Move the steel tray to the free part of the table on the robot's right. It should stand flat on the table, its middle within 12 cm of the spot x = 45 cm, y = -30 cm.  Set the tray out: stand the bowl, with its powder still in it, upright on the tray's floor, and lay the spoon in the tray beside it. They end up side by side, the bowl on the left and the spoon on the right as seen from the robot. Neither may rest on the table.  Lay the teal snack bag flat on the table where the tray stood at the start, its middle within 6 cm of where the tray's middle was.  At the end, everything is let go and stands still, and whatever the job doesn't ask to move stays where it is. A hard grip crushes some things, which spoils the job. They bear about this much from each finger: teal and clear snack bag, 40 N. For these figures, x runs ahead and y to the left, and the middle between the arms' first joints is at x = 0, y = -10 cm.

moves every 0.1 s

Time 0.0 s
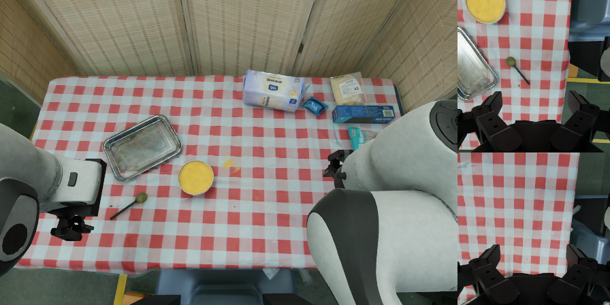C568 R553634282500600503501503400085e555554162 L427639278498600498502498400085e429553162

R489505508500494500461 L495507507500492499461
R479511515500488501461 L491515514500483499461
R472515521500487501465 L488520520499481499464
R475514521500487501473 L490519519499482499473
R475511520501487501482 L491515518500481499482
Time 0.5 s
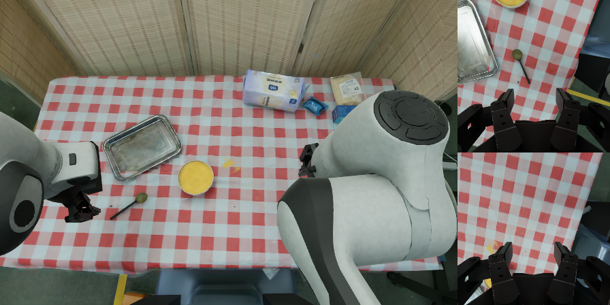C568 R542640289498600503522504403051e557550171 L422647285501600497532497405051e431549172

R474512519501487501491 L490516517500481499491
R474513520501487501500 L490518518499481499500
R475513520500487501500 L490518519499481498500
R475512520500486501500 L490517519500481498500
R474512520500486501500 L489517518500481499500
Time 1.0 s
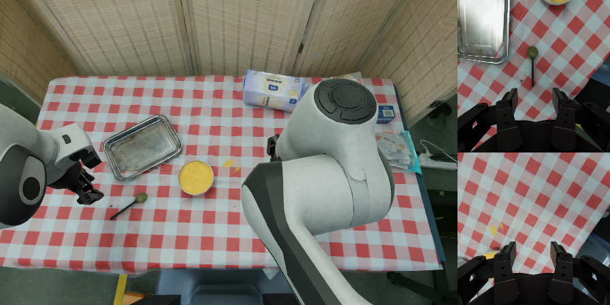C568 R528646298496600504546505411046e556546185 L416656293505600497564495423046e431546187

R474513520500487501500 L490517518499482499500
R474513520500487501500 L490518519499482499500
R475513520501487501500 L490517519500481499500
R475512519501487501500 L490517518500481499500
R475512519500487501500 L490517518499481499500
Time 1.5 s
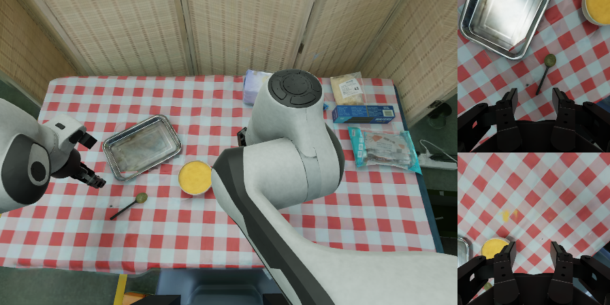C568 R515653307494600503566507425046e552545200 L410665302507600498586493450046e428545200

R473513520500487501500 L489518519499481499500
R474513521500487501500 L490517518500481499500
R474513519500487501500 L491516516500481498500
R474512519500487501500 L492514514500481498500
R474513520500486501500 L492514515499482499500
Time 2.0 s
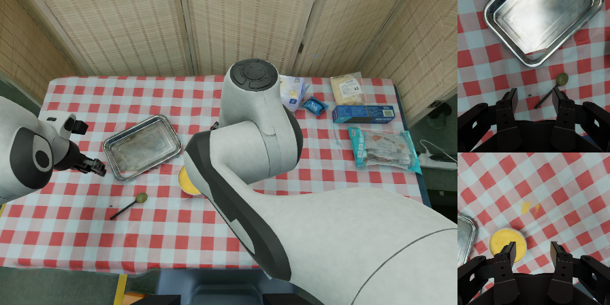C568 R501659317492600502583508444046e546547215 L404673310510599501598490484046e425547213

R474514520500486501500 L494513514499482499500
R474513520500487502500 L495512513500481499500
R474512520501487502500 L494512511500481499500
R474513519501487501500 L494512509500481499500
R474514519500487501500 L493515513500484499500
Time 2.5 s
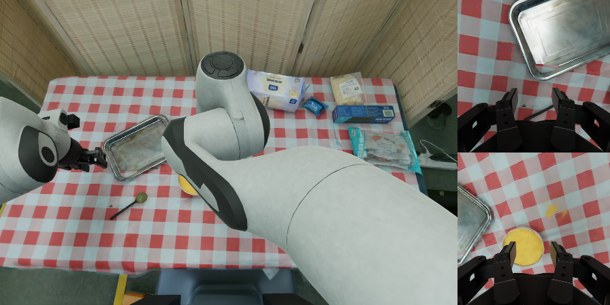C568 R487666326490599501594510467046e540553228 L401680315511599504597488519046e422550221

R474514520500486500500 L491518517500486499500
R475512521500487500500 L491525520499487499500
R475512519500487500500 L491527522499487499500
R475513519500486501500 L495527520500484499500
R475513519500487501500 L498526517500482499500
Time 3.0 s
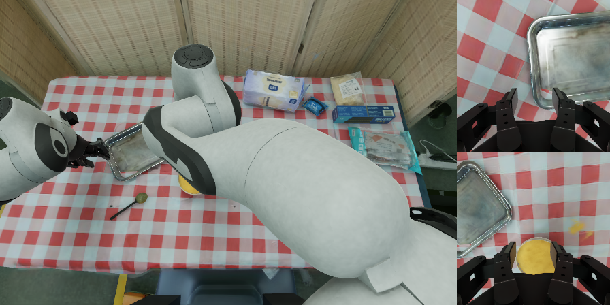C568 R474673335488599499599511492046e534561241 L397692324512599506588487546046e418555234

R475513520500487500500 L500515509500490499500
R475513519500486500500 L500505504
R476513518500484501500 L499497501
R479513517500482501500 L500498499
R483510515500481501500
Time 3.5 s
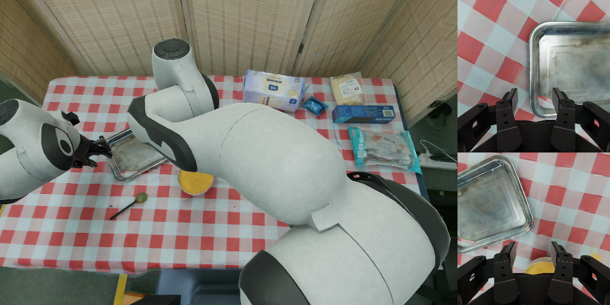C568 R461680343488599496597513522046e528572252 L397695326512599507585486550046e418557237

R485509513500481501500
R484512515500487500500
R481515518500493500500
R481518518500494500500
R486516515500495500500
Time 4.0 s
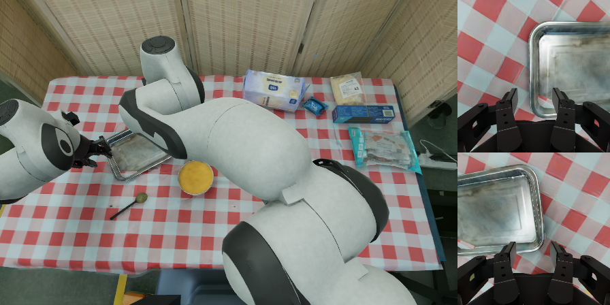C568 R452687351488599494591514540046e524584260 L397695326512599507585486550046e418557237

R491513513500496500500
R494506507
R496507505500497500500
R498508505500496500500
R498511506500496500500
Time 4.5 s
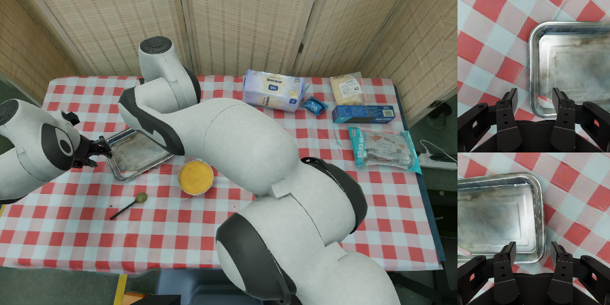C568 R450691354488599493588514545046e522591264 L397695326512599507585486550046e418557237

R499510505500497500500
R498506504500497500500
R498505504
R499507504500497500500
R499507503500497500500
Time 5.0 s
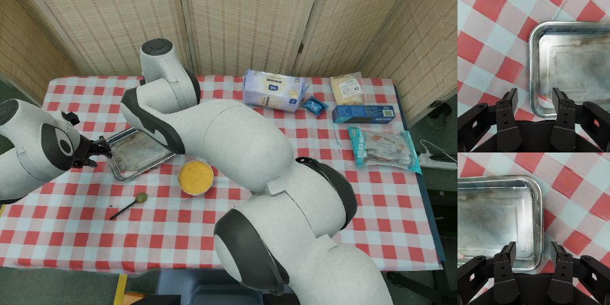C568 R449694356488599493586514549046e521595265 L397695326512599507585486550046e418557237

R499504502
hold
hold
hold
hold
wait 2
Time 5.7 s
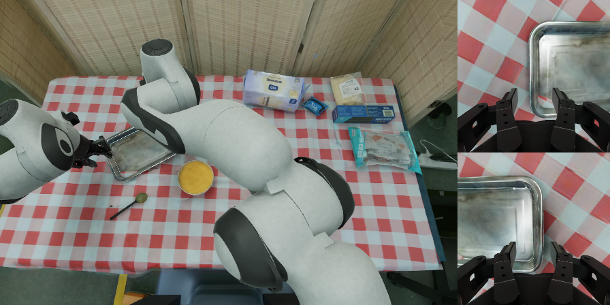C568 R449695357488599493585514550046e520597266 L397695326512599507585486550046e417558238

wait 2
R500514502 L501514503
R500529503500501500500 L502529506
R499534504 L502536508
R499526503 L501530507
R499511502 L500515504
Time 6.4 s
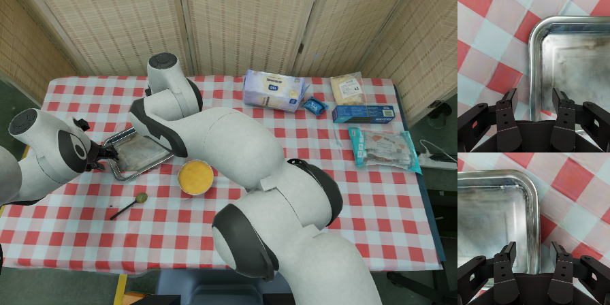C568 R449707357488599492586515549046e519604268 L397707327512599506585486550046e416563246

R500507501 L500509502
R500506501501500499460 L500506502501500500460
R500503501501500499460 L500503502501500500460
R499499501500500500460 L500501502500500500460
R500499500500501500467 L500501501500500500466
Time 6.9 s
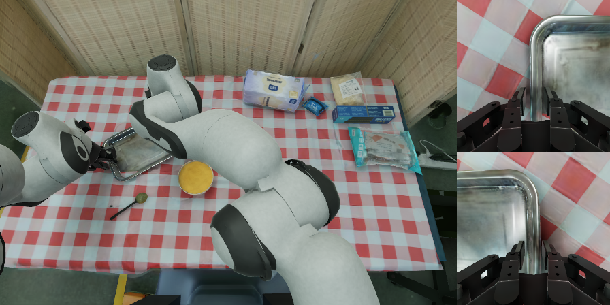C568 R449709358488599493586514550024e519605268 L397709327512599507585486550025e415564247

R501500500500501500476 L500501501500500500475
R499501499500500500485 L500501501500500500484
R499501499500500500487 L501501501500500500487
R499501499500500500487 L501501501500500500487
R499501499500501500487 L501501501500500500487
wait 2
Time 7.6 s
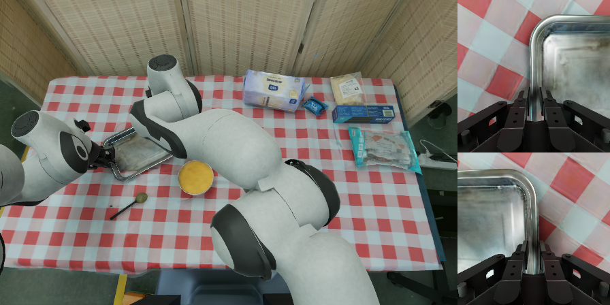C568 R449709358488599493586514549014e519605268 L397709327512599507586486550013e415564246

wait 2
R499492499 L501492500
R499483499 L501483500
R499475499 L501475500
R499474498 L501474499
R499487498 L501486498
R498497498 L501496498
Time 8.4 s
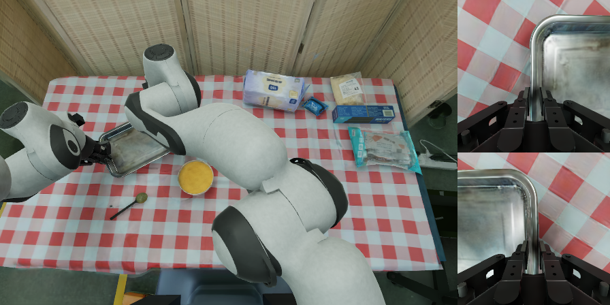C568 R450701358489599493586513549014e520600267 L397701328513599507585486550013e417560242

R498500498
R498499500
R498498500 L500498501
R498498500 L500498500
R498498499
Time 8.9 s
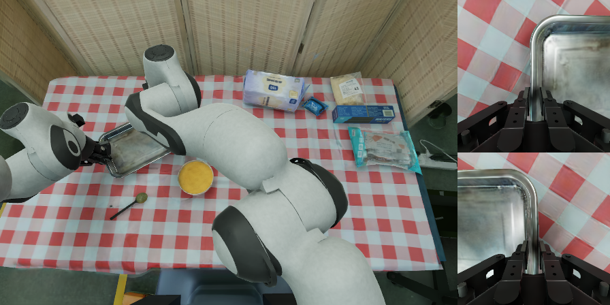C568 R449701358489599493586513549014e520600267 L397701328512599507585486550013e417560241

R498499499
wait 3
R505487498 L507487498
R511476496 L513476496
R520471492 L522471493
R522478489 L524477490
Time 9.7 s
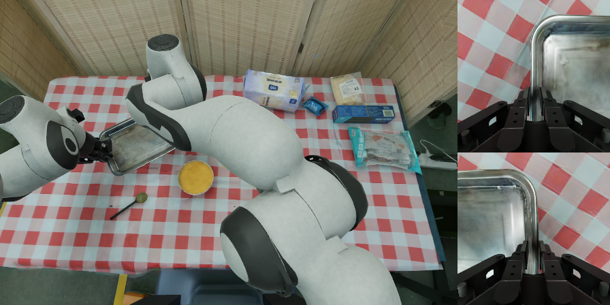C568 R455691356489599493586513549014e524591265 L403691326513599507585486550013e420556235

R526490486500502501490 L526490491499502500490
R529495484500504501490 L526494494500505500490
R518497490501503501490 L516497498500503500490
R517499490501502500490 L516499496500502500490
R520501488500503500490 L520500495500503500490
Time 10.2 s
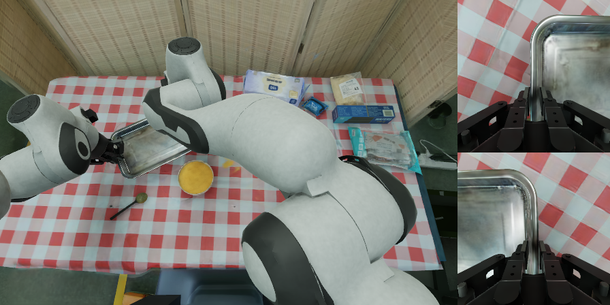C568 R466689352488599494588514545014e530581261 L412689324513599506587486546013e423553231

R532501484500504500490 L531501493500504500490
R533498485501504501490 L532499494501504500490
R529499485501504501490 L528499493500504500490
R528500485500504501490 L527500493500504500490
R529500486500503501490 L529500494500504500490
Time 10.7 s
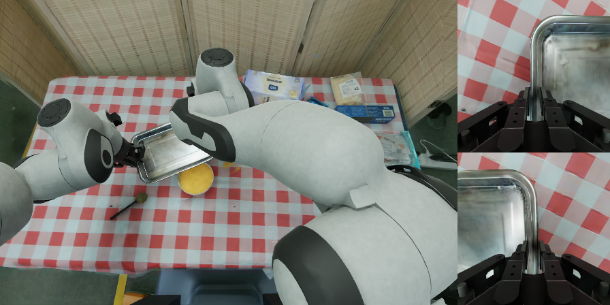C568 R485689344488599494592514537014e538570254 L429689321513599505591486539013e427552229

R530499486501503501490 L529500494500504500490
R529499485501504500490 L528500493500504501490
R529499485501504500490 L528500494500504501490
R529499486500503501490 L529500494500504500490
R529499486500503501490 L529500494500504500490
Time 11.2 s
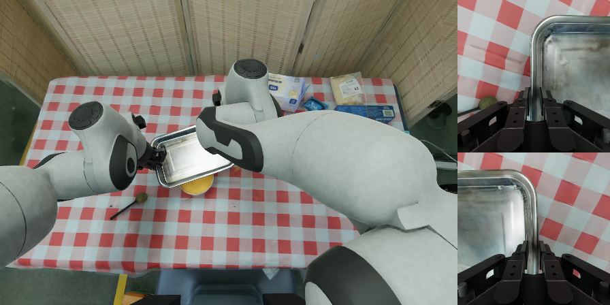C568 R500689338487599495594514531013e544563248 L443689319513599504593486533013e430552228

R529499486501503500490 L529500493500504500490
R529499486501504500490 L529500494501504500490
R528499485501504501490 L528500494500504500490
R528499486501504501490 L529500494500504500490
R529499486501503500490 L529500494500504500490
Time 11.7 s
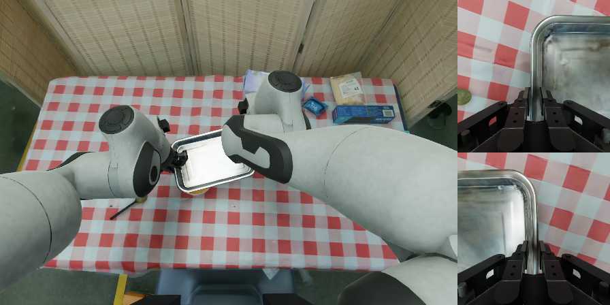C568 R516689331487599496596514524013e549558241 L458689316513599503596486526013e434552227

R529499486501503500490 L529500494500504500490
R529499487500503501490 L530500495500504500490
R529499487500504501490 L530501496500504500490
R529499487501504500490 L530501496500504500490
R528499486501504500490 L529501495500504500490
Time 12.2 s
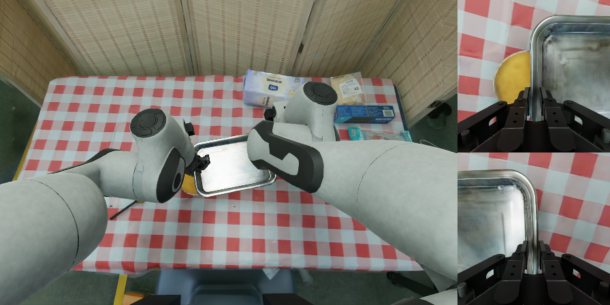C568 R534689324487599497598514517013e553554234 L475689313514599502597486519013e438552228

R528499486501503500490 L529501495500504500490
R529499487500503500490 L530501495500504500490
R529499487501503500490 L530501496500504500490
R529499486501504500490 L530501496500504500490
R528499486501504500490 L530501495500504500490
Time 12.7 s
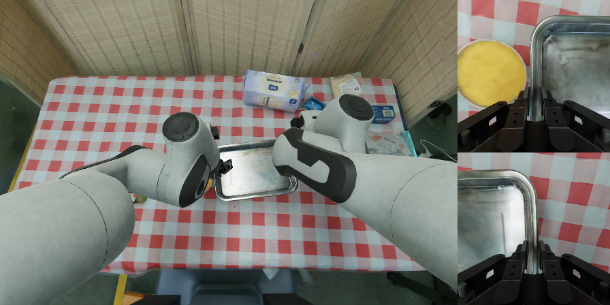C568 R551689317487599498599513510013e556551229 L491689310514599502598486512013e441553229

R528499486500503500490 L530502495500504500490
R528500487500503501490 L530501495500504500490
R528499487501504501490 L530501496499504500490
R528502485501505500490 L530504497499505500490
R527505485501505500490 L529507498500506500490
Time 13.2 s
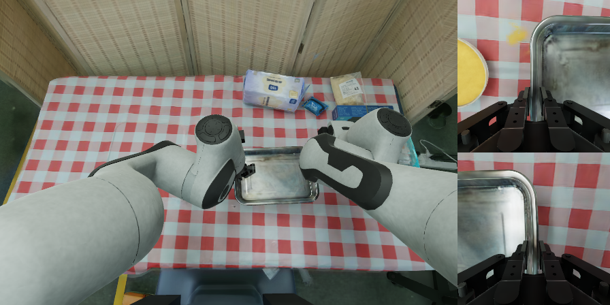C568 R566690310486599499599514502013e558550225 L506689308514599500599486504013e446556232

R522514489 L525517497500504500490
R518521494 L520524496
R508527499 L510528499
R502524501 L504525501
R499518503 L501519503
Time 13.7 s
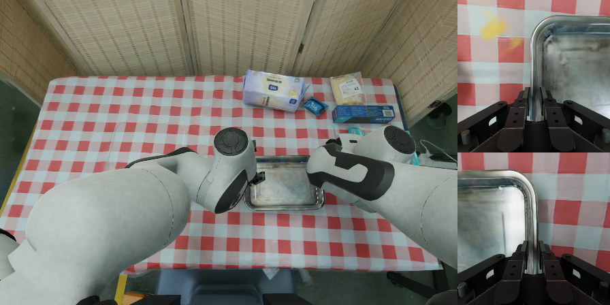C568 R573701307486599500599514500013e562553232 L513701306514599500599486502013e451561240

R499509502 L501510502
R499508502 L501510502
R499509502 L501510502
R499511502 L501512501
R500509501 L502510501
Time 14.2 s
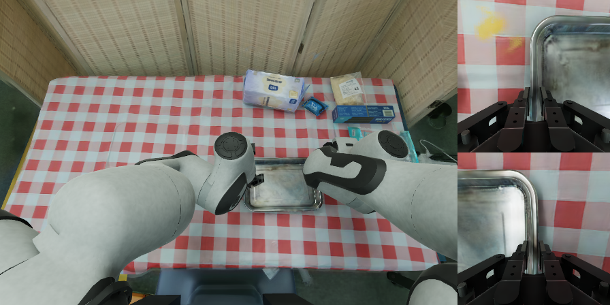C568 R573706307486599500599514500013e563555236 L513706307514599500599486502013e452564242

R500506502 L501507502
R499503502 L501504502
R499505502 L501506502
R499506501 L501507501
R500507501 L501508501
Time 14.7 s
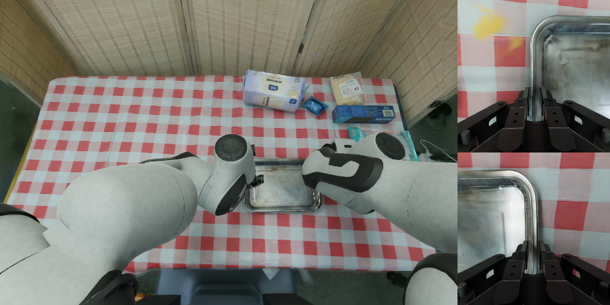C568 R573708307486599500599514500013e563557238 L513708307514599500599486502013e453565244

R500504502 L501505501
L501504501
L501504501
L501503501
L500503501
L500503501
L500503501
L500503501
R499501500500500500523 L500503500500500500523
R499500500500500500523 L500503500500500500523
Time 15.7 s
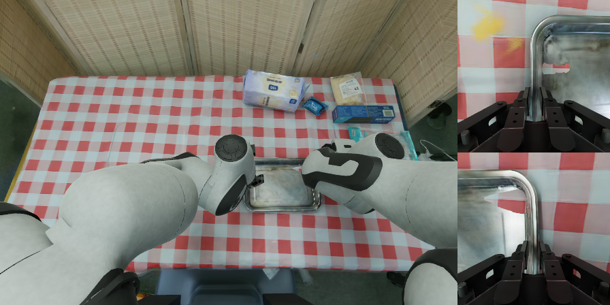C568 R573709308486599500599514500018e564557239 L513709307514599500599486502018e453566244

R499500499500500500522 L500503500500500500523
R502500499500500500514 L499501502500501500514
R503500499500500500505 L498500502500501501506
hold
hold
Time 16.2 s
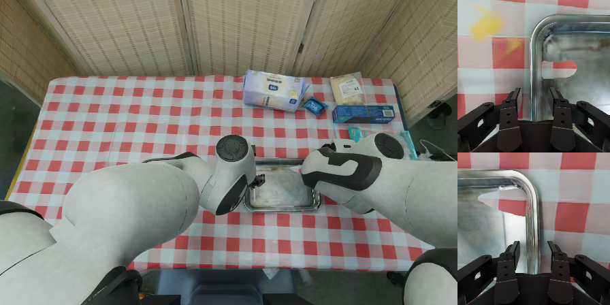C568 R573709308486599500599514500036e564557239 L513709307514599500599486502036e454566245

hold
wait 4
R500486500 L500485500
R500472500 L500471500
R496463500 L497460499
R493466498 L494463497
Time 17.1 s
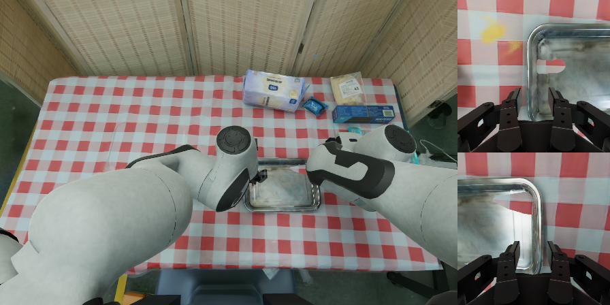C568 R572699308485599501599515500036e561553231 L513699308513599500599487502036e451561239

R484476500 L484474496499501499500
R478480501 L477479495500503500500
R471488503499500500488 L469488494500508501510
R469494502500500500488 L467494493501511501510
R469499503500500500491 L466500493500510501507
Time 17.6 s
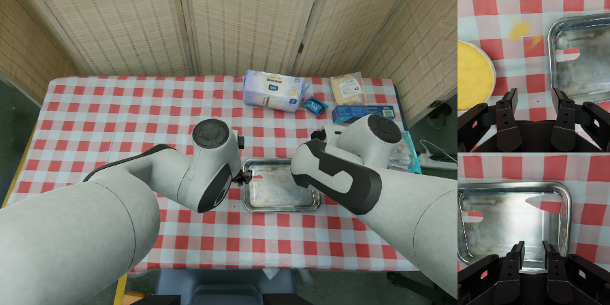C568 R560691309485599500599515501024e557550224 L501690305512599499599488491046e445555230

R468500503 L465501494501509500500
R468500504500501501500 L467499494501509500500
R469500504 L466500494501509501500
R469500504 L466500494501508501500
R468501505500500501500 L466500494501508501500
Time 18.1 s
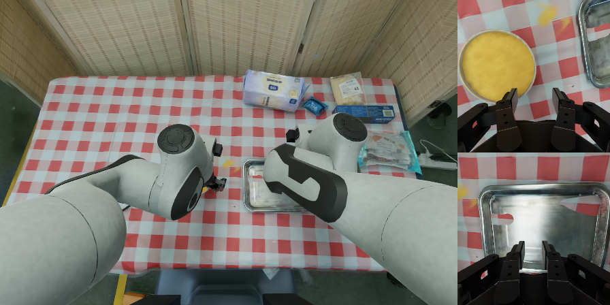C568 R541691309484599499599516501024e553550224 L481691302509600498596491473046e439551225

R467501506 L465500494501509501500
R469501506 L465500494501509501500
R468500505 L466500495501508501500
R468500505 L466500495501508500500
R469501505501500501500 L466501494501509501500
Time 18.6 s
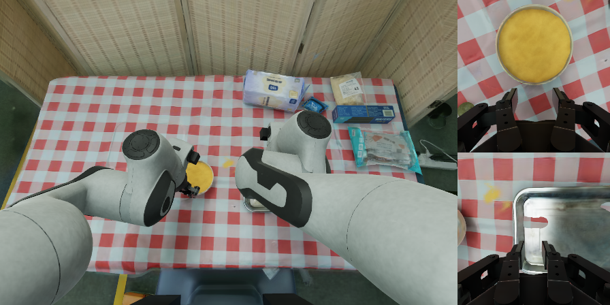C568 R525690311482598499598518501024e550550226 L465691299507600498591493459046e436549220

R469501506 L465501494501509501500
R468501505 L465500494501509501500
R467500506 L465500495501508501500
R468501505 L465500495501508501500
R469501505500500501500 L466501495501509501500
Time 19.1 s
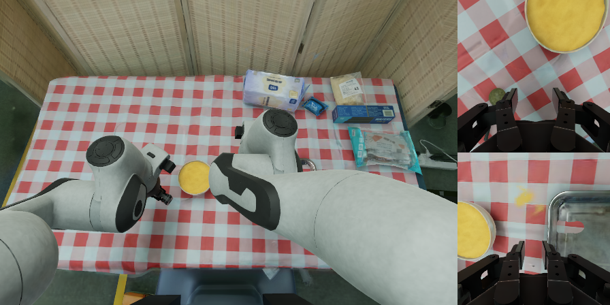C568 R506691312481598500598519501024e546552230 L446692296504600498582495444046e432548216

R468501505 L466501495501509501500
R468500506 L465501494501509501500
R468501506 L465501494502511502500
R469501506500501501500 L466502495502512502500
R482501504 L480501496501507501500
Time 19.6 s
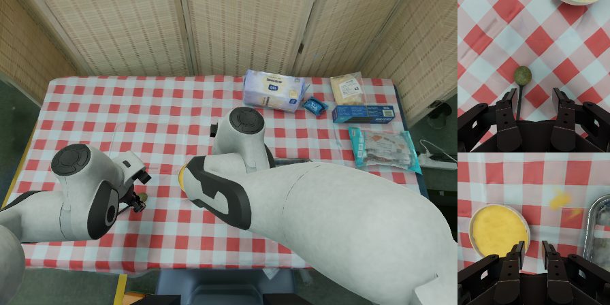C568 R490691313479598499598521501024e542555234 L428693293501600499571498429046e429547214

R496500503 L484504497501505500500
R503500501 L485506497501506501500
L479508496501505501500
L488505498
L496506500500502500500
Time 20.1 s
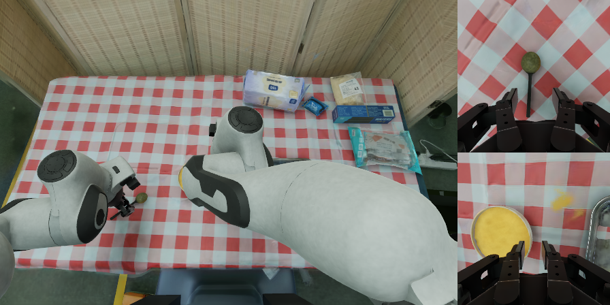C568 R490691314479598499598521500024e542555235 L421695292500600499565499424046e427548215

L498509500500503500500
L496511500
L496509500501502500500
L497507500
L497507499501502501500
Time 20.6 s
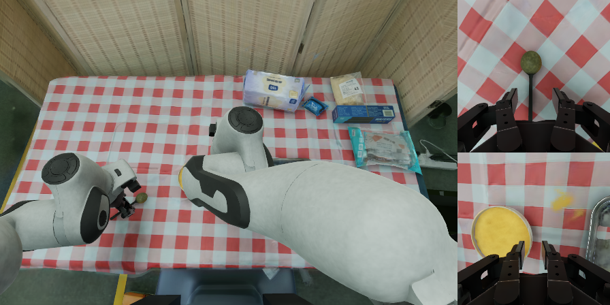C568 R490691314479598499598521500024e542555235 L420699292500600500562500422046e427549219

L496508499
L497506499500502500500
L498503500
hold
hold
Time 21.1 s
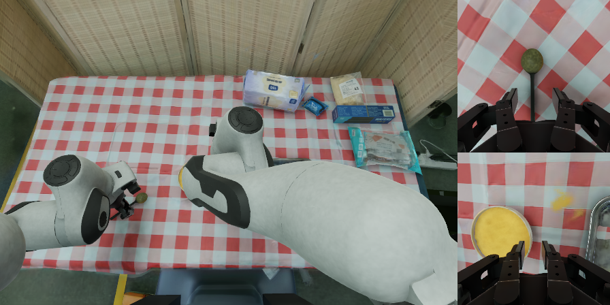C568 R490691314479598499598521500024e542555235 L419701292500600500561500420046e426549222

hold
hold
R495511501 L497511500
R490521501 L494521501
R490525502 L495523502
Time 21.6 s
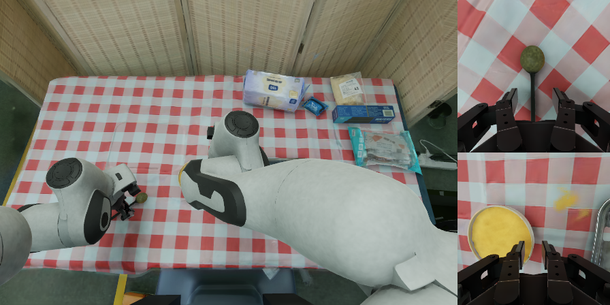C568 R488696313479598499598521500024e541557238 L418707291500600499561499420046e425551227

R494518503 L499516502
R499509503 L501507502
R498508501 L501506501
R497506501500500499476 L500505501501500500460
R499503502500500499476 L500502501501500500460
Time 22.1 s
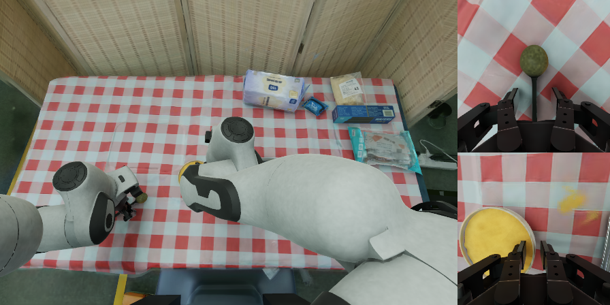C568 R486700314479598500598521500016e540560242 L418711291500600500561500420038e425554232

R500500502500500500480 L500499501501500500460
R501501500500500500488 L501499500500500500466
R500501501500500500494 L501499500500500500475
R500501501500500500494 L500500500500500500484
R500501501500500500494 L500500500500500500493
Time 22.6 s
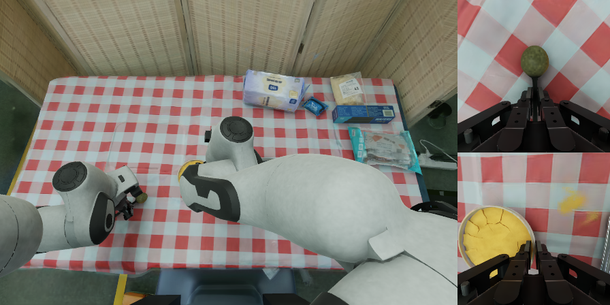C568 R486700314480598500598520500006e540560242 L418711292500600500561500420006e425553231

L500500500500500500494
L500500500500500500494
L500500500500500500494
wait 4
R500493501 L500485500
R500485501 L500471500
R500477500 L500460499
R499475499 L500463498
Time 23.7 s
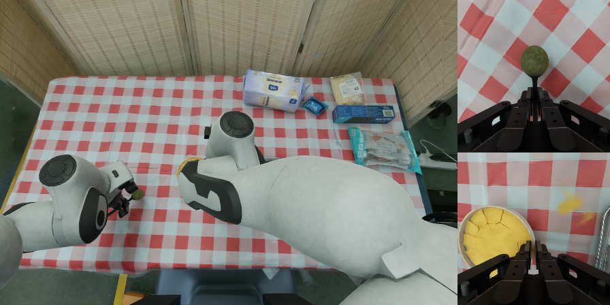C568 R487695315480598500598520501006e540558239 L418699292500600500561500420006e426549221

R499486498 L500482498
R500497498 L499496499
L499503499
L499501501
R498497501
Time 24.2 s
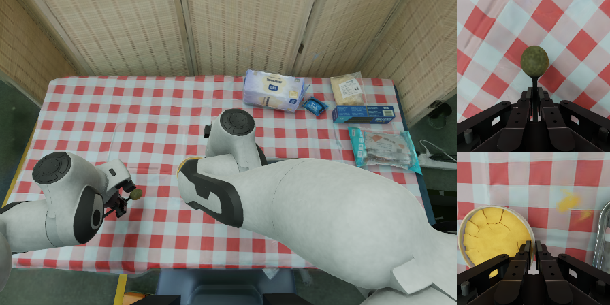C568 R487693314480598500598520500006e541556237 L418696291500600500560500420006e426548216

R498497500
R499498500
hold
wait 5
R508500499 L513494501500498500494
R515499498 L526489503500496500494
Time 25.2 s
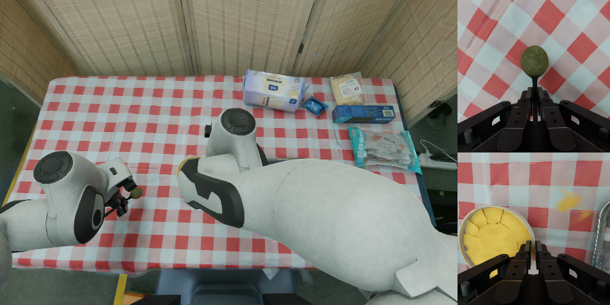C568 R488693314480598500598520500006e541556236 L421695292500600501562501422006e427548215

R521499497 L536486503500495500494
R519499497 L534487502499495500494
R523500497 L532491502499495500494
R529500497 L534492503499495500494
R534500496 L536495503500494500494
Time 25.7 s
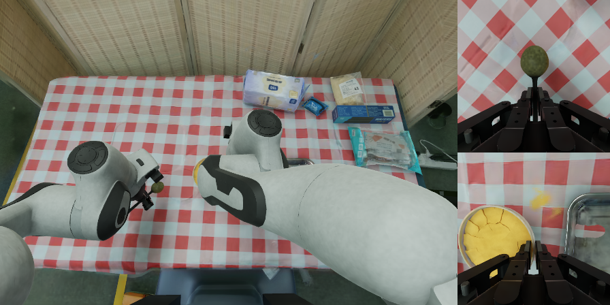C568 R500692313480598500598520500006e545554233 L437690294499600500569501427006e430547211

R534500495 L534497502500493499494
R532500495 L534500502500493499494
R533499496 L535501503499494500494
R534499496 L536502504499494500494
R534499496 L535501505499494500494
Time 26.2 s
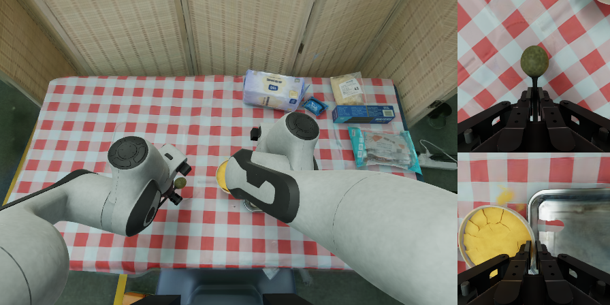C568 R520692311480598500598520500006e549552229 L457689297500600501578501437006e434547214

R533500496 L534501504499494500494
R533500496 L535501503499494500494
R533500496 L536501503500494500494
R533500496 L534502503500495500494
R519500497 L519502502499497500494
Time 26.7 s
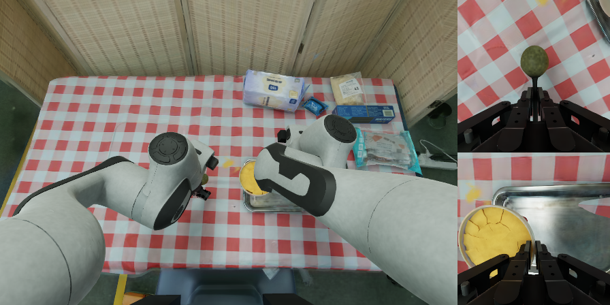C568 R537692310480598500598520500006e553551227 L474689299500600501584500445006e437549219

R515502498 L506502501
R515503498 L497501501
R521504498
R514503499
R503506500
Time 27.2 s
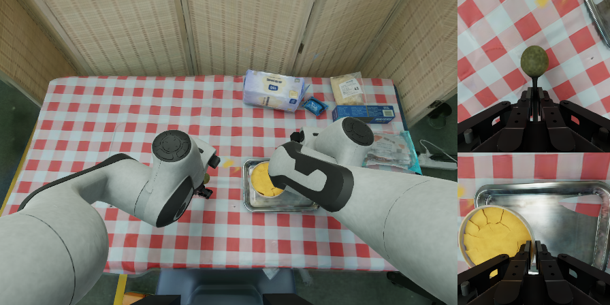C568 R544694309480598500598520500006e555551227 L474689299500600500584500446006e438549220

R498510501
R501512501
R502510502
R502507502
R501507502
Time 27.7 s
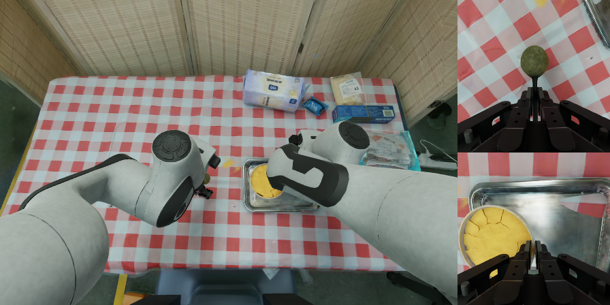C568 R544698309480598500598520500006e555552230 L474689299500600500584500446006e438549220

R500509501
R500508502
R500504502
R500501502
hold
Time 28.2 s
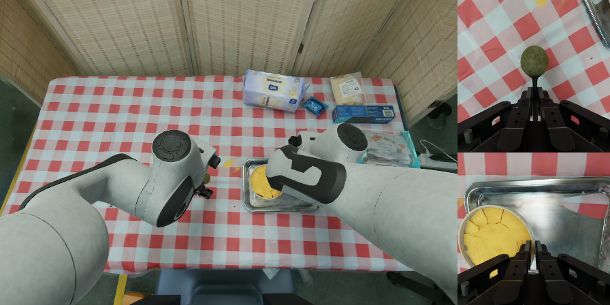C568 R544700309480598500598520500006e556553232 L474689299500600500584500446006e438549220

hold
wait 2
R500501501500500500515
R500501500500500500515
R500501500500500500514
R500501500500500500506
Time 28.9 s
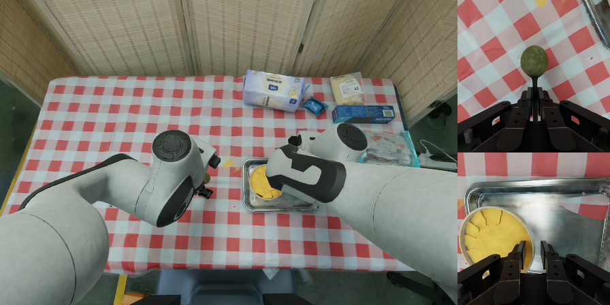C568 R544700309479598500598521500021e556553232 L474689299500600500584500446006e438549220

hold
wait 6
R503486500
R506472500
R514465500
R520470499
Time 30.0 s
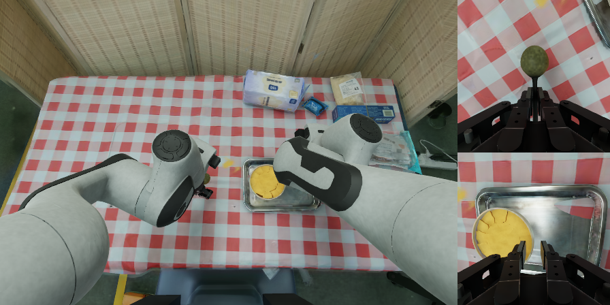C568 R548690310479598501598521500021e555550225 L474689299500600500584500446006e438549220

R525486501498506500500
R526494504496511500500
R529499505496512500540 L514500501500498500494
R532501507496511500540 L528500502500495500494
R534502507497511500540 L537500503500494501494
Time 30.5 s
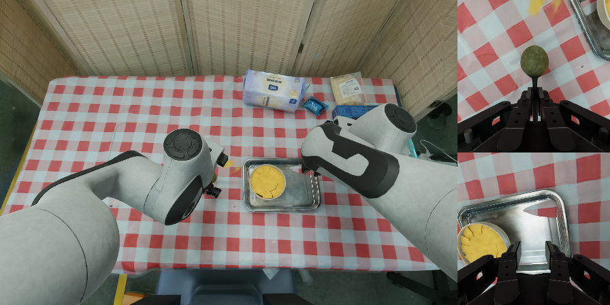C568 R561687313479598500596521482033e558550225 L480689300501600500586499449006e439550221

R533501507497510500540 L534500504500494501494
R531501507497510500539 L530500505501494501494
R532501506496511500531 L531500504501495500494
R533501507496511499522 L533500502500495501494
R533501507496511499514 L533500503500494501494
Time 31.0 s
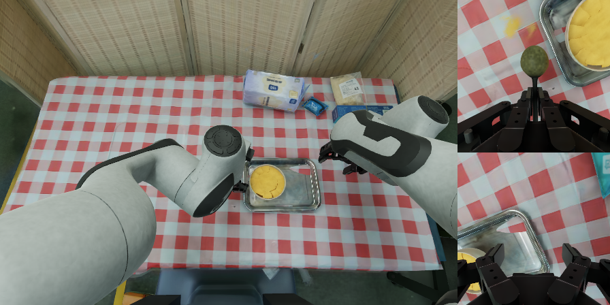C568 R580688318479598499590519460078e564553231 L499689302500600500591500459006e444554228

R532501507497511500505 L532500505500494501494
R532501506497511500500 L532501504500494500494
R533501507497511500500 L531500504500494501494
R532501507496510500500 L533500504501494501494
R532501507496510501500 L533500504501494501494
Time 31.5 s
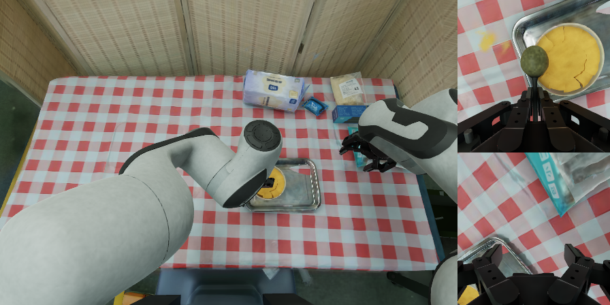C568 R597689322478598499579517441080e570557237 L517689304500600500595500469006e451558234

R533501507496511500500 L531501504500495501494
R533501507497511500500 L531500505500495501494
R532501507497511500500 L532499506501494501494
R532501507497511501500 L533500505501494501494
R533501508497511501500 L532501504500494501494
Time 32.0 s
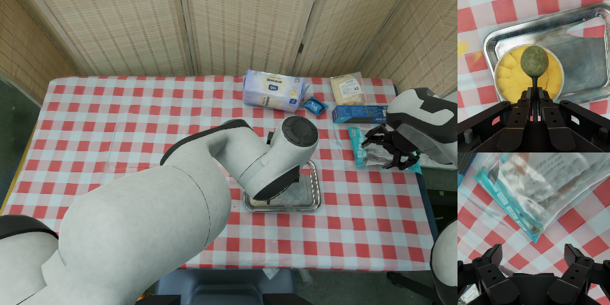C568 R615690327478598499565514425080e576563243 L534689306500600499598500480006e458564239

R532501508497511501500 L532500505500494500494
R532501507496511500500 L532500505501495500494
R532500507496511500500 L532500504501495501494
R532500508497511500500 L532500504501494501494
R532501507497511501500 L532503505501493501494
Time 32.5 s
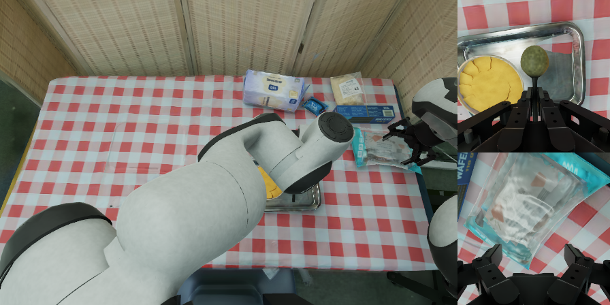C568 R630691331478598498550510414080e582570249 L549689308500600499599500489006e466571243

R532501507497511501500 L530507505501493501494
R533500508497511501500 L522519504500496501494
R533500508497511500500 L515526503
R531501507496513501500 L504531503
R530501506496515501500 L502529503
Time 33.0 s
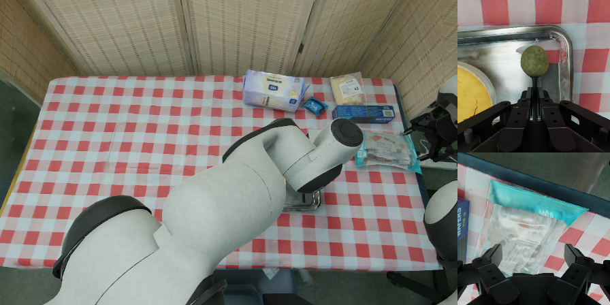C568 R648693336477597498527504404080e590581255 L559701310500600498600500495006e475583247

R518500504497509501500 L501516501
R515500503498506500500 L501511501
R514501504498508500500 L501510501
R517502503498508500500 L500513501
R512504501498505501500 L501510502
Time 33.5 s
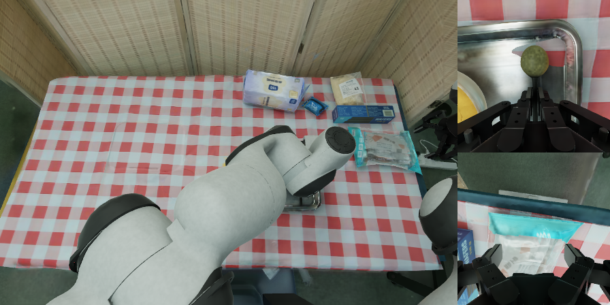C568 R656694338477597498515501401080e594588257 L559708309500600498600500495006e476586249

R508504501499503501500 L501503502
R506505502 L501500501
R507505500499502500500 L500502500
R506504500499503500500 L500503501
R505502500 L500502501
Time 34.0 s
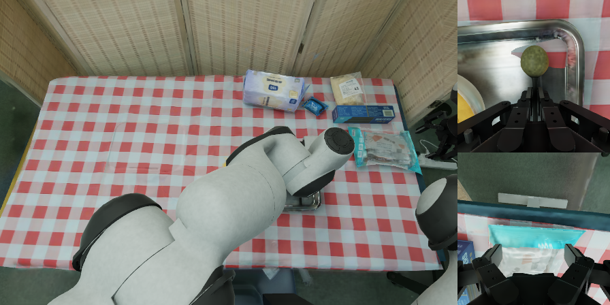C568 R659697339477597498511500401080e596593259 L559710310500600498600500495006e477587249

R506503500499502501500 L501502501
R505502500
R503501500
hold
R500498499
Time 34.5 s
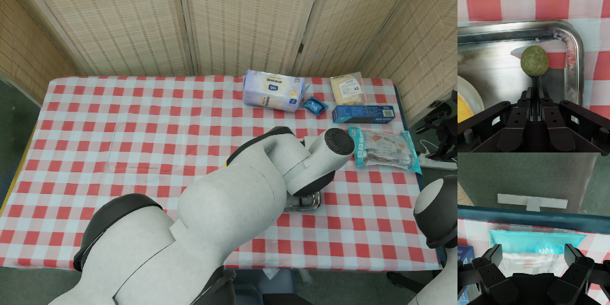C568 R660698339476597497510500400080e597596259 L559710310500600499600500495006e477587249

R500498498
R501498498
R500498499
hold
hold
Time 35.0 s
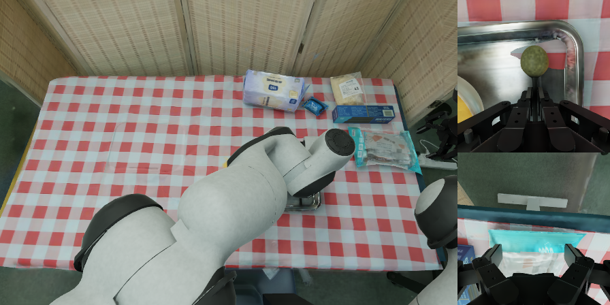C568 R660698339476597497509500400080e597595259 L559710310500600499600500495006e477587249

hold
hold
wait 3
L500500500500500500515
L500500500500500500515
L500500500500500500514
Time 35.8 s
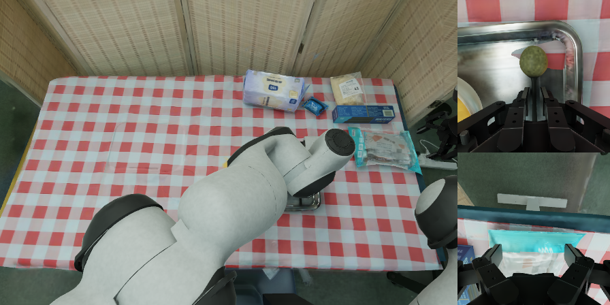C568 R661698339476597497509499400080e598595259 L559710310500600500600500495018e477587249

L499500500500500500506
hold
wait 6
L499485500
L499471500
L507463502501500499500
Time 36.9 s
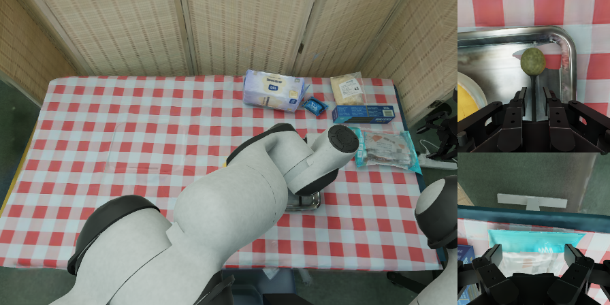C568 R661698339476597497509499400080e598595259 L560704311500600501600500495021e477585248

L514468504501500497500
L524486507504498492479
L527495510507497487479
L531498512509497486482
L530498512508497487491
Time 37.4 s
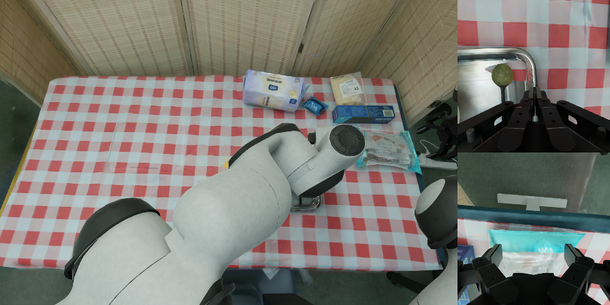C568 R661698339476597497509499400080e598595259 L573697316518598512598482498001e477585246

L534496514508497488500
L534496515508497488500
L532497515508497488500
L533496515508497488499
L530497514507497489499
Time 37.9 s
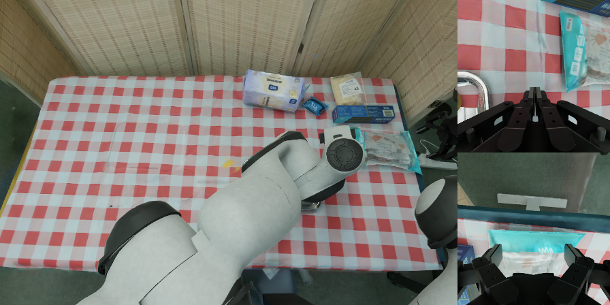C568 R661698339476597497509499400080e598595259 L590697324537589528592462499001e483593247

L526497511506497490499
L520496509505498492499
L510496506503499496499
L509496505502499497499
L510496505502498496499
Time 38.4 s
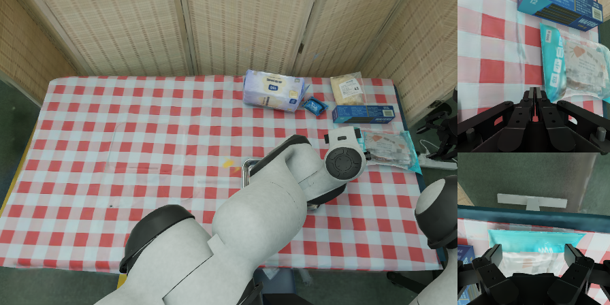C568 R661698339476597497509499400080e598595259 L597696328545582535588452499001e487599246

L512498505503498496499
L509499504502499497499
L508496505502499497499
L507495505501499497499
L507497504501499497499
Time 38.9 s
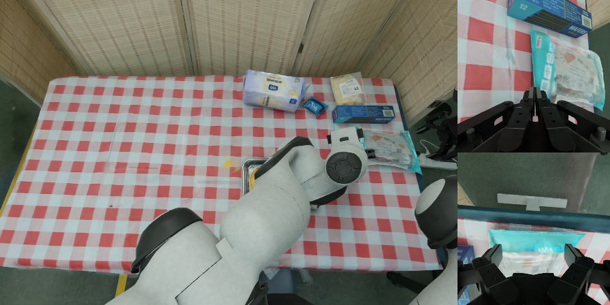C568 R661698339476597497509499400080e598595259 L602696330549578539585448498001e489603246

L508498503502499497499
L505497503
L502497501
L500497501
L499497502
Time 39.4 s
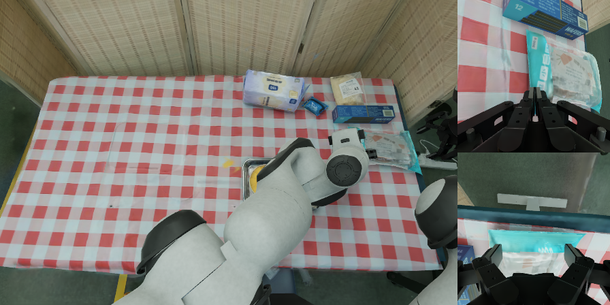C568 R661698339476597497509499400080e598595259 L603696331550577541584446498001e490605245

L500497501
L500497500
L500497500
hold
hold
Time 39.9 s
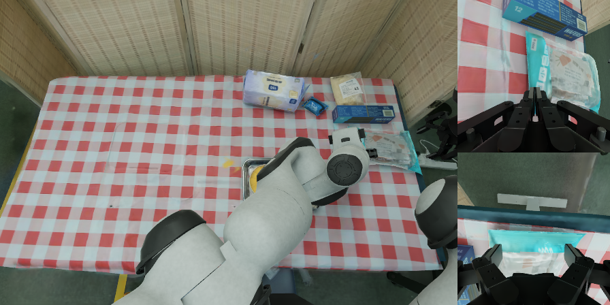C568 R661698339476597497509499400080e598595259 L603695331550577541584446498001e490605245

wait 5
R504501498500501500500 L499503503
R507501496 L499505505
R510502495500501500500 L499507507
R510503496 L500507507
R509503497500501500500 L501507506
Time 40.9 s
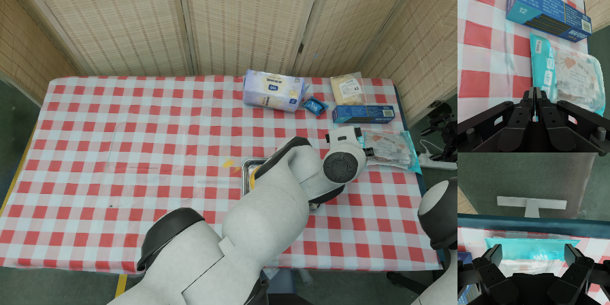C568 R664698337476597498507499400080e599596258 L602698333550577541584446498001e490607247

R508502496 L500507507
R509501496500501500500 L500507507500499500499
R506505498 L500507505
R504509499 L501508502
R502511500 L502508501
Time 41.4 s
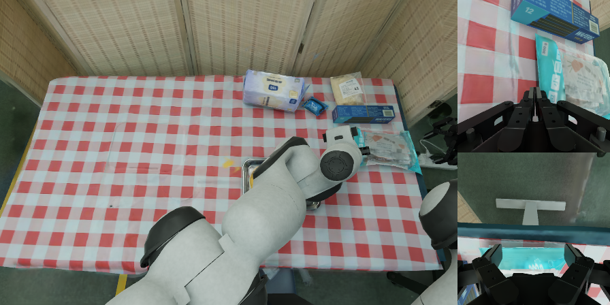C568 R667701335476597498506499400080e601599258 L601701335549577541584446499001e490611248

R503510500 L502508502
R503509500 L501508503
R503509500 L501508502
R503509501 L501508502
R502509501 L502507502
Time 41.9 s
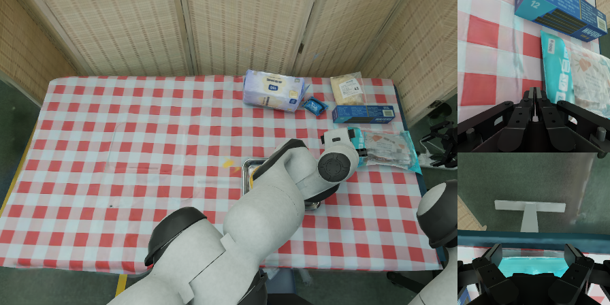C568 R668706335476597498506499400080e602601259 L601705335549577541584446499001e490614248

R501509502 L501506502
R500510502 L501506501
R500510502 L501506501
R501507501 L502505501
R499506501 L505504501
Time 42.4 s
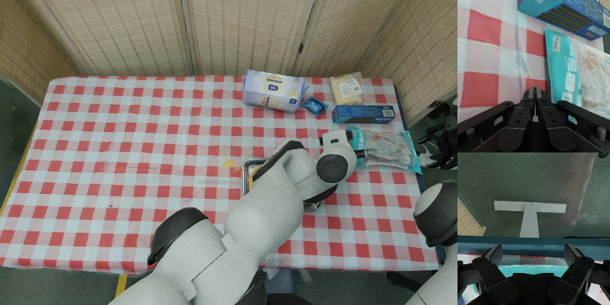C568 R668710335476597498506499400080e602604259 L602708335549577541584446499001e491617248

R496507501 L508503500
R495508501 L508504500
R493504501 L508502500
R492500501 L509500501
R491499501 L509499501
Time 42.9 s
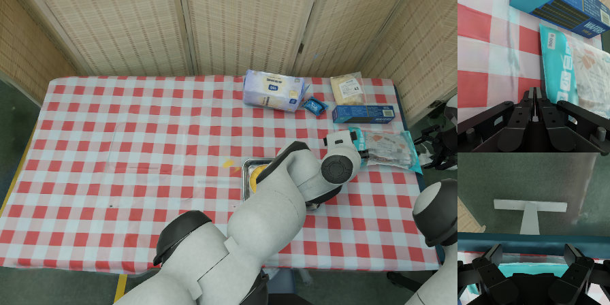C568 R665712335476597498506499400080e601602259 L605709335549577541584446499001e492621248

R490500501 L510500500
R490501500 L510501500
R487501500 L511500500
R488497500 L509496498
R488493500 L507491497
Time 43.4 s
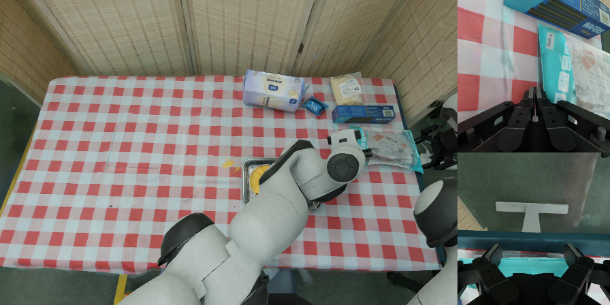C568 R665711335479598499505500400080e600599259 L607709336548578541585447500001e492624247

R487492500499500503500 L507490496
R487491500499500503500 L507487496
R487491500499499503500 L507488496
R487492500499499503500 L506488496
R487496500499499503500 L507491496
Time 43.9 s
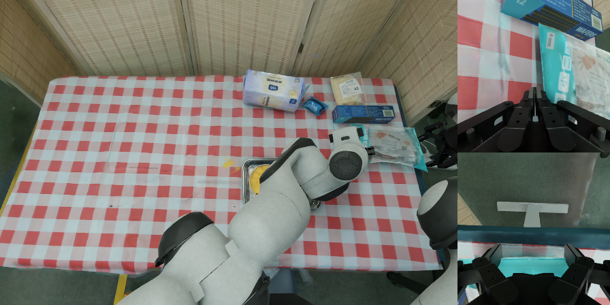C568 R664707335479598500504501400080e599596259 L607705336548578541585447500001e492621247

R488500499499499504500 L507495496
R488501500499499503500 L507497496
R488501501499499503500 L507496497
R488500501499499503500 L507496497
R488500501499499503500 L508496497
R488500500499499503500 L508496497
R488500500499499503500 L508496497
R477483501499499503500 L496478497
R465466501499499503500 L484461498
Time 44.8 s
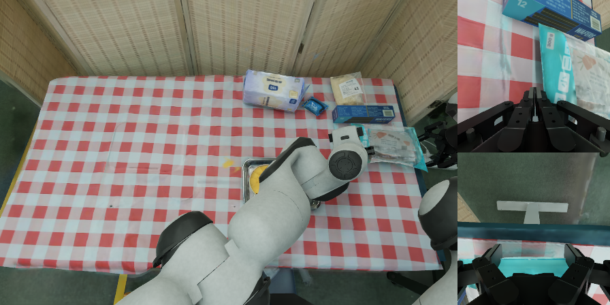C568 R662703335479598500504501400080e597593258 L605701336548578541585447500001e491616247

R451458501499499503500 L470454498
R448466500499499503500 L466461497
R450487498498499503500 L469482495
R453496499499499503500 L472492496500501497499
R459498501 L477494498
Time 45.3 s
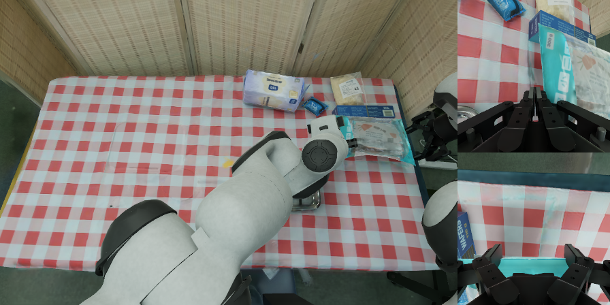C568 R644691335478598499505500400080e587578254 L587689336548578541585448500001e482592247

R458498501 L477493499
R456498501 L475494499
R457501501 L476496498
R457501501 L475496499
R457500501 L476495499
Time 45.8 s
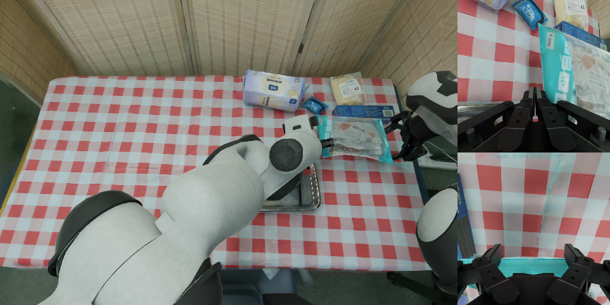C568 R625691335478597499505500400080e579570251 L568689336548578540585447500001e472583250

R458499501 L477495499
R457499502 L476495500
R457500501 L476495500
R458500501 L476495499
R458500501 L476495499
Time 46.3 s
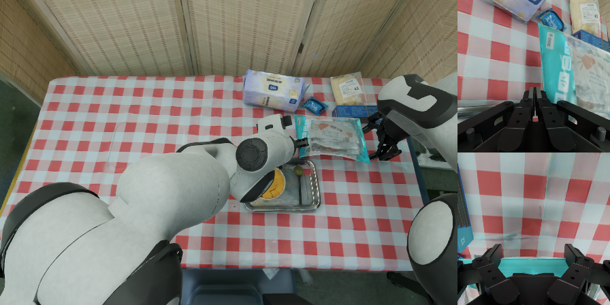C568 R608690336477597499505500400080e573565248 L550688336548578541585447500001e460577252

R458500501 L476495499
R459500501 L477496500
R458500502 L476495501
R458500501 L476495500
R459500501 L477495500
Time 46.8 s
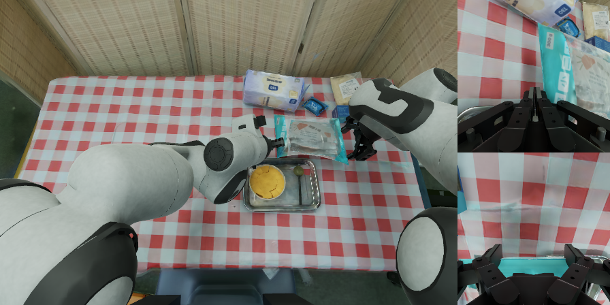C568 R590690336477597499505500400080e567562246 L533688336548578541585447500001e448573254

R458499502 L477495500
R459500501 L477496500
R459500501 L478496500
R458500501 L476495500
R458499502 L477495501
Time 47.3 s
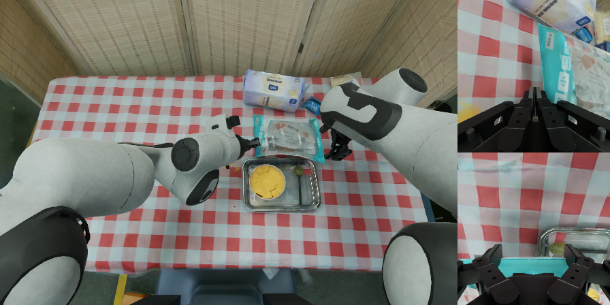C568 R575691336477597499505500400080e562560244 L518689336548578541585447500001e436570255

R459499501 L478495501
R459499501 L477496501
R458500501 L477496500
R459499501 L478495500
R458500502 L477496501
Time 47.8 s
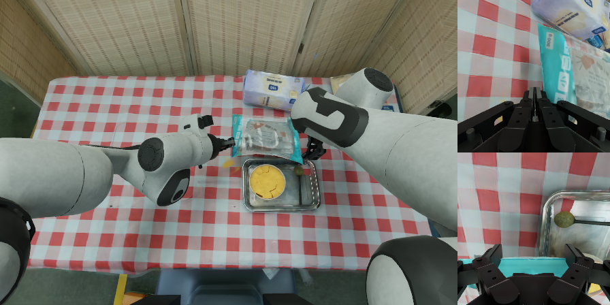C568 R557690336477597499505500400080e557559243 L500688337548577541585447500001e422569254

R459499501 L477496501
R460499501 L478496501
R459499501 L477497501
R459500501 L477497501
R460500502 L478497501
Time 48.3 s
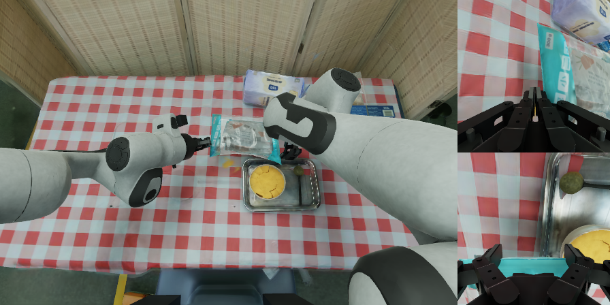C568 R540690337477597499505500400080e553559243 L483688337548577541585447500001e406570250

R459500502 L477497501
R459501502 L477498501
R460500502 L478498502
R459501503 L477499502
R459501502 L478499501
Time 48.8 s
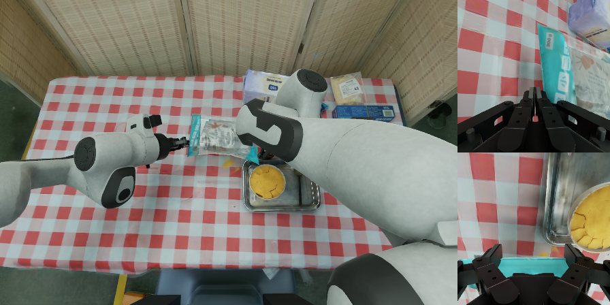C568 R523691337477597499505500400080e548559243 L466688337548577541585447500001e391573244

R460501503 L478498502
R459502503 L477499502
R459503503 L477500502
R460503503 L478500502
R459503504 L478500503
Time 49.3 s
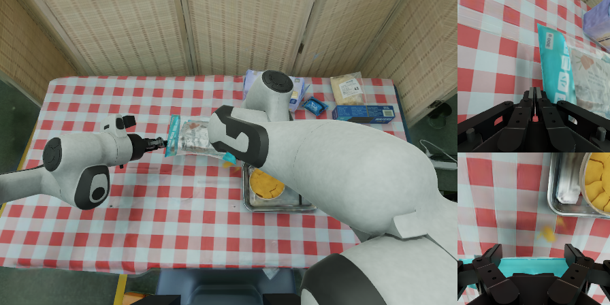C568 R504692337477597499505500400080e542562246 L447689337548577541585447500001e375579234

R460503504 L478500503
R460503504 L479501503
R459504504 L478502503
R459504504 L477502503
R460504504 L478501504
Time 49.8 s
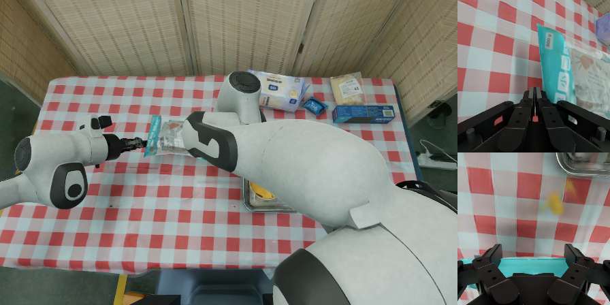C568 R487694338477597499505500400080e536566249 L430691338548577541585447500001e365586225

R459504504 L478502503
R460504504 L478502503
R460505504 L479503503
R459505504 L478503503
R459504504 L477503504
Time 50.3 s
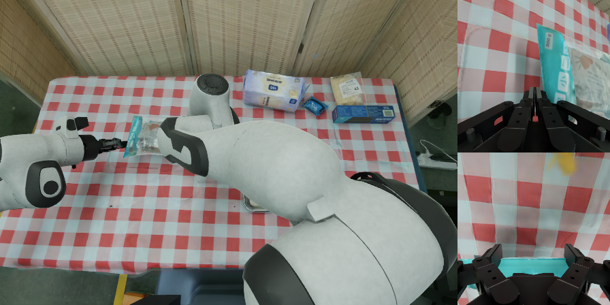C568 R470697339477597499505500400080e529571252 L413694339548577541585447500001e358592217

R460504504 L479502504
R460505504 L478504503
R460507504 L478506503
R461507504 L480506504
R472513503 L490513503
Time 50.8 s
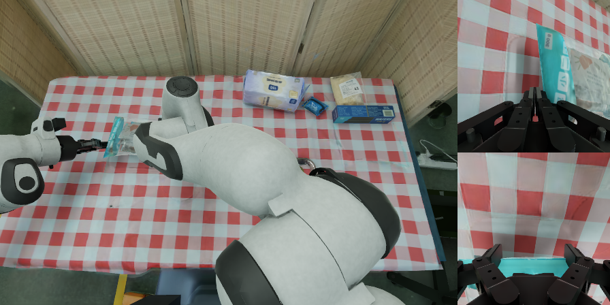C568 R453700340477597499505500400080e522579255 L396697340548577541585447500001e354598212

R483516502 L501517502
R488517502 L506519502
R486513502 L504515503
R485509501 L503511502
R488506501 L506508501
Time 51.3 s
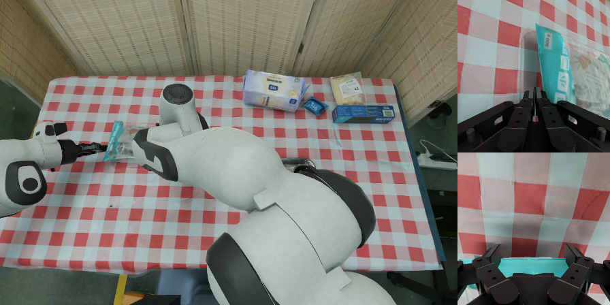C568 R451708340477597498505500400080e519584258 L394704340549577541585447499001e353602214

R490505501 L508507501
R491505501 L509507501
R491506501 L509509501
R491506501 L509509501
R491505501 L509508501
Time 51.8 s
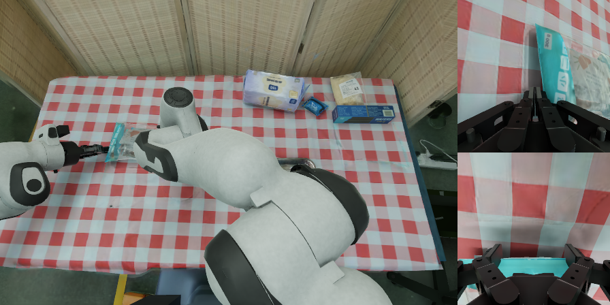C568 R451711340477597498505500400080e518586259 L394707340549577541584446499001e353604215

R491502501 L509505501
R491501501 L509503501
R491501501 L509503501
R491501500 L509503501
R491501500 L509503500
R491501500 L509502500
R491501500 L509502500
R491501500 L509502500
R500501500 L501502501
R508501500 L493502501
R516500499 L485501501
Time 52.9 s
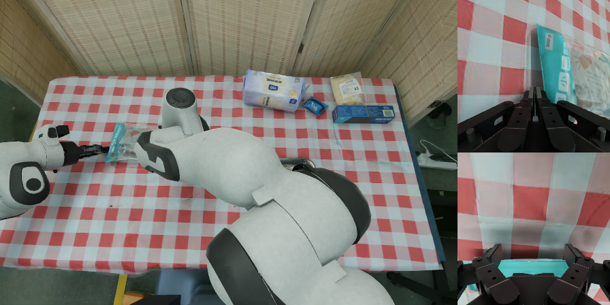C568 R451711340476597499505500400080e519586259 L393708340550577541584446499001e352605215

R521499499 L478500501
R516489500 L483491500
R511480500 L489482501
R507471499 L494472501
R507469498 L493470499
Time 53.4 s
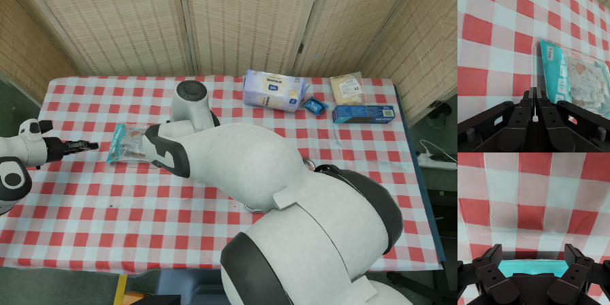C568 R459702340476597499505501400080e524578256 L385699341550576541584446499001e352602211

R506469499 L494469498499500500540
R506470499 L494470498499499500540
R504483499 L496483499500499500540
R503496499 L498496499500500500537
R501505500 L500505499499500499529
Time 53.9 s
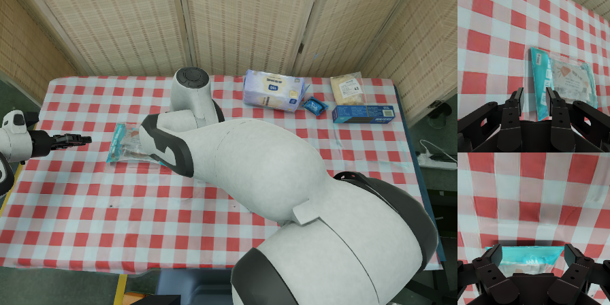C568 R461693340476597499505500400080e527572252 L384689340550577541584446498034e354596207

R500503502 L498503501500499499520
R500500502 L498501502500499500512
L499501502
hold
hold
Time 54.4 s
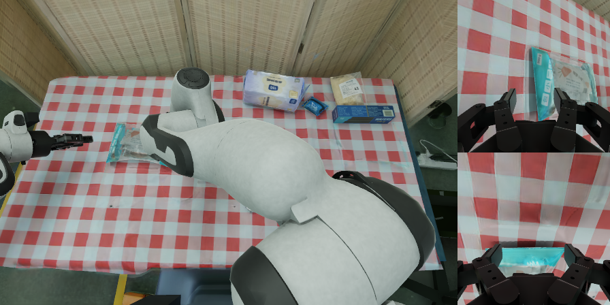C568 R461693340476597499505500400080e527573253 L383689340550577541584446499050e354596207

hold
hold
hold
hold
hold
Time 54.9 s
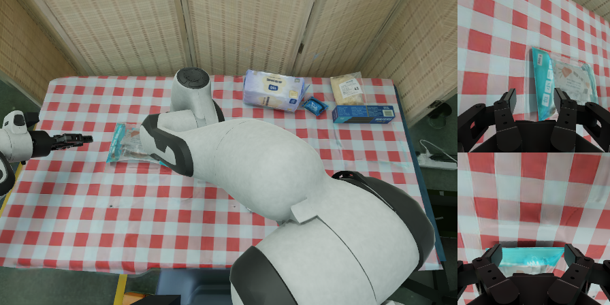C568 R461693340476597499505500400080e526573253 L383690340550576541584446499050e354596207

hold
hold
hold
hold
hold
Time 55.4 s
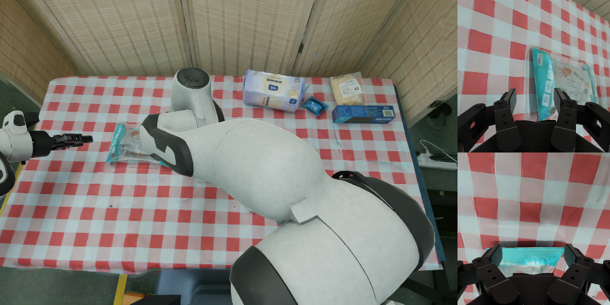C568 R461693340476597499505500400080e526573253 L383690340550577541584446499050e354596207

hold
hold
hold
hold
hold
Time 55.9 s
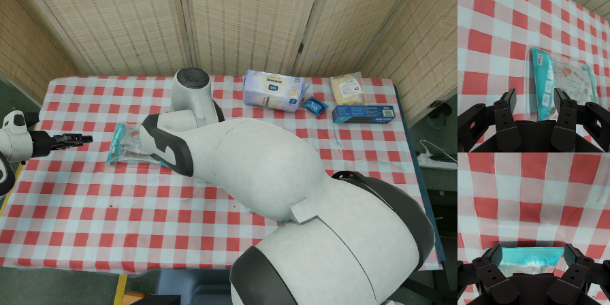C568 R461693340476597499505500400080e526573253 L383690340550577541584446499050e354596207

done
